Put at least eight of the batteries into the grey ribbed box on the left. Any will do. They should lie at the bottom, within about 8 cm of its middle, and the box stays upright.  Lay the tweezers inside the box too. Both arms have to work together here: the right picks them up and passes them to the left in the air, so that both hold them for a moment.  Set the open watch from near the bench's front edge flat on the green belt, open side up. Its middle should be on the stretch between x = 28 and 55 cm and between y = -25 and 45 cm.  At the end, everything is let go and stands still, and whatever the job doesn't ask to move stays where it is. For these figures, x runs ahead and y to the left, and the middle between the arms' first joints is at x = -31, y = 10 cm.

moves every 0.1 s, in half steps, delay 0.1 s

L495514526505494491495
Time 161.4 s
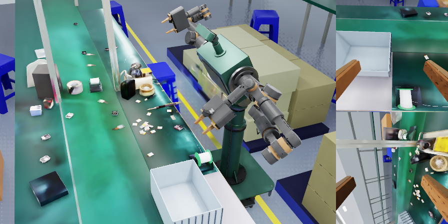C534 R493703788413537468535593513072e543720874 L533729554428564474465499594072e611709508

L489530554513490481495
L483540577512492479500
L482548591511490481500
L481552600511490481500
L480554603512490479500
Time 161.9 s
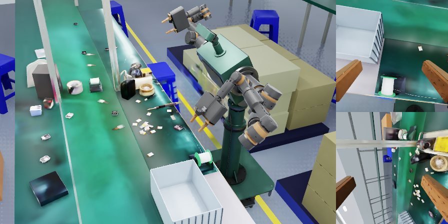C534 R493703788413537468535593513072e543720874 L529739572441577475455494589068e586696516

L480556603512492479500e373470582
L482558604512492479500e385486584
L484560605513490477500
L482558602512488479500
L482558602512488479500
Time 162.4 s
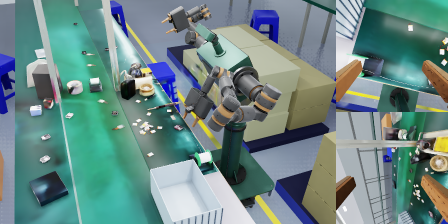C534 R493703788413537468535593513072e543720874 L523753600460590481444493582068e556689537

L482558602512490479500
L482556602512490479500
L483556600512488479500
L483558600512488479500
L482558602514490479500
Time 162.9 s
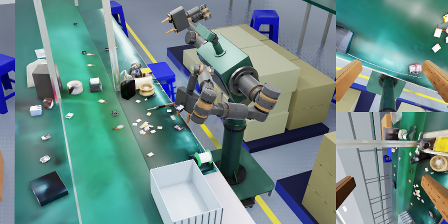C534 R493703788413537468535593513072e543720874 L517768628481598489433495574068e538695559

L483558600514488479500
L484558596512488479500
L490562571507492486500
L495566543505496491500
L501556520504498495500
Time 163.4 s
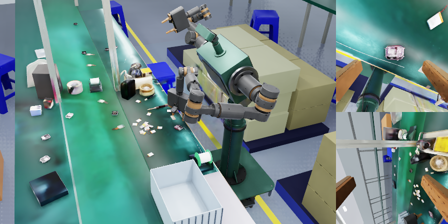C534 R493703788413537468535593513072e543720874 L513784651498600499426499567068e529707576

L502542505
L502526501
L503514499
L502506501
hold
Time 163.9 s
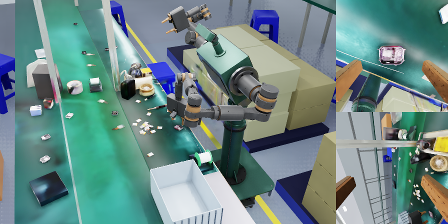C534 R493703788413537468535593513072e543720874 L513792653500600500425500566068e528713578

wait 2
L502520501
L505540504498498499500
L508542507
L506538506500496500500
L504530501
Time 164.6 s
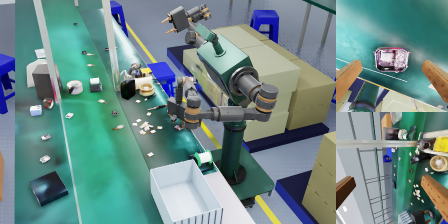C534 R493703788413537468535593513072e543720874 L514800654500600500424500565068e527716579

L503522499
L500514500
L502508501
L502506501500500500495
L500504500500500500495
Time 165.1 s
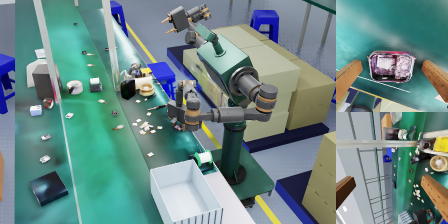C534 R493703788413537468535593513072e543720874 L514804654500600500423500564067e527719580

L500502500500500500489
L500500500500502500489
L500500500500500500489
L500500500500500500489
L500500500500500500489
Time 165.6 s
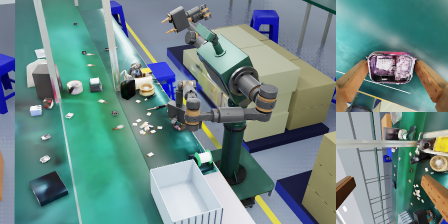C534 R493703788413537468535593513072e543720874 L514805654500600500423500564050e527719580

L500500500500500500489
L500496500500502500490
L500490500500500500491
L500474500500500500495
L500460500500500500495
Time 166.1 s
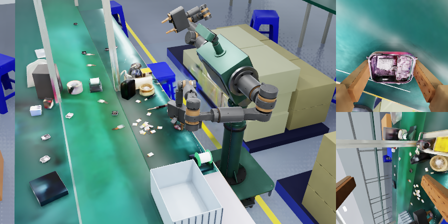C534 R493703788413537468535593513072e543720874 L514803655500600500424500565043e527718580

L498460499500500500495
L498462499500500500505
L498480499
L497496501
hold
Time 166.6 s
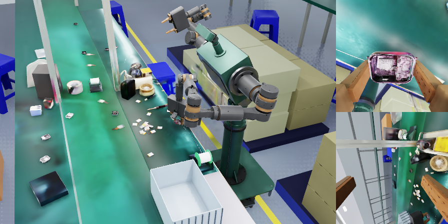C534 R493703788413537468535593513072e543720874 L514795655500600500424500565044e528714578

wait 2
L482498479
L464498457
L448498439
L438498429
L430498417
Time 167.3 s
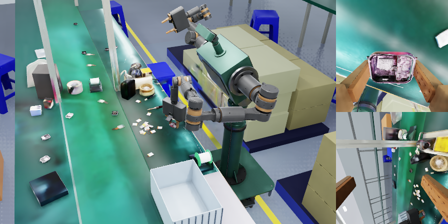C534 R493703788413537468535593513072e543720874 L506794645500600500424500565044e529714572

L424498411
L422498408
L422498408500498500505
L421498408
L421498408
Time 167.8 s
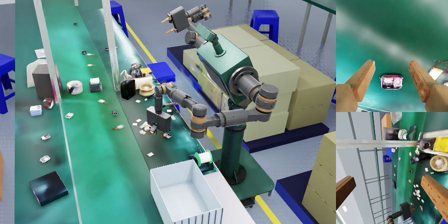C534 R493703788413537468535593513072e543720874 L484794620500600500424500565037e533715561

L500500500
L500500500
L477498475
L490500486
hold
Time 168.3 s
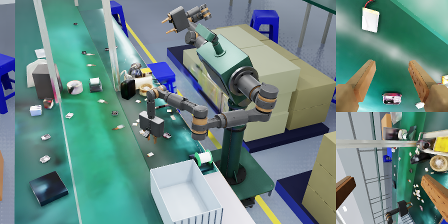C534 R493703788413537468535593513072e543720874 L477794611500600500424500565037e533716559

hold
hold
L519494524500502500530
L540488548500504500530
L557486567500504500521
L567482579500502500509
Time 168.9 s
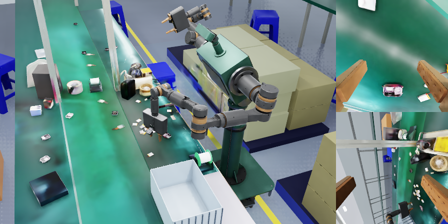C534 R493703788413537468535593513072e543720874 L484793619500600500424500565062e533715561

L563482574
L555486565500504500500
L535506540
L513526517
L504522506
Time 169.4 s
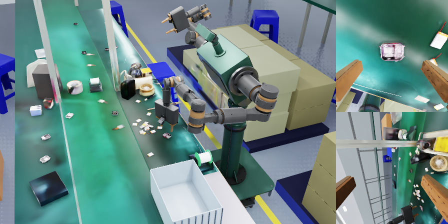C534 R493703788413537468535593513072e543720874 L497791635500600500426500567067e531712566

L502514501
L500506500
hold
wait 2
L501520503
L501538503
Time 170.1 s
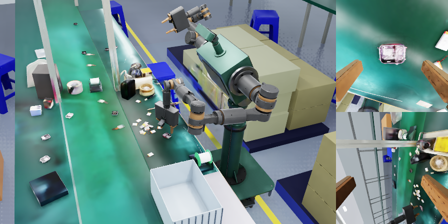C534 R493703788413537468535593513072e543720874 L497794635500600500426500567067e531715566

L504538501
L503534503
L501528503
L502520501
L500512500
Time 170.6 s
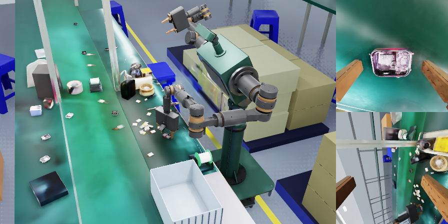C534 R493703788413537468535593513072e543720874 L498803636500600500426500567067e530720567

L500510500
L500506500500500500495
L500504500500500500495
L500502500500500500489
L500500500500500500489
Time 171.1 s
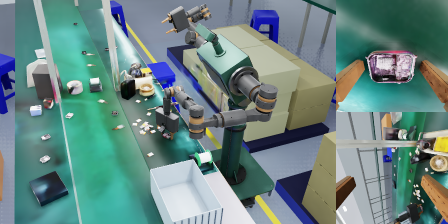C534 R493703788413537468535593513072e543720874 L498805636500600500426500567061e530721567

L500500500500500500489
L500500500500500500489
L500500500500500500489
L500498500500500500489
L500494500502500501490
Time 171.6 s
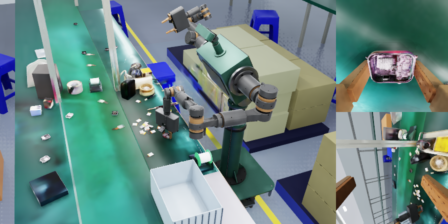C534 R493703788413537468535593513072e543720874 L498805636500600500426500567044e530721567

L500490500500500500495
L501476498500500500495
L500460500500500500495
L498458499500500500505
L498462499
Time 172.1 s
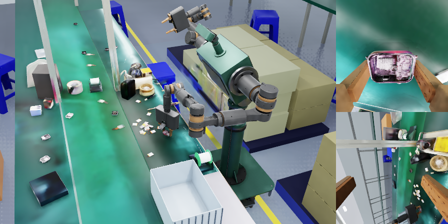C534 R493703788413537468535593513072e543720874 L498799636501600500426500567044e530718567

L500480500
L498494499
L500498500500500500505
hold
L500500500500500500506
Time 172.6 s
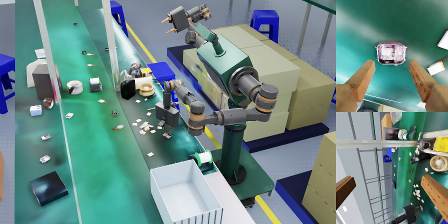C534 R493703788413537468535593513072e543720874 L498795636500600501426500567038e531715566

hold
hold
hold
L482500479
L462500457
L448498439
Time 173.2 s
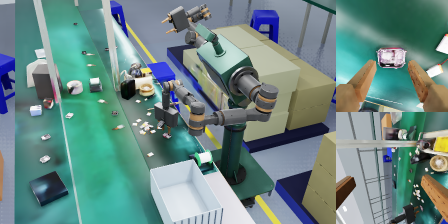C534 R493703788413537468535593513072e543720874 L495795633500600501426500567035e531715565

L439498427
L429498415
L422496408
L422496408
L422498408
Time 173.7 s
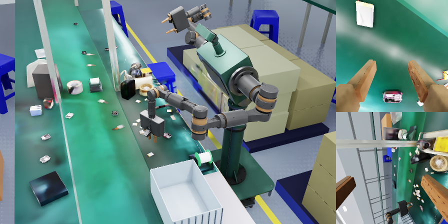C534 R493703788413537468535593513072e543720874 L476794611500600501426499568035e533717560

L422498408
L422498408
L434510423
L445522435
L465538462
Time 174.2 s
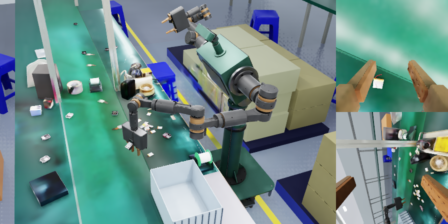C534 R493703788413537468535593513072e543720874 L456795586500600500426500567035e531720566

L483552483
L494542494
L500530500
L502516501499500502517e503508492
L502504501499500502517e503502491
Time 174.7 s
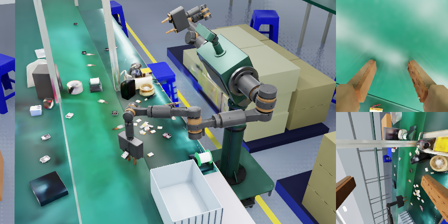C534 R493703788413537468535593513072e543720874 L453804582500600500426500567039e529728575

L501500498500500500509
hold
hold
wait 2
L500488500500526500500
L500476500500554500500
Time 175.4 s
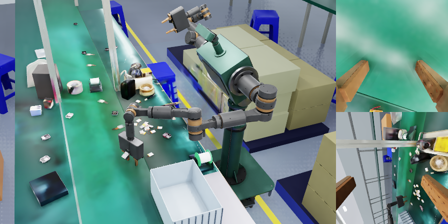C534 R493703788413537468535593513072e543720874 L453805582500600500429500570052e529727573

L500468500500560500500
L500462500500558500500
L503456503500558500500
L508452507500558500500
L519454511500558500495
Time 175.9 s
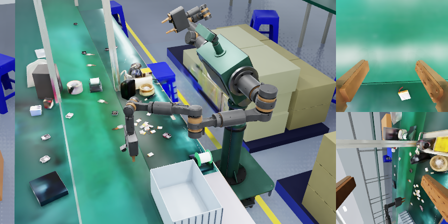C534 R493703788413537468535593513072e543720874 L454795583500600500479500598052e529723570

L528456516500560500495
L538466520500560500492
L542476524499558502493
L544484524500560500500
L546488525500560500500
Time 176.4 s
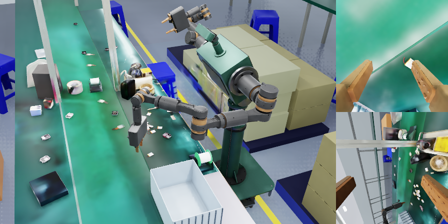C534 R493703788413537468535593513072e543720874 L463786589500600500537500593043e533717559

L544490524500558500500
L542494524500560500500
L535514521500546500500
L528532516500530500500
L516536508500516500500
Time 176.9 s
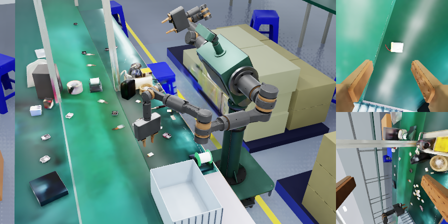C534 R493703788413537468535593513072e543720874 L474786596500600500578500563043e537717552

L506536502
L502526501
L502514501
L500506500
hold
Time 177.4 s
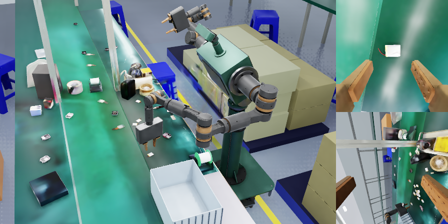C534 R493703788413537468535593513072e543720874 L475793596500600500581500559043e538721551

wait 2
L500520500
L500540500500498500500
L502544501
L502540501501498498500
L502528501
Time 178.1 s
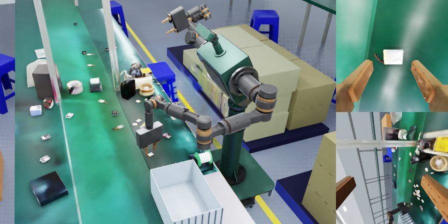C534 R493703788413537468535593513072e543720874 L475800596500600500580500560043e538725551

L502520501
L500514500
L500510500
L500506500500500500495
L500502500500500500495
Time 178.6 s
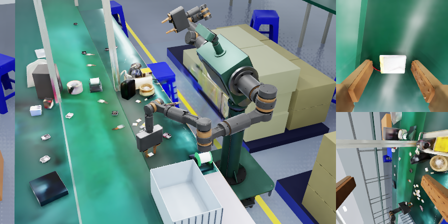C534 R493703788413537468535593513072e543720874 L476805596501600500580499560042e538727552

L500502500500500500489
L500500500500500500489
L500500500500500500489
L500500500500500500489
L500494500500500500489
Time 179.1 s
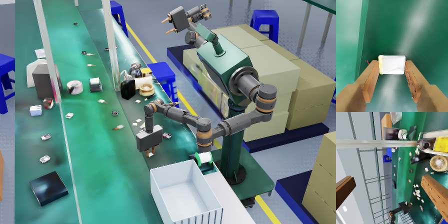C534 R493703788413537468535593513072e543720874 L475805596500600500580500560026e538727552

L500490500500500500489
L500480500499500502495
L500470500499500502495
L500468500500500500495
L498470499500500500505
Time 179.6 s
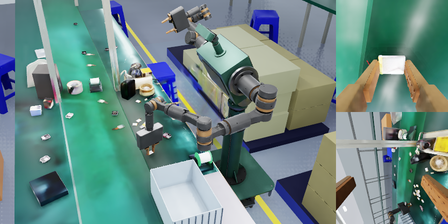C534 R493703788413537468535593513072e543720874 L476801597500600500580500560026e538725551

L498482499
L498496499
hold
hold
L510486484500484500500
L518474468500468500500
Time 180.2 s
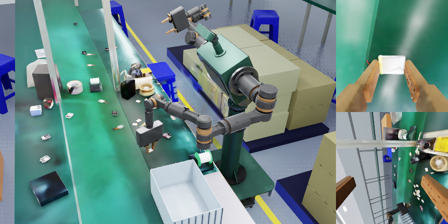C534 R493703788413537468535593513072e543720874 L476797596500600500578500562026e538723550

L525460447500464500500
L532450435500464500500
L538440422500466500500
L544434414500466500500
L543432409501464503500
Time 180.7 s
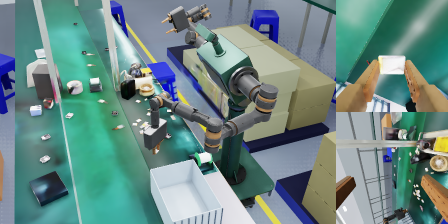C534 R493703788413537468535593513072e543720874 L485784579501600500553500585026e548717537

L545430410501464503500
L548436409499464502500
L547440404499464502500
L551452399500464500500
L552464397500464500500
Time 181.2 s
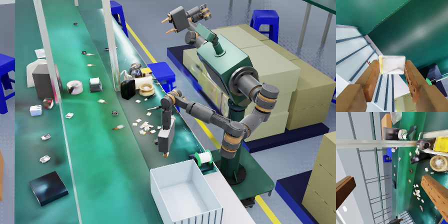C534 R493703788413537468535593513072e543720874 L498768554500600500521500598026e566711522

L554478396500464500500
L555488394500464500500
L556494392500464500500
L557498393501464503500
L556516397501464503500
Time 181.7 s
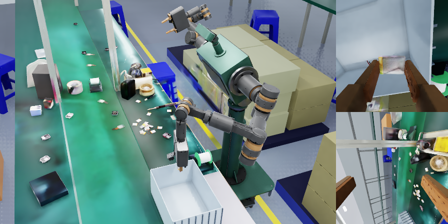C534 R493703788413537468535593513072e543720874 L513763526500600500488500599026e585713512

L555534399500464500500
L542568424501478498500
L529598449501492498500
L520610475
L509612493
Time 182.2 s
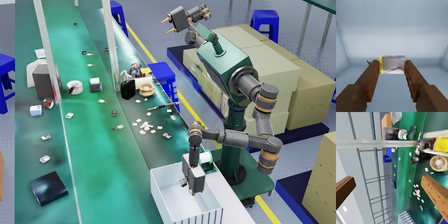C534 R493703788413537468535593513072e543720874 L524779505499600500467500594026e599720508

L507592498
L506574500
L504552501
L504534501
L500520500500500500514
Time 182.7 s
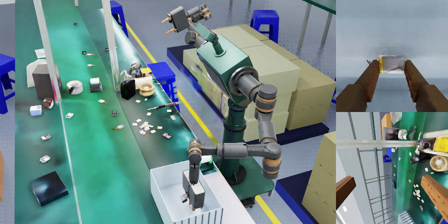C534 R493703788413537468535593513072e543720874 L525799504500600500467500594026e601727508

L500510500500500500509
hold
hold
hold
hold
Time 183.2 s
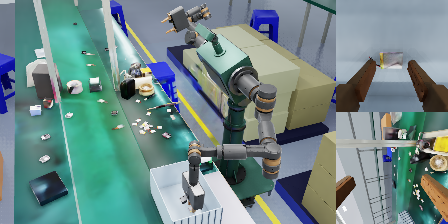C534 R493703788413537468535593513072e543720874 L525801505500600500467500594035e601727508

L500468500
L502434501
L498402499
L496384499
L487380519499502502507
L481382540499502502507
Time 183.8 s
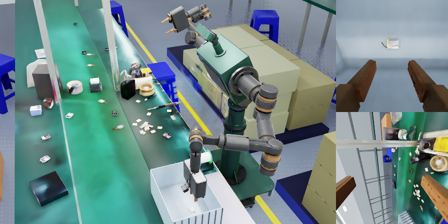C534 R493703788413537468535593513072e543720874 L525780505501600500467500594037e600721508

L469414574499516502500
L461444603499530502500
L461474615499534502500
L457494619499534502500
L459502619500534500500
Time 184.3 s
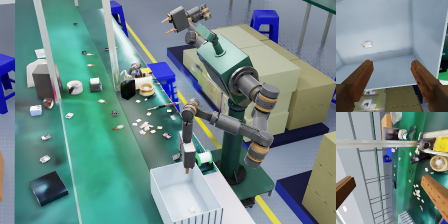C534 R493703788413537468535593513072e543720874 L516763529500600500488500599042e587713511

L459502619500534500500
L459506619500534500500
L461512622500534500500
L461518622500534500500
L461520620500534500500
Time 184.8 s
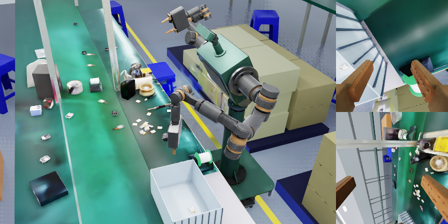C534 R493703788413537468535593513072e543720874 L505765562499600500520500598042e567710521

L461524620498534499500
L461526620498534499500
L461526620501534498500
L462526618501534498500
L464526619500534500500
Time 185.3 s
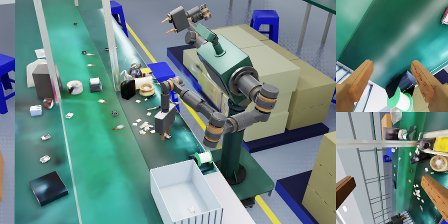C534 R493703788413537468535593513072e543720874 L494771595500600501550499586042e546710540

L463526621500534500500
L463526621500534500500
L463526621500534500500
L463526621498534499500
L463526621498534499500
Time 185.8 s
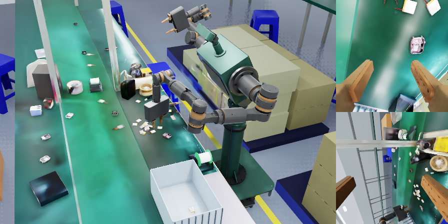C534 R493703788413537468535593513072e543720874 L483778627500600501576499565042e531712566

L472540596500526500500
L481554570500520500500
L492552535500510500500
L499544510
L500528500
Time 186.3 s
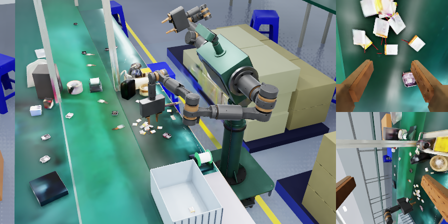C534 R493703788413537468535593513072e543720874 L477789647500600501587500550042e526718587

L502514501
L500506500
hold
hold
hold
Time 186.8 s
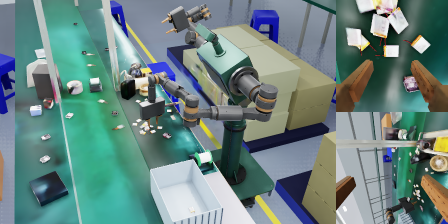C534 R493703788413537468535593513072e543720874 L478792646500600500587500550042e526720587

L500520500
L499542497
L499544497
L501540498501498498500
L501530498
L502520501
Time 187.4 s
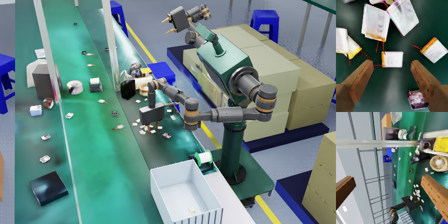C534 R493703788413537468535593513072e543720874 L477802646501600501586499551042e526725587

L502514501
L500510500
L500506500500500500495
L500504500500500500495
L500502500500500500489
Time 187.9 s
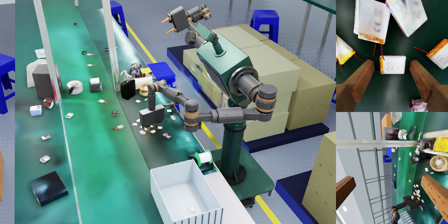C534 R493703788413537468535593513072e543720874 L477805646501600501586499551039e526727587

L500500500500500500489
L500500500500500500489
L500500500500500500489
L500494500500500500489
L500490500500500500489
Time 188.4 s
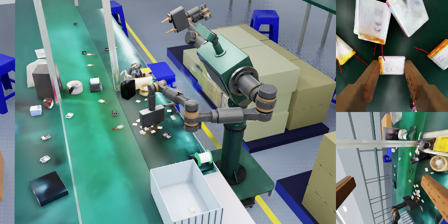C534 R493703788413537468535593513072e543720874 L477805646500600501586499551026e526726587

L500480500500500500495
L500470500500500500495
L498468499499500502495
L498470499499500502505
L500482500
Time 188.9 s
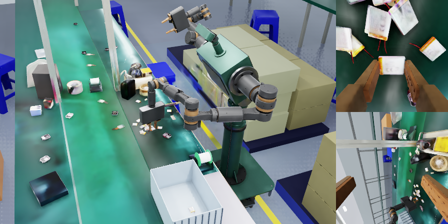C534 R493703788413537468535593513072e543720874 L477799646500600500586500551026e526724587

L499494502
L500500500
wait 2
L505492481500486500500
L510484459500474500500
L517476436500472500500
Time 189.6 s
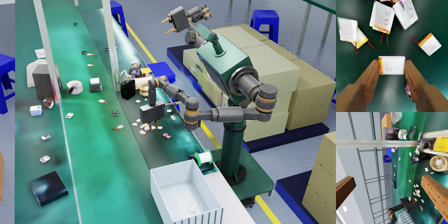C534 R493703788413537468535593513072e543720874 L478796643500600500582500557026e527722583

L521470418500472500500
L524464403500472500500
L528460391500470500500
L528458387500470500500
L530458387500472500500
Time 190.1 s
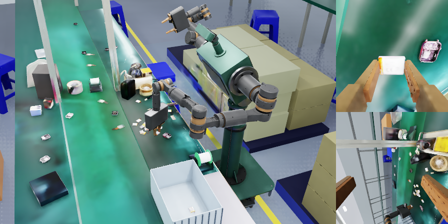C534 R493703788413537468535593513072e543720874 L485787619500600500563500578026e534717560

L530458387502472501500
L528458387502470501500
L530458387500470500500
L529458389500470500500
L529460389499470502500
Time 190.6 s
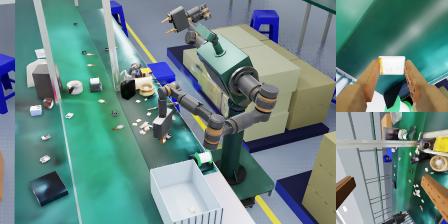C534 R493703788413537468535593513072e543720874 L493776588501600500539499592026e549713536

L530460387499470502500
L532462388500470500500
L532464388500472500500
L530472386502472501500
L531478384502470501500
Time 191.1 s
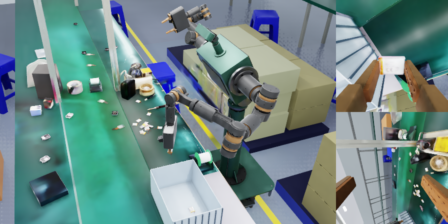C534 R493703788413537468535593513072e543720874 L502766557501600500512500599026e567711521

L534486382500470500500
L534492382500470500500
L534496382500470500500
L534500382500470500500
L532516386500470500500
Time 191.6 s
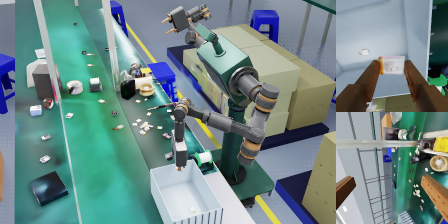C534 R493703788413537468535593513072e543720874 L511763525500600501484499599026e583713513

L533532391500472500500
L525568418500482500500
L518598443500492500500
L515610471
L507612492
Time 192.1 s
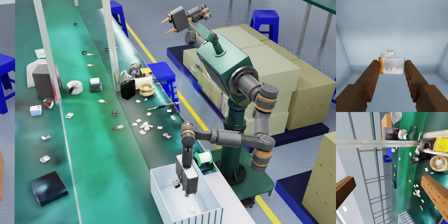C534 R493703788413537468535593513072e543720874 L517779503499600500467500594026e592719510

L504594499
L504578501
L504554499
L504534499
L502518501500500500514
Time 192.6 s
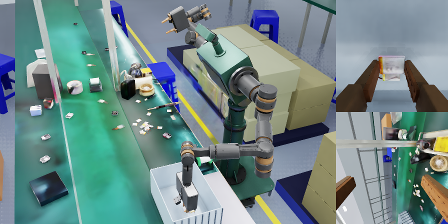C534 R493703788413537468535593513072e543720874 L518800502500600500467500594026e594727509

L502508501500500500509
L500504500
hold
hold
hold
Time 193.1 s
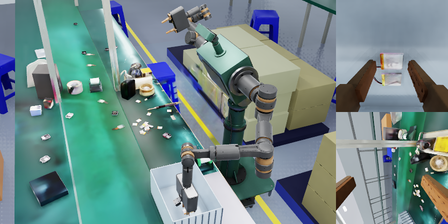C534 R493703788413537468535593513072e543720874 L518801502500600500467500594035e594727509

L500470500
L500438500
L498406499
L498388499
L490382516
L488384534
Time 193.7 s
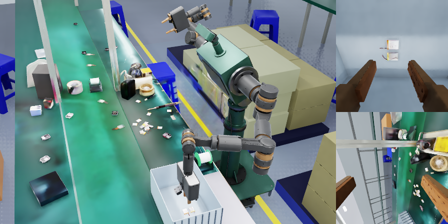C534 R493703788413537468535593513072e543720874 L518781503501600500467500594035e593720509

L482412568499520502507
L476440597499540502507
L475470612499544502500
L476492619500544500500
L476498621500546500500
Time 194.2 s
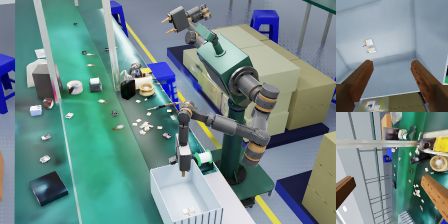C534 R493703788413537468535593513072e543720874 L513763526500600500493500600042e585713512

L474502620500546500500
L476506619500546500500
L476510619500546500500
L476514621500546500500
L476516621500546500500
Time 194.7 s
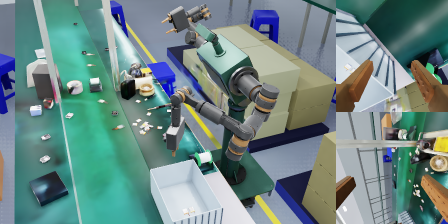C534 R493703788413537468535593513072e543720874 L506764558500600500537500593042e569711520

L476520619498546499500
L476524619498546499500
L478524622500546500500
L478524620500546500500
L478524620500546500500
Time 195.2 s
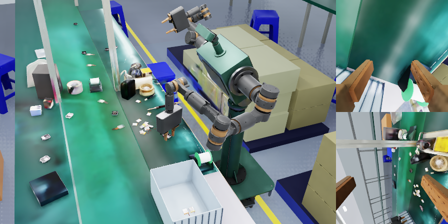C534 R493703788413537468535593513072e543720874 L500770592500600500573500568042e550711536

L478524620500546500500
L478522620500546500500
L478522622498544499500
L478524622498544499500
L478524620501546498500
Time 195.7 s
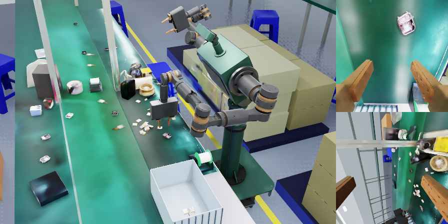C534 R493703788413537468535593513072e543720874 L493776624500600500595500530042e534712560

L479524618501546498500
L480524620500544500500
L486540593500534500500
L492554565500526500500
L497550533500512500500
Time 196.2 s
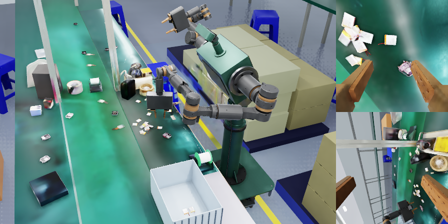C534 R493703788413537468535593513072e543720874 L487785653500600501600500492042e526716585

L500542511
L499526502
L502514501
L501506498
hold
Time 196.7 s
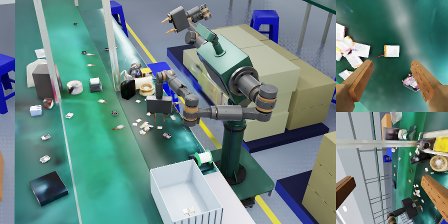C534 R493703788413537468535593513072e543720874 L487792655500600501599500489042e526721589

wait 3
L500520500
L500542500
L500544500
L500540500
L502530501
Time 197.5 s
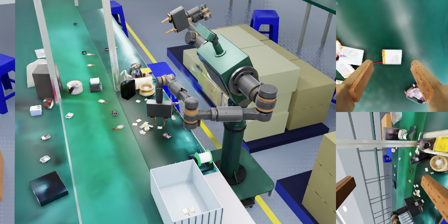C534 R493703788413537468535593513072e543720874 L487800655500600501599500489042e526725589

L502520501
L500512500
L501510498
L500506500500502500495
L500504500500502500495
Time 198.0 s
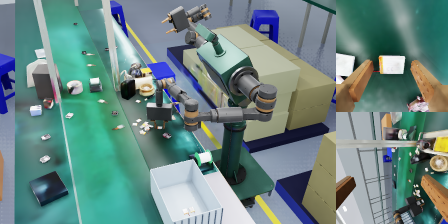C534 R493703788413537468535593513072e543720874 L487805655500600500599500489041e526727589

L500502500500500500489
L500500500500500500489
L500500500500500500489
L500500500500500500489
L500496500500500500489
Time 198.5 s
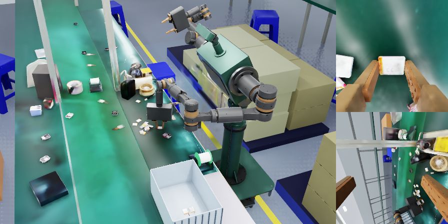C534 R493703788413537468535593513072e543720874 L487805655500600500599500488027e526727589

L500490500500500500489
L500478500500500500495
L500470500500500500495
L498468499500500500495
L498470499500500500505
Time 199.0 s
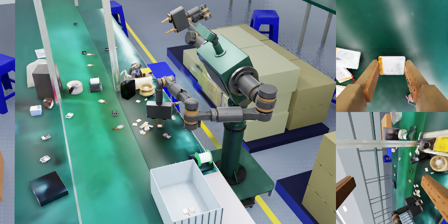C534 R493703788413537468535593513072e543720874 L487801655501600501599500488026e526725589

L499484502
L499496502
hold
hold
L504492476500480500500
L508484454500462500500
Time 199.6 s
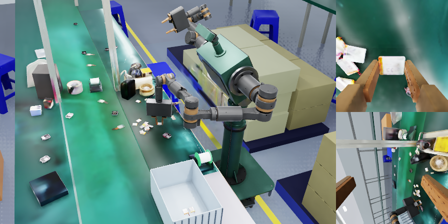C534 R493703788413537468535593513072e543720874 L487797655501600501600500492026e526723587

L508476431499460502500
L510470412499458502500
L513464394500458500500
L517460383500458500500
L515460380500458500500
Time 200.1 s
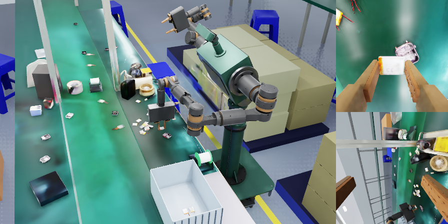C534 R493703788413537468535593513072e543720874 L490790632500600500595500531026e531719567

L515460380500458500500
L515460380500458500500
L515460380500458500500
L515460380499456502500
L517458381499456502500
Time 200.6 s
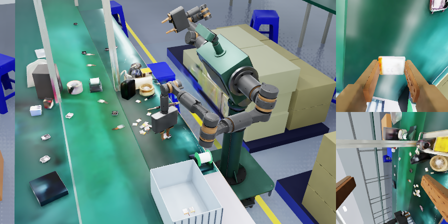C534 R493703788413537468535593513072e543720874 L495779599501600500575500566026e544715542

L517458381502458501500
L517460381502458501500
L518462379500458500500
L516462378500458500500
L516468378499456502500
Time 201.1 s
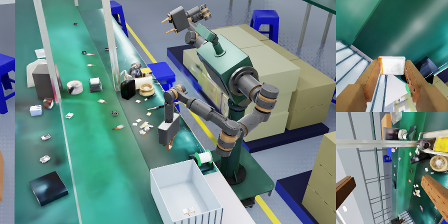C534 R493703788413537468535593513072e543720874 L500768567501600500543500590026e562712525

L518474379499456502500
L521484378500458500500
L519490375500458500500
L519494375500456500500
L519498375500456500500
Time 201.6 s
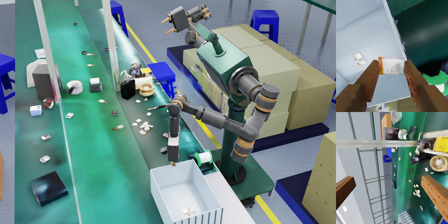C534 R493703788413537468535593513072e543720874 L505763533500600500503500600026e576712516

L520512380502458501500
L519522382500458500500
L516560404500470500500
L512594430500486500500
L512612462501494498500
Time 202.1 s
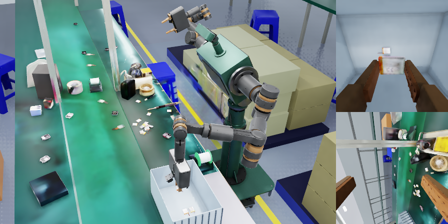C534 R493703788413537468535593513072e543720874 L510772503500600500469500595026e584716512

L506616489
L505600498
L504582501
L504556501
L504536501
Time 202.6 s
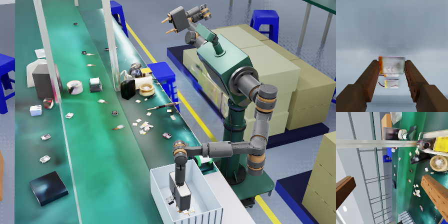C534 R493703788413537468535593513072e543720874 L511798500500600500467500594026e586725511

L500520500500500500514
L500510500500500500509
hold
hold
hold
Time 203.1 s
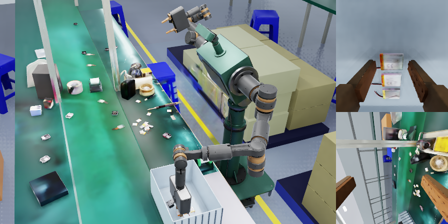C534 R493703788413537468535593513072e543720874 L511801500500600500467500595035e586727512

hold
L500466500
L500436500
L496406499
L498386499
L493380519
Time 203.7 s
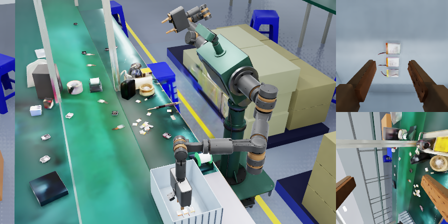C534 R493703788413537468535593513072e543720874 L511787499501600500467500594035e586722511

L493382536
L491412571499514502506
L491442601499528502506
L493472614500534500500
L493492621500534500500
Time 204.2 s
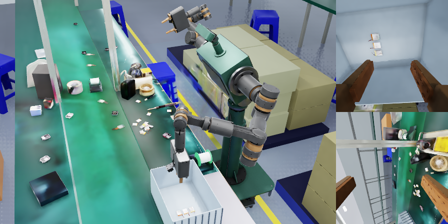C534 R493703788413537468535593513072e543720874 L510764518500600500480500598041e583713513

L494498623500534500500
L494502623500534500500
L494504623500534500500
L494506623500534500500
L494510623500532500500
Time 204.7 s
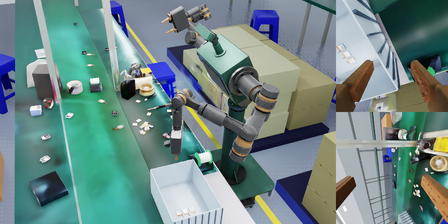C534 R493703788413537468535593513072e543720874 L508763551500600500513500599041e573711518

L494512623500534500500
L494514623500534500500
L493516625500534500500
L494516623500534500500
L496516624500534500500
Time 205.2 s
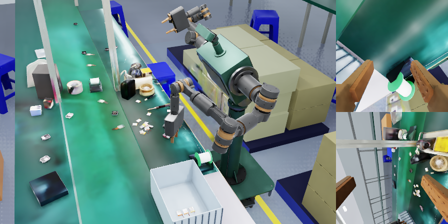C534 R493703788413537468535593513072e543720874 L506767585500600500543500590041e556710530

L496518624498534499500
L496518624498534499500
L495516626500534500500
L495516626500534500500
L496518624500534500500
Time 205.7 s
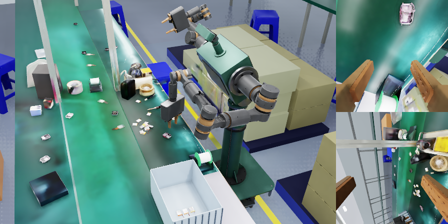C534 R493703788413537468535593513072e543720874 L505771620500600500570500571041e539709552

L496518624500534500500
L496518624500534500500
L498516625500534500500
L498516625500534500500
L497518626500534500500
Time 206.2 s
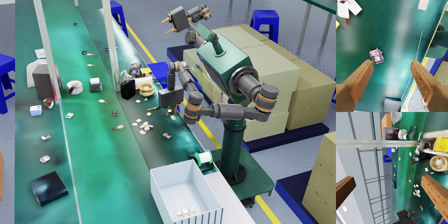C534 R493703788413537468535593513072e543720874 L503776653500600501589500545041e528709581

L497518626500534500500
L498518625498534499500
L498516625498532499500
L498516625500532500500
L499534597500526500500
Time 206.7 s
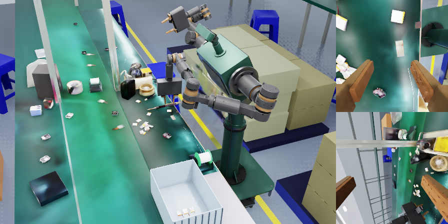C534 R493703788413537468535593513072e543720874 L501780687500600500599500514041e528712614

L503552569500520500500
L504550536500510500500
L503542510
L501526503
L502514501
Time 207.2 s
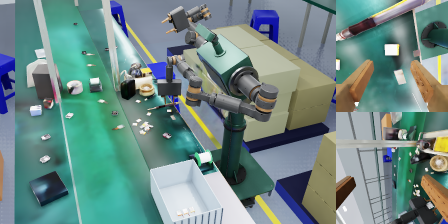C534 R493703788413537468535593513072e543720874 L501791700500600500600500502041e533719630

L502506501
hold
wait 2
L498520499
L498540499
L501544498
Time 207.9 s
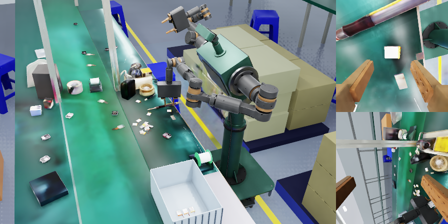C534 R493703788413537468535593513072e543720874 L501795700500600500600500503041e533721630

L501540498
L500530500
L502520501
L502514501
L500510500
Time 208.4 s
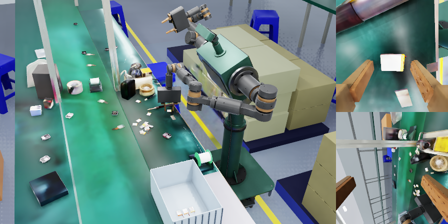C534 R493703788413537468535593513072e543720874 L501804700500600500600500503041e533726630

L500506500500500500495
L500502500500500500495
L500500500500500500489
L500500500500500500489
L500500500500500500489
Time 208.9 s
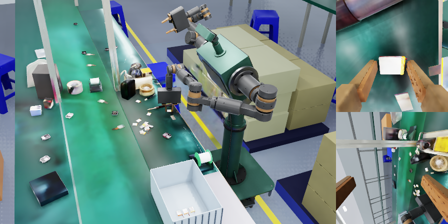C534 R493703788413537468535593513072e543720874 L501805700500600500600500502031e533726630

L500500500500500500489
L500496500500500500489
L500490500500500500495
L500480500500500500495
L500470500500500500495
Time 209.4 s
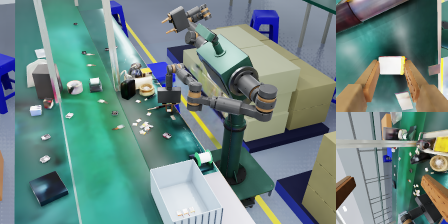C534 R493703788413537468535593513072e543720874 L501804700500600500600500502026e533726630

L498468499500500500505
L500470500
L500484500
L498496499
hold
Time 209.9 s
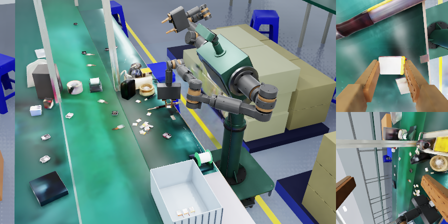C534 R493703788413537468535593513072e543720874 L500797699500600500600500503026e532722629

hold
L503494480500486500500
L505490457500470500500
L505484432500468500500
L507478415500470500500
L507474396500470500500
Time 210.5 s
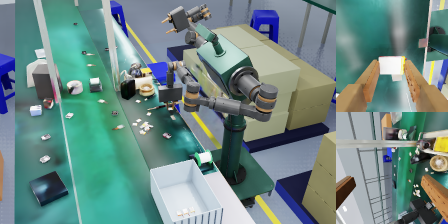C534 R493703788413537468535593513072e543720874 L503795689501600500597499523026e529720616

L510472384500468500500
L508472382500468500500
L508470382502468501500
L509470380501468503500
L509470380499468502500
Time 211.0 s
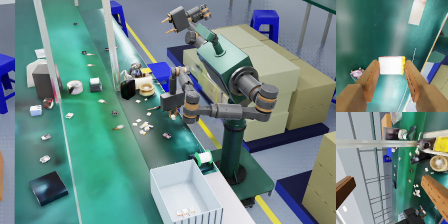C534 R493703788413537468535593513072e543720874 L506787658501600501586499551026e527715584

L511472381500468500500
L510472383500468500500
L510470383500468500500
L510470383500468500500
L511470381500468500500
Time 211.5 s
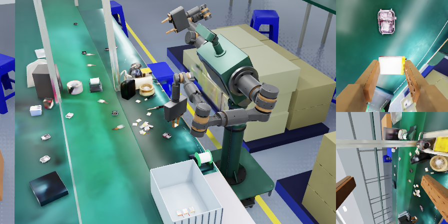C534 R493703788413537468535593513072e543720874 L509780626500600500566500575026e537711554

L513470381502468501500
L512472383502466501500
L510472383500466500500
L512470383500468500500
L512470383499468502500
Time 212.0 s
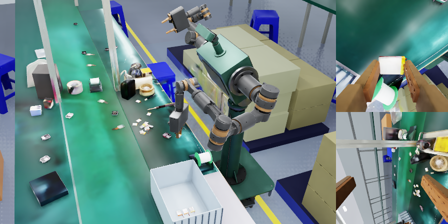C534 R493703788413537468535593513072e543720874 L513772594500600500540500592026e555710531

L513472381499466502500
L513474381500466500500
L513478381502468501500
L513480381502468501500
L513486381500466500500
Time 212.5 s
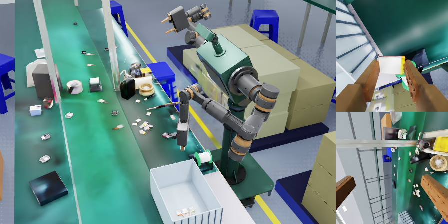C534 R493703788413537468535593513072e543720874 L517765561500600500510500599026e575711516

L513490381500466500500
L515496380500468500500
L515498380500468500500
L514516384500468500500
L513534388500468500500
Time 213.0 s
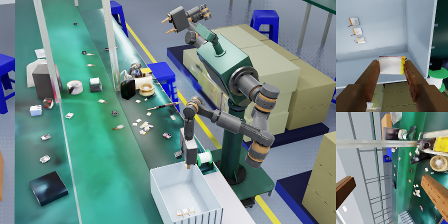C534 R493703788413537468535593513072e543720874 L520763528500600500479500598026e591714510

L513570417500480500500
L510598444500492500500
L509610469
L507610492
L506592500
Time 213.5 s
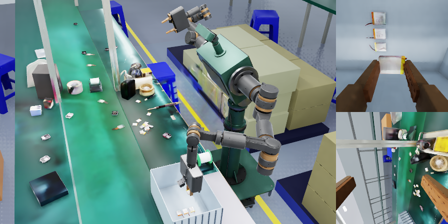C534 R493703788413537468535593513072e543720874 L522785511499600499467500594026e598722508

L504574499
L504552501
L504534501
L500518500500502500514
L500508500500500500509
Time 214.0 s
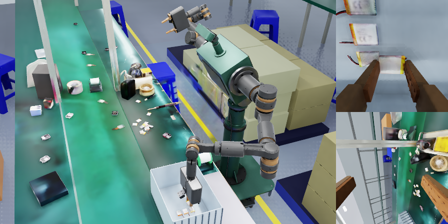C534 R493703788413537468535593513072e543720874 L522800511500600500467500594029e599727508

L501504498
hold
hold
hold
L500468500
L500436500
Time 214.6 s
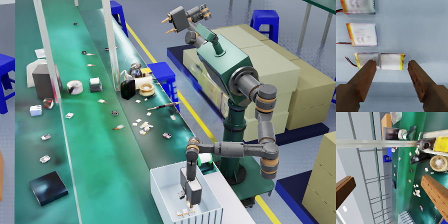C534 R493703788413537468535593513072e543720874 L523800511500600500467501594035e599727508

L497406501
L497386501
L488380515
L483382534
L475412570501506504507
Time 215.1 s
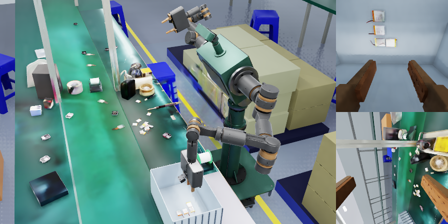C534 R493703788413537468535593513072e543720874 L522774514501600500466501594035e596719509

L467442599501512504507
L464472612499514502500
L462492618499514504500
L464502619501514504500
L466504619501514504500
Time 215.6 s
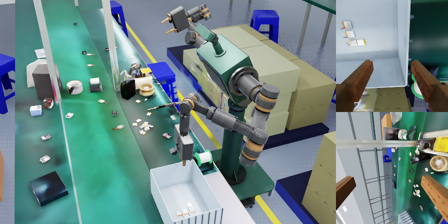C534 R493703788413537468535593513072e543720874 L513763542497600500476499597042e583712513

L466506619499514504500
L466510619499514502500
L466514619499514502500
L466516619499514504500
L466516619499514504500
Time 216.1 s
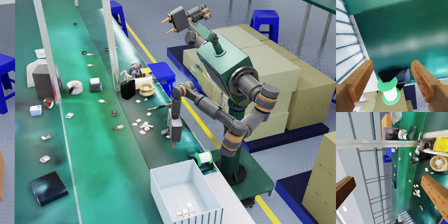C534 R493703788413537468535593513072e543720874 L503765575494600501488498599042e563709524

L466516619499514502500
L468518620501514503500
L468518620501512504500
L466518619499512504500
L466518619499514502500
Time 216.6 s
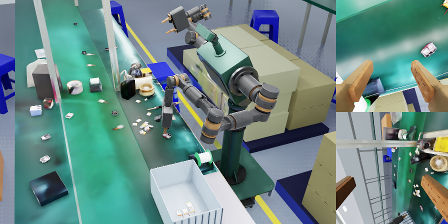C534 R493703788413537468535593513072e543720874 L494770607490600502500498600042e544707543

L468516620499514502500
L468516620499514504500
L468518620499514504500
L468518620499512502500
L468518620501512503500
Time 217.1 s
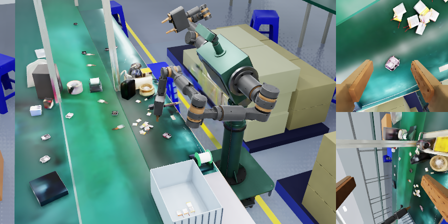C534 R493703788413537468535593513072e543720874 L484774640488599503512499599042e531707571

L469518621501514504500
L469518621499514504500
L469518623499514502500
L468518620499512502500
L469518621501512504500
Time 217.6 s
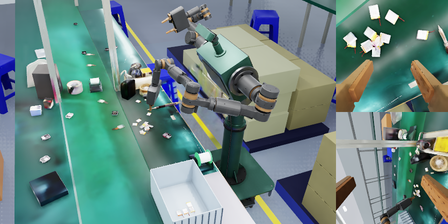C534 R493703788413537468535593513072e543720874 L474779672485599504524499597042e527711604

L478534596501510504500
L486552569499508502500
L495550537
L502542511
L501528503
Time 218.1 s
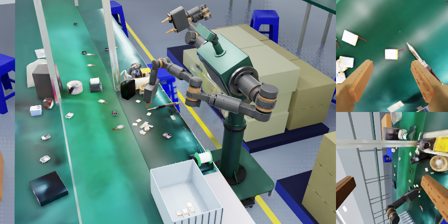C534 R493703788413537468535593513072e543720874 L469789691484598506532500595042e533719630

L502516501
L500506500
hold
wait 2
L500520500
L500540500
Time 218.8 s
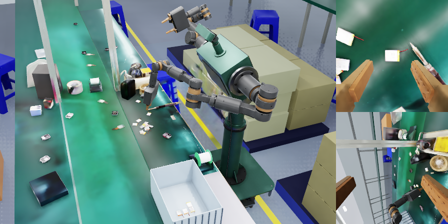C534 R493703788413537468535593513072e543720874 L469793691484598506531500595042e533722630

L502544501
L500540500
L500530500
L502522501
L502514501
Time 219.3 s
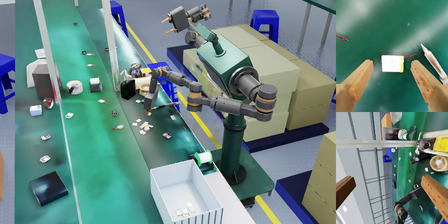C534 R493703788413537468535593513072e543720874 L469803691484599506531500595042e534727631

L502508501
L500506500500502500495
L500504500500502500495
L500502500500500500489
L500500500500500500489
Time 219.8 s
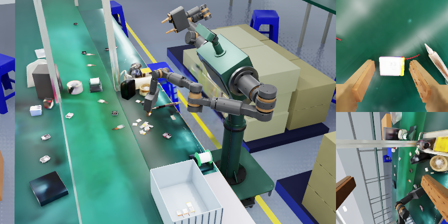C534 R493703788413537468535593513072e543720874 L469805691484598506532500595036e534728631

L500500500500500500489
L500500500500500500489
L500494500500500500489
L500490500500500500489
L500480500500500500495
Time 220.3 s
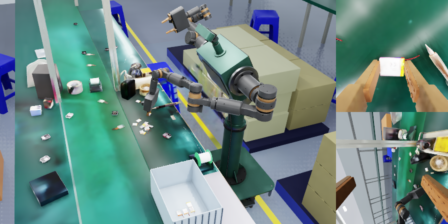C534 R493703788413537468535593513072e543720874 L469804691483598506532500595026e534728631

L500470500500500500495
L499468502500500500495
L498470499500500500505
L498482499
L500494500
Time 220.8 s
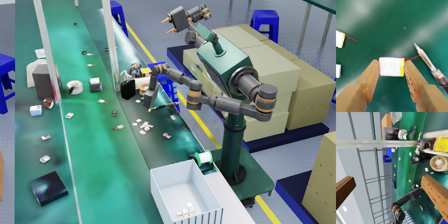C534 R493703788413537468535593513072e543720874 L469797691484598506532500595026e533724631

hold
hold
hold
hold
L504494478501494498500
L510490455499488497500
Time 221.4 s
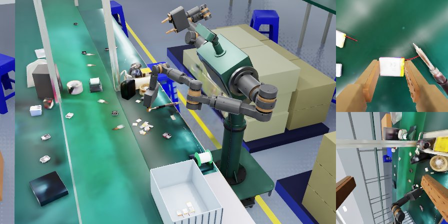C534 R493703788413537468535593513072e543720874 L470797691484599506531499595026e532723628

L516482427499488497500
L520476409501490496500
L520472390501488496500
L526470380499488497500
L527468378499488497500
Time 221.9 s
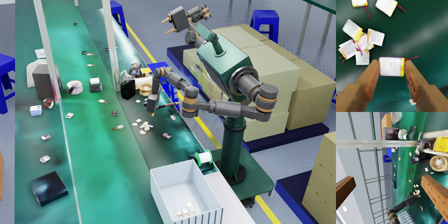C534 R493703788413537468535593513072e543720874 L476791668487599504520498598026e526717600

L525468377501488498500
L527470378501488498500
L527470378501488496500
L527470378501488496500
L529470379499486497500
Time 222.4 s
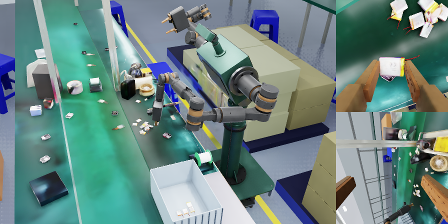C534 R493703788413537468535593513072e543720874 L483783635489599503510498600026e531712567

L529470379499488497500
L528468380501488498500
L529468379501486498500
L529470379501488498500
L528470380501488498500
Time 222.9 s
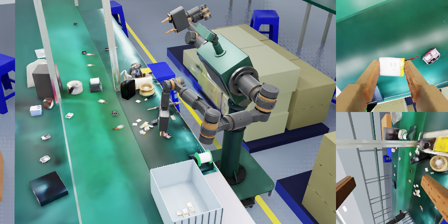C534 R493703788413537468535593513072e543720874 L492775602492600501497499600026e545710541

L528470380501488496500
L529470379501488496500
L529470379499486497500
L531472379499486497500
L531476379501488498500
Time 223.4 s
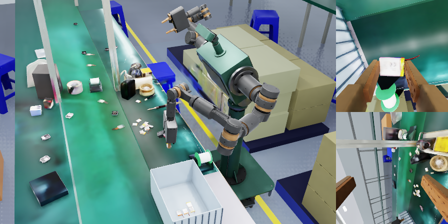C534 R493703788413537468535593513072e543720874 L500767569495600500486499599026e563709524

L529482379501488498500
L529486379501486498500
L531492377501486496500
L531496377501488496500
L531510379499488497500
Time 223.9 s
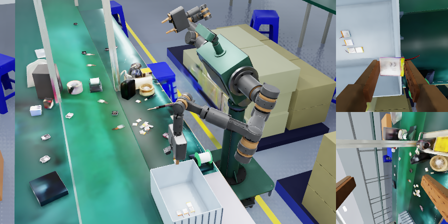C534 R493703788413537468535593513072e543720874 L508763536498600501475499597026e580711514

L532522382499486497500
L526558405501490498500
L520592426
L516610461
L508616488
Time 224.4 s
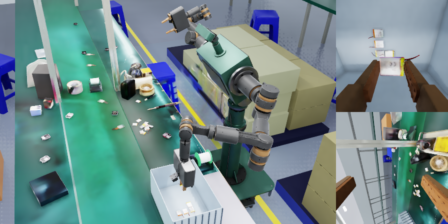C534 R493703788413537468535593513072e543720874 L514777510499600500468500595026e590718510

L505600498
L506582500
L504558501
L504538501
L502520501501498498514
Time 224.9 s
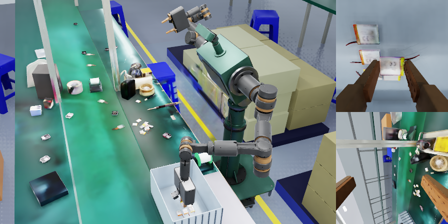C534 R493703788413537468535593513072e543720874 L515799509500600500468500595026e592726510

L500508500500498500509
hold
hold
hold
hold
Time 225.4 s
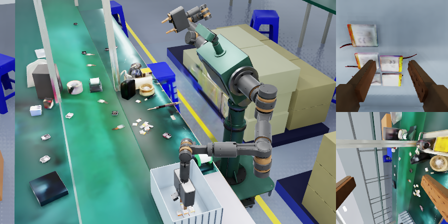C534 R493703788413537468535593513072e543720874 L515801509500600500467500594035e592726510

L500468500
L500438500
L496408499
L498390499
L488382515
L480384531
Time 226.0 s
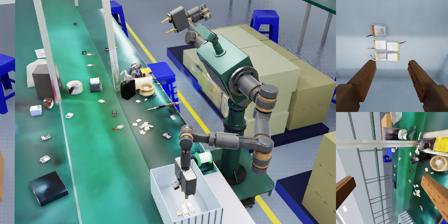C534 R493703788413537468535593513072e543720874 L516781509501600500467500594035e591720510

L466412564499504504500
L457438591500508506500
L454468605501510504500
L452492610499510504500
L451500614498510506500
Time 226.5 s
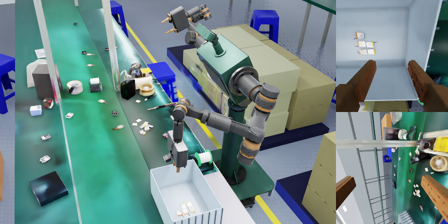C534 R493703788413537468535593513072e543720874 L506763531497600500471500596035e580711514

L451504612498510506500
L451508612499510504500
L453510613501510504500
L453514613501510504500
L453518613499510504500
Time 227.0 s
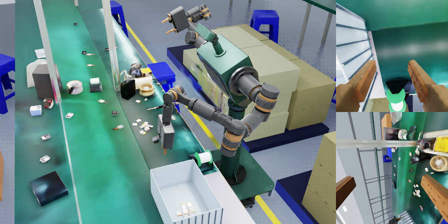C534 R493703788413537468535593513072e543720874 L492764562492600500479498598035e563709524

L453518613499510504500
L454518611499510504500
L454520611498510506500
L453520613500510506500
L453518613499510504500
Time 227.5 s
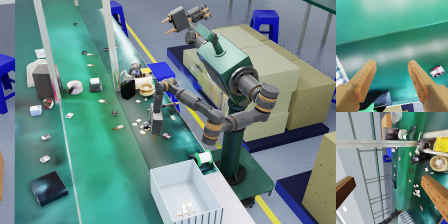C534 R493703788413537468535593513072e543720874 L479769592487599500488498599035e545708542

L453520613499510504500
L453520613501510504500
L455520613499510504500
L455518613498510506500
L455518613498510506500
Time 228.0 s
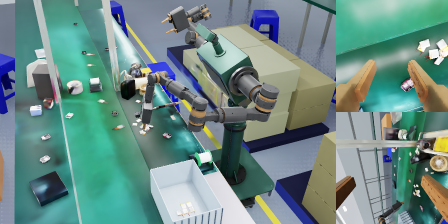C534 R493703788413537468535593513072e543720874 L465774623482598501497499600035e532709567

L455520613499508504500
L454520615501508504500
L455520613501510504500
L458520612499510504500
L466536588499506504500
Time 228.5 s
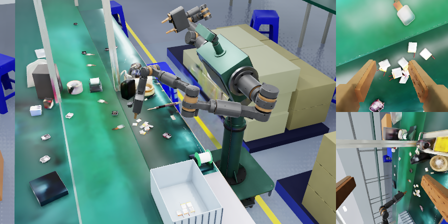C534 R493703788413537468535593513072e543720874 L452779652478598502505499600035e526713599

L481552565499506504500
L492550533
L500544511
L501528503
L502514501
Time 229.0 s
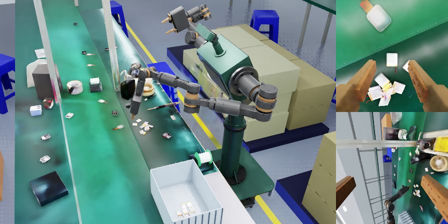C534 R493703788413537468535593513072e543720874 L448791664476597502508500600035e529722620

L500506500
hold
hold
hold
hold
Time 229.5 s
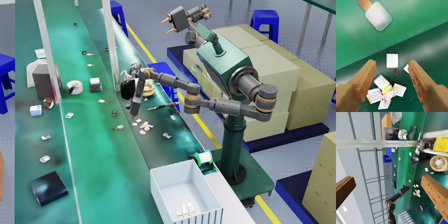C534 R493703788413537468535593513072e543720874 L448792664476597502508500600035e529724620

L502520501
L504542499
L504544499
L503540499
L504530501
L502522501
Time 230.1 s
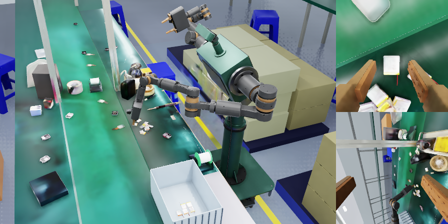C534 R493703788413537468535593513072e543720874 L449801664476597502508500600035e529728620

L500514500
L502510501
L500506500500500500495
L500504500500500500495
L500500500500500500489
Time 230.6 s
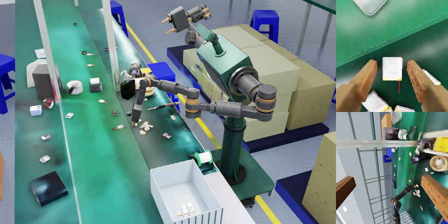C534 R493703788413537468535593513072e543720874 L449804664476597502508500600033e530730620

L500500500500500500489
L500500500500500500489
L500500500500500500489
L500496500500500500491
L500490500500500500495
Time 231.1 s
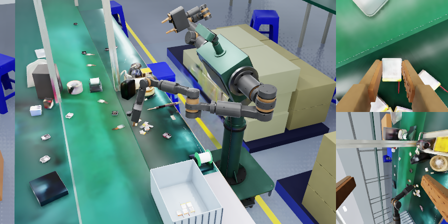C534 R493703788413537468535593513072e543720874 L449804664476597502508500600021e530729620

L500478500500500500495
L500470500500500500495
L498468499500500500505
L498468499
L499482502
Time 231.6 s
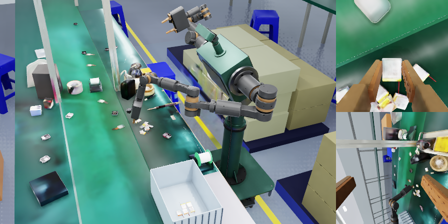C534 R493703788413537468535593513072e543720874 L449798664476597502508500600021e529727619

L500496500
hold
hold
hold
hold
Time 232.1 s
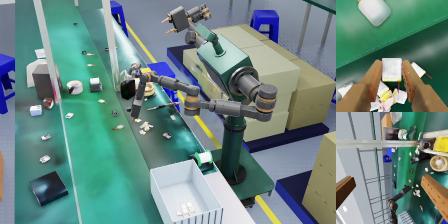C534 R493703788413537468535593513072e543720874 L449797664476597502509500600021e529725617

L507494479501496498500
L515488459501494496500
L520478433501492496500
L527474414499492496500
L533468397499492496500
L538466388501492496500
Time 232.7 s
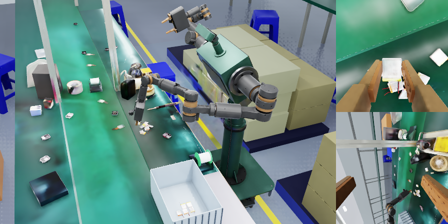C534 R493703788413537468535593513072e543720874 L455792649480598501502499600021e526720596

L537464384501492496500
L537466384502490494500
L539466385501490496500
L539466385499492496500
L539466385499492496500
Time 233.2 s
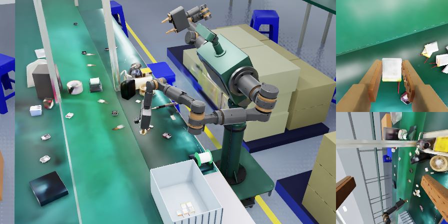C534 R493703788413537468535593513072e543720874 L466783618485599500494499600021e532714564

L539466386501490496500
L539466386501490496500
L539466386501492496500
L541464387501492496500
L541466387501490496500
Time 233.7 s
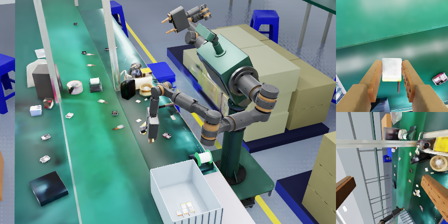C534 R493703788413537468535593513072e543720874 L477774587489599500486499599021e546711540

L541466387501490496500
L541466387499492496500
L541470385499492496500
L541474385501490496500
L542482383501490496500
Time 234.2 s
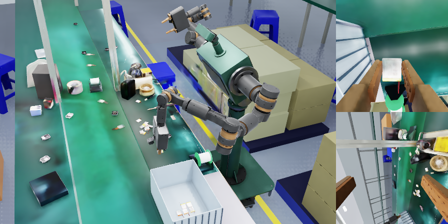C534 R493703788413537468535593513072e543720874 L489766556494600499479499598021e562709525

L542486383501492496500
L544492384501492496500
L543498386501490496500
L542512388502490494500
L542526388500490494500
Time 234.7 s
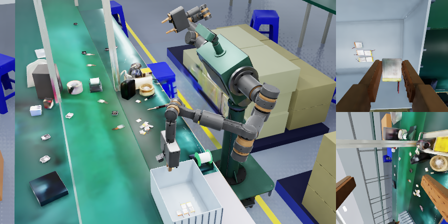C534 R493703788413537468535593513072e543720874 L500763525498600501471499596021e576711516

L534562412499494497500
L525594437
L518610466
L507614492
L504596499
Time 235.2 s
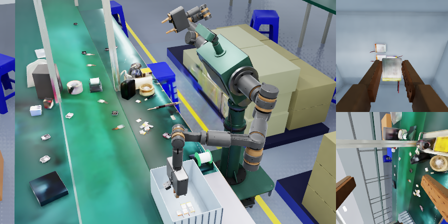C534 R493703788413537468535593513072e543720874 L507784506499600500467500595021e584719512

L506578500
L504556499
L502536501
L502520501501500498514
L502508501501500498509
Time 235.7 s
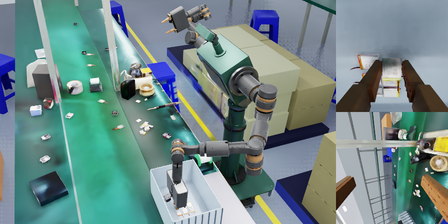C534 R493703788413537468535593513072e543720874 L507800506500600500468500595024e584726512

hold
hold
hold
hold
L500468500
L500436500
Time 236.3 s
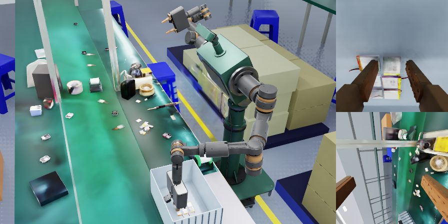C534 R493703788413537468535593513072e543720874 L508800506501600500467500595030e584725512

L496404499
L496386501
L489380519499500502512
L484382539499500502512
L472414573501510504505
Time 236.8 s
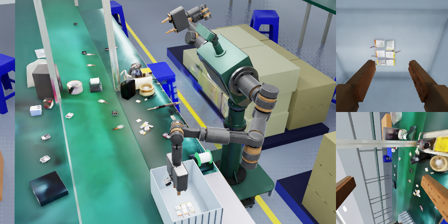C534 R493703788413537468535593513072e543720874 L507774509501600500467500594040e581716513

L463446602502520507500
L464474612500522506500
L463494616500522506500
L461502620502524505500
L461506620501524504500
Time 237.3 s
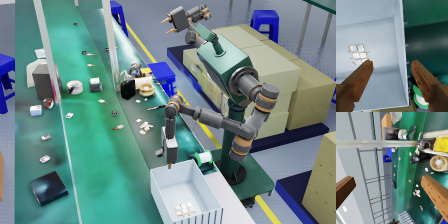C534 R493703788413537468535593513072e543720874 L498763537496600501485498599042e572710518

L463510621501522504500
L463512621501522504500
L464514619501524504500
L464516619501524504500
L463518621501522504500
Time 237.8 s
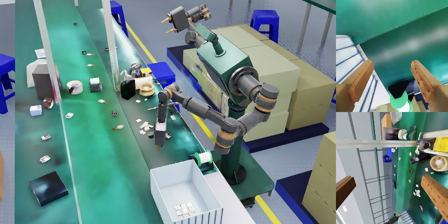C534 R493703788413537468535593513072e543720874 L487766570492600504507497600042e557709529

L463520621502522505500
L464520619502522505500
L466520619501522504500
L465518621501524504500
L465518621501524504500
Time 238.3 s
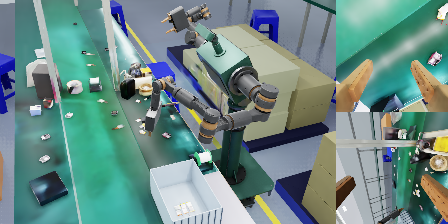C534 R493703788413537468535593513072e543720874 L477771603488599508528496596042e542710546

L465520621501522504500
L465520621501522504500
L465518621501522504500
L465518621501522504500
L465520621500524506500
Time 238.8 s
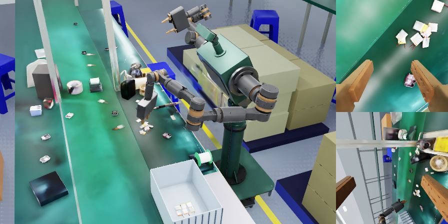C534 R493703788413537468535593513072e543720874 L466776636485598512548497588042e530712572

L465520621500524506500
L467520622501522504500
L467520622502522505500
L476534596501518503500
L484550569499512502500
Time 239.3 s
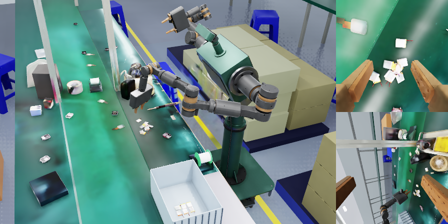C534 R493703788413537468535593513072e543720874 L456781667483597516566499575042e526716603

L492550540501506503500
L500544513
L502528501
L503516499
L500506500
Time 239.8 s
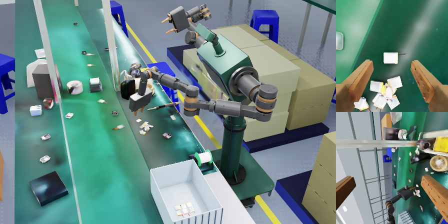C534 R493703788413537468535593513072e543720874 L455792674483597517569499573042e528723615

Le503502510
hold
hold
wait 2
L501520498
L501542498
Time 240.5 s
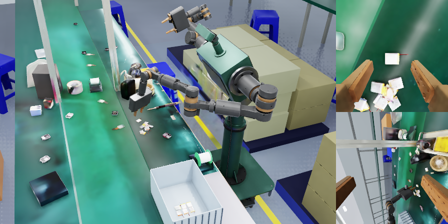C534 R493703788413537468535593513072e543720874 L454793674482597517569500573042e528724615

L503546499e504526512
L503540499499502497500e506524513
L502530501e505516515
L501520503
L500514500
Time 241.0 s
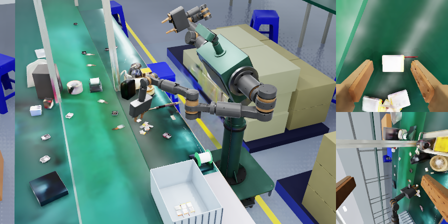C534 R493703788413537468535593513072e543720874 L455803673483597517569499572042e529730616

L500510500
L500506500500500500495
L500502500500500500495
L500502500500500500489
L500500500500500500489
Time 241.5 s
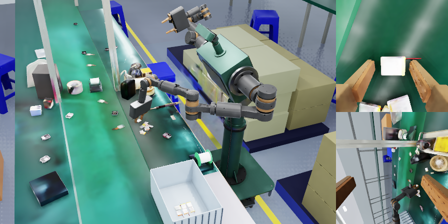C534 R493703788413537468535593513072e543720874 L454804673483597517569500572036e529731617

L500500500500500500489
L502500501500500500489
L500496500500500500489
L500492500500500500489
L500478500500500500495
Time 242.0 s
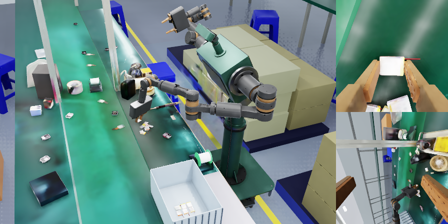C534 R493703788413537468535593513072e543720874 L455804674483597517569500572026e529730617

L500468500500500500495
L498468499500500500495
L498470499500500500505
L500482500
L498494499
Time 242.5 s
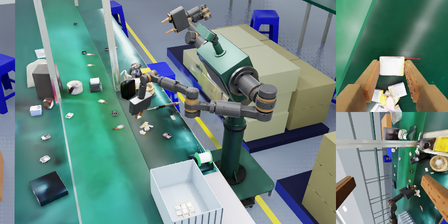C534 R493703788413537468535593513072e543720874 L455797674483597517569499572026e529727616

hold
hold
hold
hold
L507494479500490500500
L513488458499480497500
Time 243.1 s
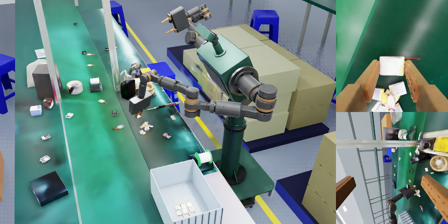C534 R493703788413537468535593513072e543720874 L455797673483597517568499573026e528726614

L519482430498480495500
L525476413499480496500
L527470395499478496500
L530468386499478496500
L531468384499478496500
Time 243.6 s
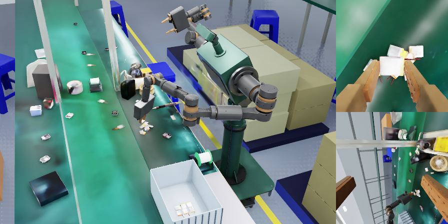C534 R493703788413537468535593513072e543720874 L462791652485598513552497585026e527721588

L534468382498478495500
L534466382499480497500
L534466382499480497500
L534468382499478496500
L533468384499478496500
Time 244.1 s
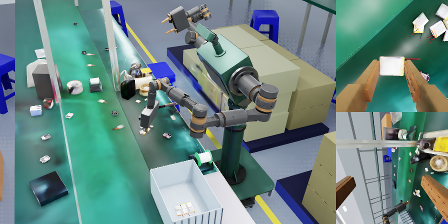C534 R493703788413537468535593513072e543720874 L472782620487599508534497594026e534715559

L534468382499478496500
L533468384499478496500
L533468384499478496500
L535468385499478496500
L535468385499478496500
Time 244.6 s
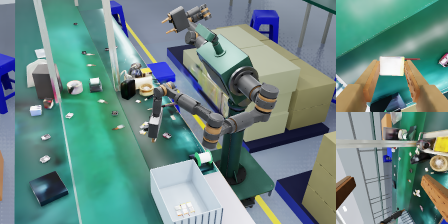C534 R493703788413537468535593513072e543720874 L482774589491599505514496599026e548712538

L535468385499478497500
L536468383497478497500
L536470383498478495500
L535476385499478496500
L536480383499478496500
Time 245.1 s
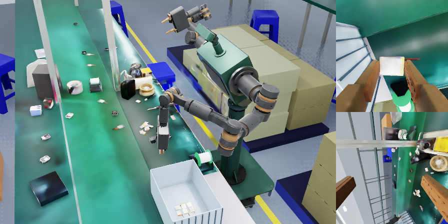C534 R493703788413537468535593513072e543720874 L492766557495600502493498600026e563710524

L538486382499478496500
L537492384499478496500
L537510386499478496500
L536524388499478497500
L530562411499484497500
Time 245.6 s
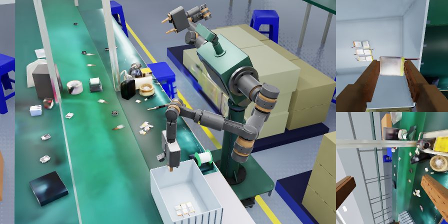C534 R493703788413537468535593513072e543720874 L502764525498600500473499596026e576712516

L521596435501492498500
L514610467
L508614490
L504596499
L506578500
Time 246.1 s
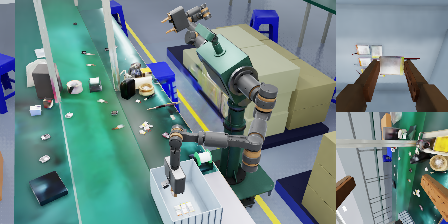C534 R493703788413537468535593513072e543720874 L505790514499600500467500594026e582722513

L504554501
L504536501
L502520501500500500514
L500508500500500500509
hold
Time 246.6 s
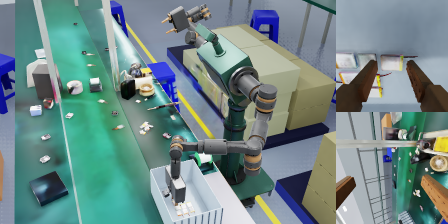C534 R493703788413537468535593513072e543720874 L506801514500600500467500594035e583727513

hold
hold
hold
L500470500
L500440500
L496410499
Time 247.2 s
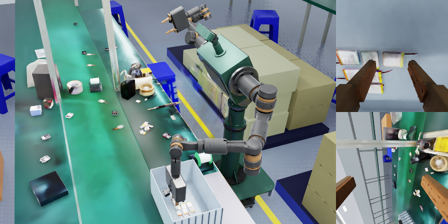C534 R493703788413537468535593513072e543720874 L506797513500600500467500594035e583725513

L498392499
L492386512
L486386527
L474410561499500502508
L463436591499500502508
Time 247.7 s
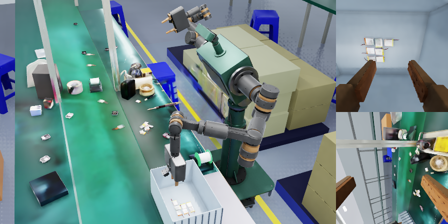C534 R493703788413537468535593513072e543720874 L504769518500600500466500594038e579714514

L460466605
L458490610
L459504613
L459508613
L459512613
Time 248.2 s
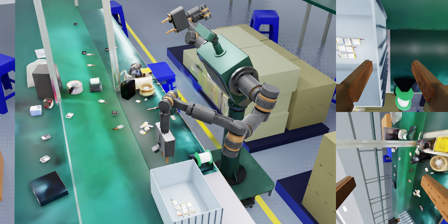C534 R493703788413537468535593513072e543720874 L494764547500600500466500594043e565709523

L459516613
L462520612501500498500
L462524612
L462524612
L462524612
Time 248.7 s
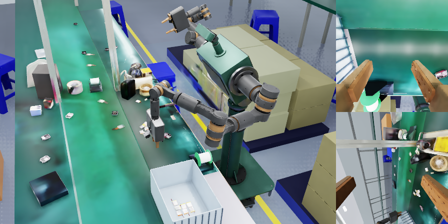C534 R493703788413537468535593513072e543720874 L483768578500600500466500594043e548708539

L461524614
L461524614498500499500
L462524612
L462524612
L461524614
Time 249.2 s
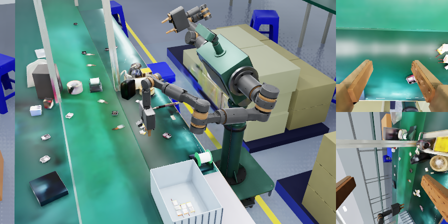C534 R493703788413537468535593513072e543720874 L472775608500600500466500594043e533709563

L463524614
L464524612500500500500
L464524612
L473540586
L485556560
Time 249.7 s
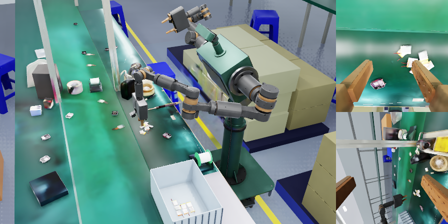C534 R493703788413537468535593513072e543720874 L461782637500600500465500594043e526713595

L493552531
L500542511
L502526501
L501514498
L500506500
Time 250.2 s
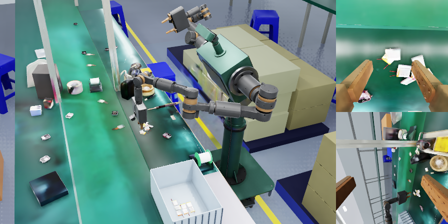C534 R493703788413537468535593513072e543720874 L460792643501600500465500594043e526721605

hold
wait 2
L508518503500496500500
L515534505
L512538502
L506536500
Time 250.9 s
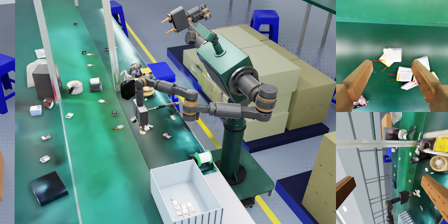C534 R493703788413537468535593513072e543720874 L461797644500600500464500593043e526722603

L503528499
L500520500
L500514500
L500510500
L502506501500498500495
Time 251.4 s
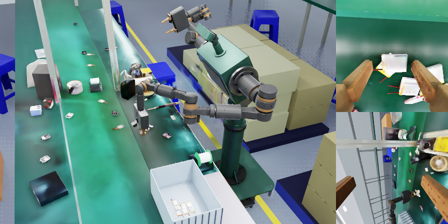C534 R493703788413537468535593513072e543720874 L462803644501600500463500593043e526726603

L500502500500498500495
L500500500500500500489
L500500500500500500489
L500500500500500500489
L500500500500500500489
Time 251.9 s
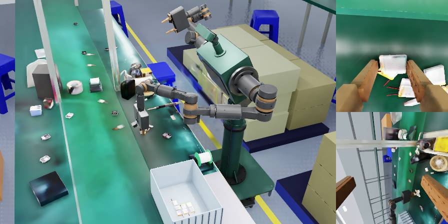C534 R493703788413537468535593513072e543720874 L462804644501600500463500593030e526726603

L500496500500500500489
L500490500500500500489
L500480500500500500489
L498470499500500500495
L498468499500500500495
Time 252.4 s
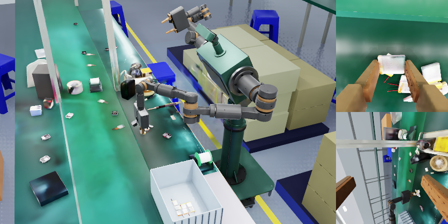C534 R493703788413537468535593513072e543720874 L462801644500600500463500593026e526725602

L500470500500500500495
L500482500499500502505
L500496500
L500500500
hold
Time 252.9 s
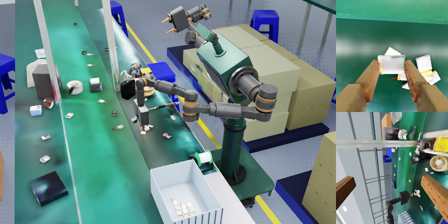C534 R493703788413537468535593513072e543720874 L462796644500600500463500593026e526721600

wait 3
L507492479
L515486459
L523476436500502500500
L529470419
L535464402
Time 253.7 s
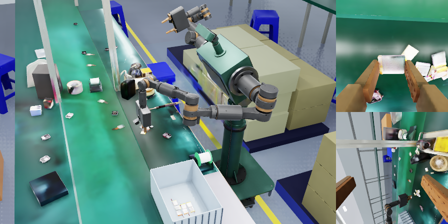C534 R493703788413537468535593513072e543720874 L466793634500600500464500593026e527718586

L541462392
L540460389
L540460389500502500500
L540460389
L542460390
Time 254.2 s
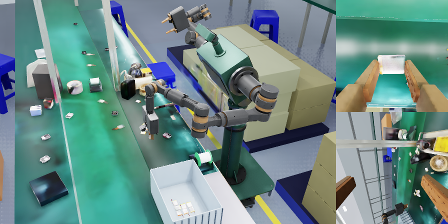C534 R493703788413537468535593513072e543720874 L478783605500600500465500594026e536712556

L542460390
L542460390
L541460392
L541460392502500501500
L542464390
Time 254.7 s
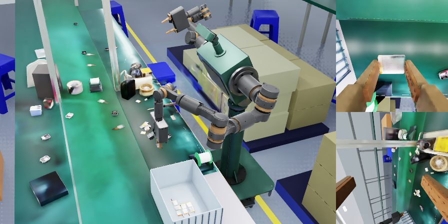C534 R493703788413537468535593513072e543720874 L489772575500600500466500594026e552709533

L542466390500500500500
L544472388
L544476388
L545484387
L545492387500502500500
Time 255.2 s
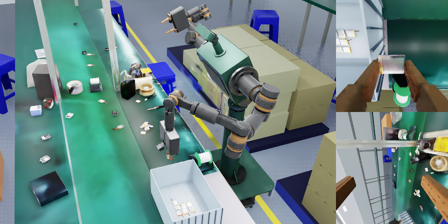C534 R493703788413537468535593513072e543720874 L501764545501600500467500594026e571709519

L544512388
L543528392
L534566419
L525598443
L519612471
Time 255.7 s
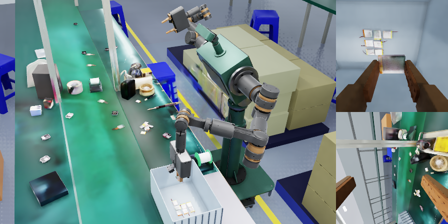C534 R493703788413537468535593513072e543720874 L511773518500600500467500595026e586716512

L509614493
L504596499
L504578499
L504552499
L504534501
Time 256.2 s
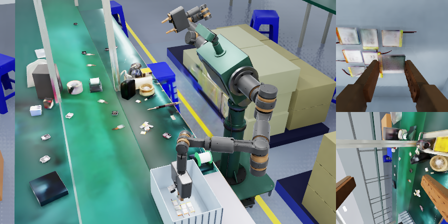C534 R493703788413537468535593513072e543720874 L513798516500600500467500594026e589725511

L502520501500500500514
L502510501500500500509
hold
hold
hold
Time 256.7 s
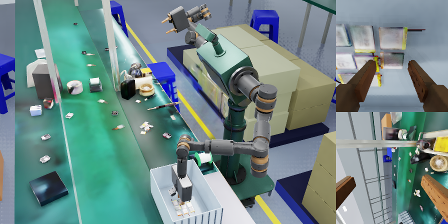C534 R493703788413537468535593513072e543720874 L513801516500600500467500595036e589726511

hold
L500468500
L500434500
L496402499
L496384499
L493380519499500502529
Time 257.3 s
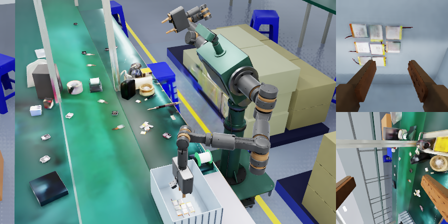C534 R493703788413537468535593513072e543720874 L514786516501600500467501594036e589722511

L490382541499500502529
L485414577499494502520
L481446606499488502508
L483476619500488500500
L483496624500488500500
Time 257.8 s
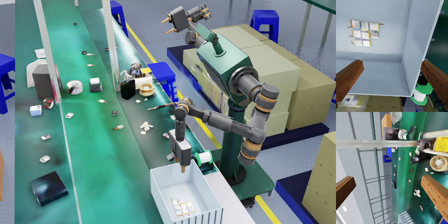C534 R493703788413537468535593513072e543720874 L511764535501600500460500592065e581712514

L483508624500488500500
L483514625500488500500
L485520624500488500500
L486524622500488500500
L486528622500488500500
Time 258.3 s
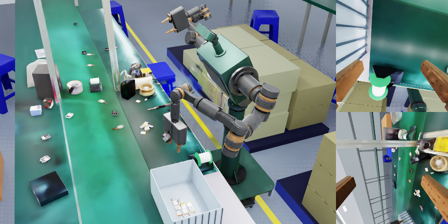C534 R493703788413537468535593513072e543720874 L506766569500600500448500585065e565709523

L485530624500488500500
L486532622498488499500
L486532622498488499500
L485530624500488500500
L486530622500488500500
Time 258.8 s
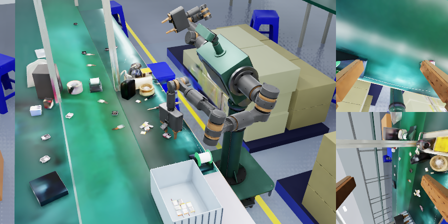C534 R493703788413537468535593513072e543720874 L502774603500600500437500577065e546708540

L486532622501488498500
L486532622501488498500
L490544594500490500500
L494556570498492499500
L498552535
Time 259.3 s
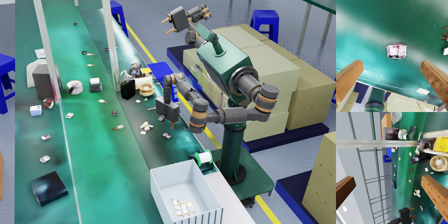C534 R493703788413537468535593513072e543720874 L498785633500600501428499569065e533710562

L500544511
L502528501
L502514501
L500506500
hold
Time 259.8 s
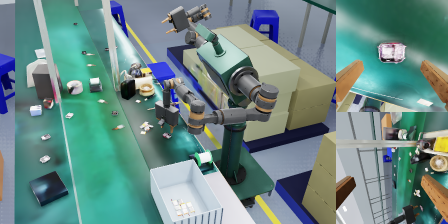C534 R493703788413537468535593513072e543720874 L497793636501600500427500568065e531714567

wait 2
L502520501
L502538501500498500500
L502540501500496500500
L502536501
L502528501
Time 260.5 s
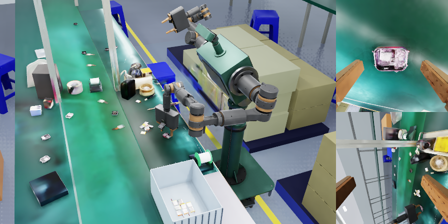C534 R493703788413537468535593513072e543720874 L497800636500600500426500567065e530718567

L502520501
L502512501
L501508498
L500506500500498500495
L500504500500498500495
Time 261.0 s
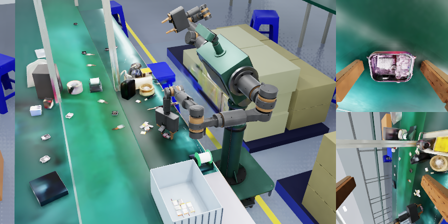C534 R493703788413537468535593513072e543720874 L498804636500600500426500567064e530720567

L500502500500500500489
L500500500500500500489
L500500500500500500489
L500500500500500500489
L500500500500500500489
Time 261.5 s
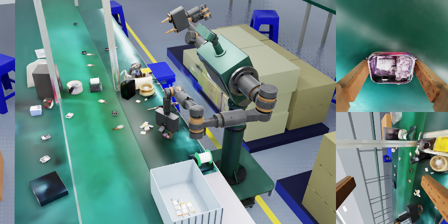C534 R493703788413537468535593513072e543720874 L498805636500600500425500566046e530721567

L500500500500500500489
L500500500500500500489
L500500500500500500495
L500494500500500500495
L500490500500500500495
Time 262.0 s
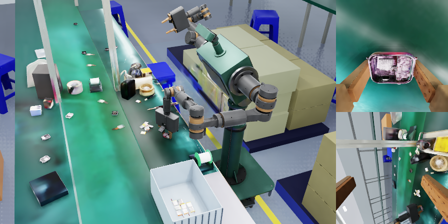C534 R493703788413537468535593513072e543720874 L498805636500600500425500566044e530720567

L500476500500500500505
L500460500
L498458499
L498462499
L497480501
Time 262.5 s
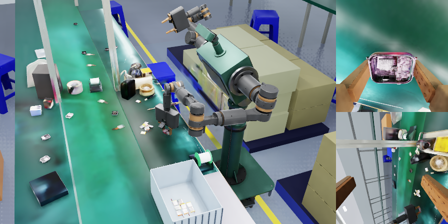C534 R493703788413537468535593513072e543720874 L498797636500600500425500566044e531717567

L497494501
hold
hold
L483500477
L463498455
L448498439
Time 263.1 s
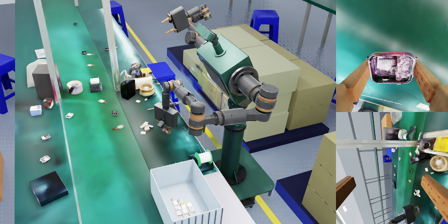C534 R493703788413537468535593513072e543720874 L495795633500600501426500567044e531715565

L438498429
L430498417
L424498409
L423498406
L421498406
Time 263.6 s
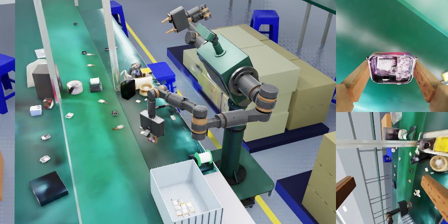C534 R493703788413537468535593513072e543720874 L476794611500600500426500567044e533717560

L422498408
L424498411
L434508423
L445520435
L465538460
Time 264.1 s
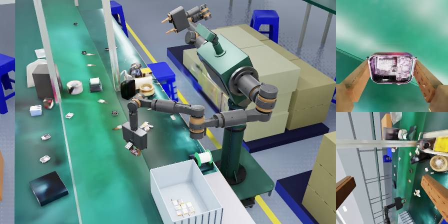C534 R493703788413537468535593513072e543720874 L456795586500600500426500567044e531720566

L485552484
L494542494
L500530500
L502516501500500500514
L502504501500500500514
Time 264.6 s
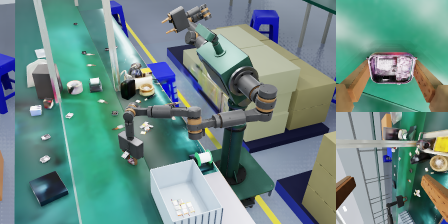C534 R493703788413537468535593513072e543720874 L453804583500600500425500567046e529727574

L500500500500500500508
hold
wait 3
R494518487515478493495 L500474500500494500500
R488534474531456486495 L500446500500488500500
R484548467531452484489 L505422510499486502495
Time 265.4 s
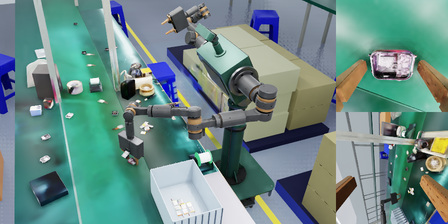C534 R493706786418543461535590527069e542721874 L453802582501600500423501564057e529725573

R482556462531452484489 L513410522499486502495
R478564456532452482489 L528416540502488501489
R475572451532454482489 L540424559502488501489
R475576451534454482489 L548432568499488502489
R476574453534452482489 L550438573499488502489
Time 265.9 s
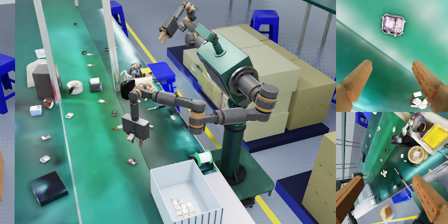C534 R487722774449568447524570567051e539715872 L460781594500600500415500553043e531712565

R476574455535454481489 L551442571500488500491
R476576455536454481489 L550444569500488500495
R476576455536452483489 L540452559500488500500
R476576455536452483489 L533458550499488502500
R476574455538452484493e376376371 L525470537499488502500
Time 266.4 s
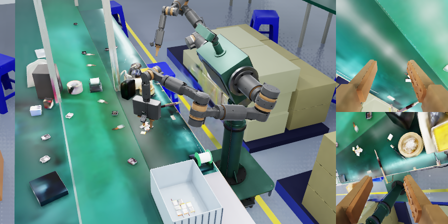C534 R480742760485590458494542591032e525677858 L473766612500600501409500541033e533701564

R476574453538452484500 L517480525500488500500
R476574453536452483500 L509490512500492500500
R477574451536452483500 L501498503
R475574451536450483500
R475572451534450482500
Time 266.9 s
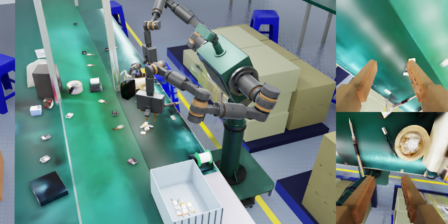C534 R473761748512599491455513588028e491659820 L476763616500600500406500535033e534698565

R478574454533452484500
R481578457533450484500
R486580463523466489500e434580393
R488580468511484493500e448580439
R495566483504494495500
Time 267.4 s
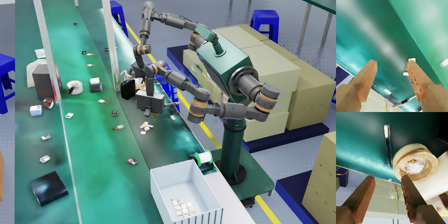C534 R467781737521595525425499566028e469672784 L476763616500600500406500535033e534698565

R500552494
R499526497
R500506500e494512504
Re495508507
hold
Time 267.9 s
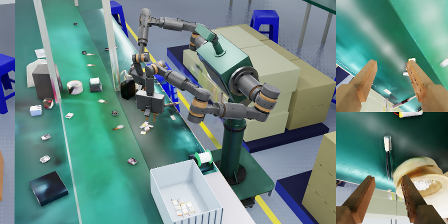C534 R466790735522594526424500565028e464680779 L476763616500600500406500535033e534698565

hold
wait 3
R500514500
R502526501
R502532501
R500536500500498500500
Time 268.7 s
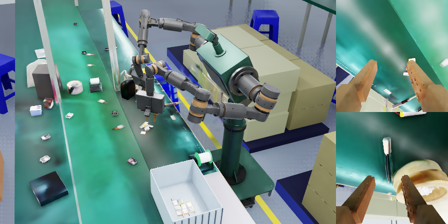C534 R466794736522594526424500565028e463683779 L476763616500600500406500535033e534698565

R502532501e486532503
R502526501e487532506
R503522499
R502518501
R500512500
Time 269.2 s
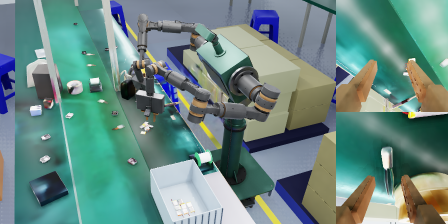C534 R466801735522594526423500564028e461689779 L476763616500600500406500535033e534698565

R500508500
R500506500500498500495
R500504500500498500495e495514509
R502502501500500500489e494516511
R502500501500500500489
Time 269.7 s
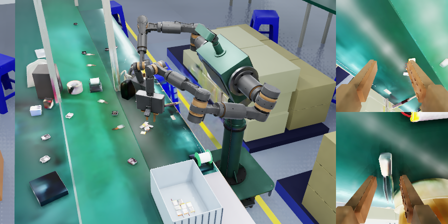C534 R466803735521594527423499563022e460691779 L476763616500600500406500535033e534698565

R500500500500500500490
R500500500500500500492
R500500500500500500494
R500500500500500500495
R500500500500500500495
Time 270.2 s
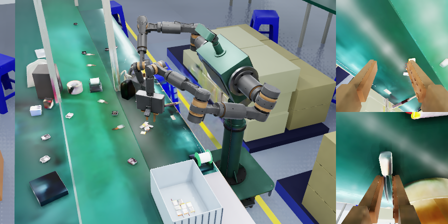C534 R466803736521594527423499564009e460692779 L476763616500600500406500535033e534698565

R500500500500500500495
R500494500500500500505
R500490500e499504510
R500466500e503490516
R501444498
R499442497
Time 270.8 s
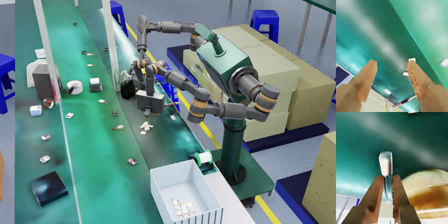C534 R467798736522594527423499564009e460691781 L476763616500600500406500535033e534698565

R498448499
R498472499
R498494499
hold
hold
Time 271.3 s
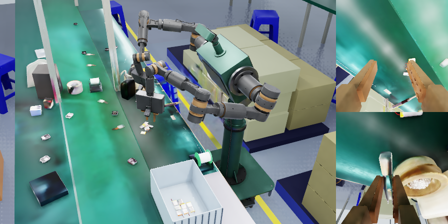C534 R466789735521594526423499564009e462685783 L476763616500600500406500535033e534698565

R505486481500530500500
R509472458500558500500
R508460441499564502500
R510452429499564502500e518460474
R513452417500562500500e522456463
R513456411500564500500
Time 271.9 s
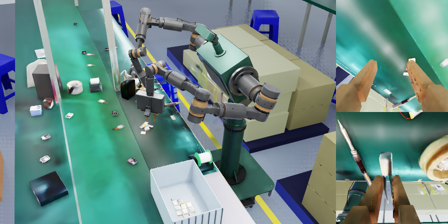C534 R470780721532594511468500595009e465679780 L476763616500600500406500535033e534698565

R515464405499564502500
R516470404499562502500
R518482402500562500500
R518490402500564500500
R518494402500562500500e532470439
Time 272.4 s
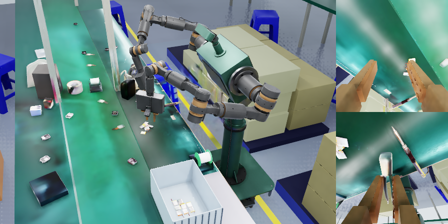C534 R474772694532594489531500595009e470672768 L476763616500600500406500535033e534698565

R516498402502562501500e537472433
R516500402502562501500
R519500400500562500500
R518502402502562501500
R520502403502562501500
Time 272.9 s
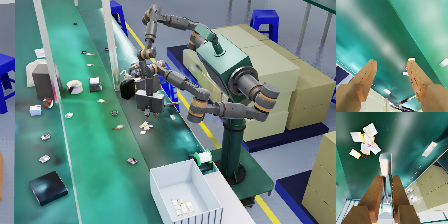C534 R478772667521594472581499558009e481665750 L476763616500600500406500535033e534698565

R517500404499562502500
R516500408501562503500e566494424
R515500423502562501500e565500432
R515502435500562500500
R510502455501562503500 L504510512
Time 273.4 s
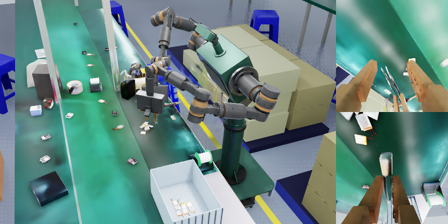C534 R482772643501594466600499498009e498662730 L476763616500600500406500535033e534698566

R506500466501562503500 L509520522
R502500484499534502500e526504482 L511528527
R501500496e478504507 L511536529
L508538520
L505536510
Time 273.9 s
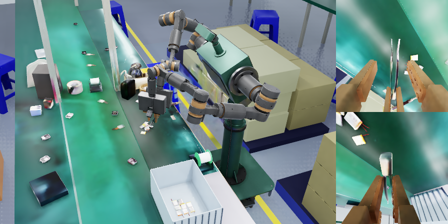C534 R483772637488594468594500465009e511662721 L479769622499600501406499534033e533700567

L502528505
L501520503
L500510500498500499495
Re485504505 L500504500498500499495
Re485504505 L500500500500500500489
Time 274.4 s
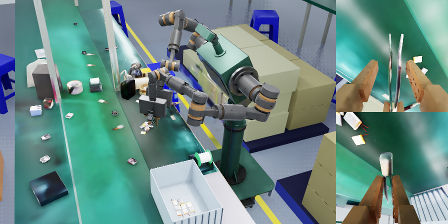C534 R483772637487594468594500465009e511662721 L479774624500600500406500535030e532703568

L500500500500500500489
L500500500500500500489
L500500500500500500489
L500500500500500500491
L500500500500500500493
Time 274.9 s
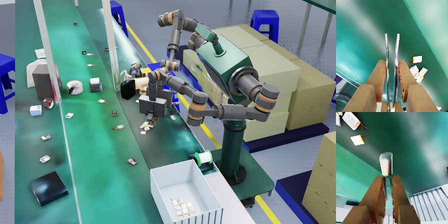C534 R484772636488594468594500465009e509662722 L479774624500600500406499535012e532703568

L500500500500500500494
L500500500500500500495
L500500500500500500495
L500500500500500500505
R500500500500500500526
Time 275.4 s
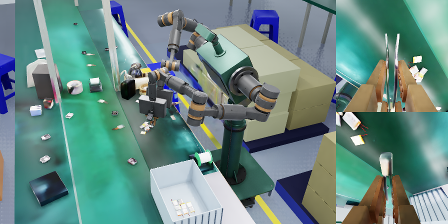C534 R484772636488594468594500465009e509662722 L479774624499600500406499535012e532703568

R500498500500500500526
R500498500500500500517
R501500498500500500506
R504474512
R506448524
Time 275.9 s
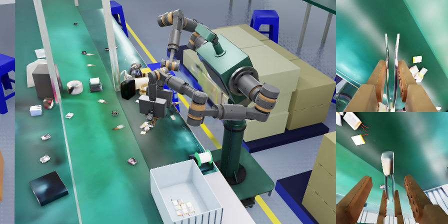C534 R484771637488594468594500465035e509661723 L479774624499600500406499535012e532703567

R506446555 L506496479500510500500
R506454585 L511492457500520500500
R501470603 L516490431500520500500
R501484611 L522486416501520498500
R501490598 L526482399500518500500
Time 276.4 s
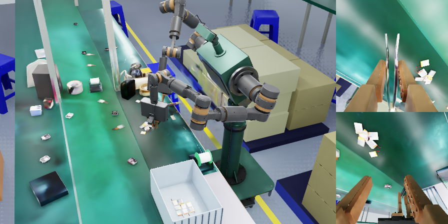C534 R486761657488594468594500465035e512647738 L482773613500600500412500548012e536703558

R500492583 L528482387502518501500
R499494561e497480550 L527482384502520501500
R500494542 L527480382500520500500
R501498522 L529480383500518500500
R501498504 L529480385500518500500
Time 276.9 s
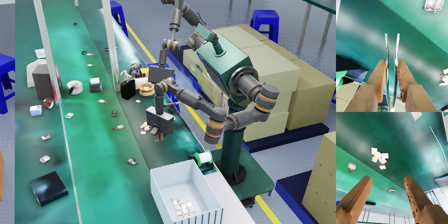C534 R486759675488594468594500465035e512640752 L490768582501600500424500564012e550705536

L529482383500518500500
L529484383500518500500
L529488383500520500500
L529490383502518501500
L531492384502518501500
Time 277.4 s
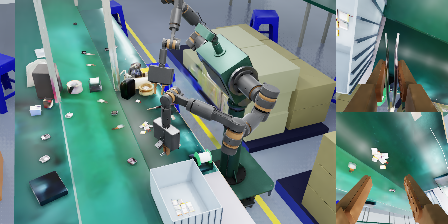C534 R486759675488594468594500465035e512640752 L498764550501600500438500579012e567707522

L532496382500518500500
L530498381500518500500
L529500383500518500500
L531502384500518500500
L531502384500518500500
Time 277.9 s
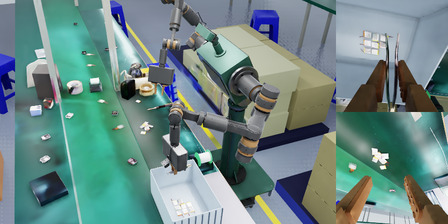C534 R486759675488594468594500465035e512640752 L506763518500600500455500589012e580710514

L528524391500518500500
L526546397502518501500
L522580427500508500500
L515608459
L511614483
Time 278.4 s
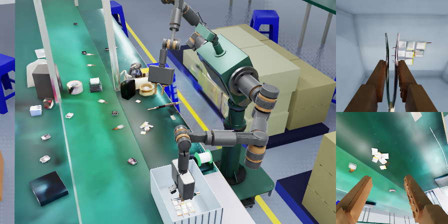C534 R486759675488594468594500465035e512640752 L512776492499600499467500595012e586716511

L506612496
L504594499
L506576502
L504552501
L502532501
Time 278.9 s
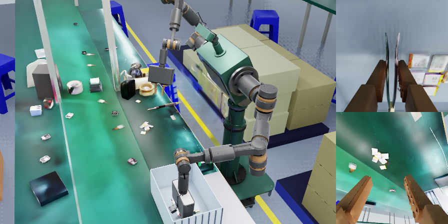C534 R486759675488594468594500465035e512640752 L513800491500600500467500594012e587725511

L500516500501500498514
L500504500500500500511
hold
hold
hold
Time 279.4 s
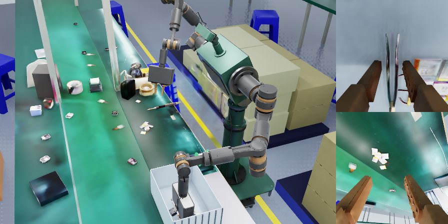C534 R486759675488594468594500465035e512640752 L513803491500600499468501595023e587726511

hold
L500474500
L500446500
L499420497
L498404499
L496394499
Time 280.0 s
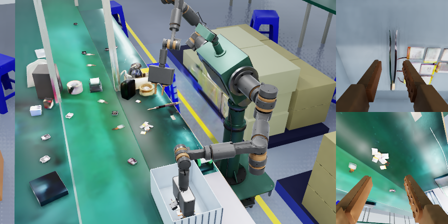C534 R486759675488594468594500465035e512640752 L514791491501600500467501595023e587722511

L496390499
L494404498
L494418500
L497438501
L498454499
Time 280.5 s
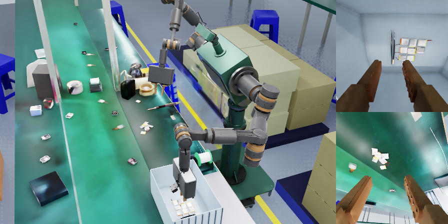C534 R486759675488594468594500465035e512640752 L514766491500600499467501594023e585713512

L498476499
L498494499
hold
hold
hold
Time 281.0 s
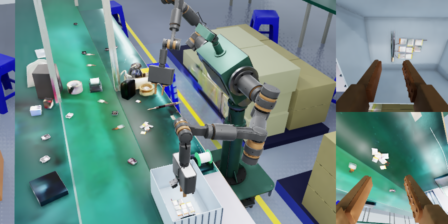C534 R486759675488594468594500465035e512640752 L513762490500600499467501594023e584710513

hold
hold
hold
hold
hold
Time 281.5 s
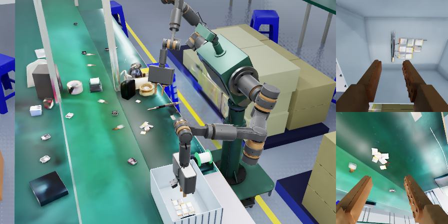C534 R486759675488594468594500465035e512640752 L513762490500600499467501594023e584710513

hold
hold
hold
hold
hold
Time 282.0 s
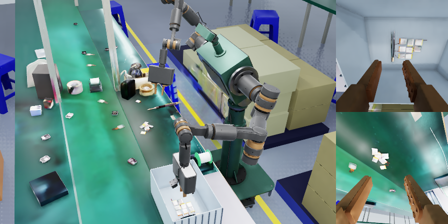C534 R486759675488594468594500465035e512640752 L513762490500600499467501594023e584710513

done
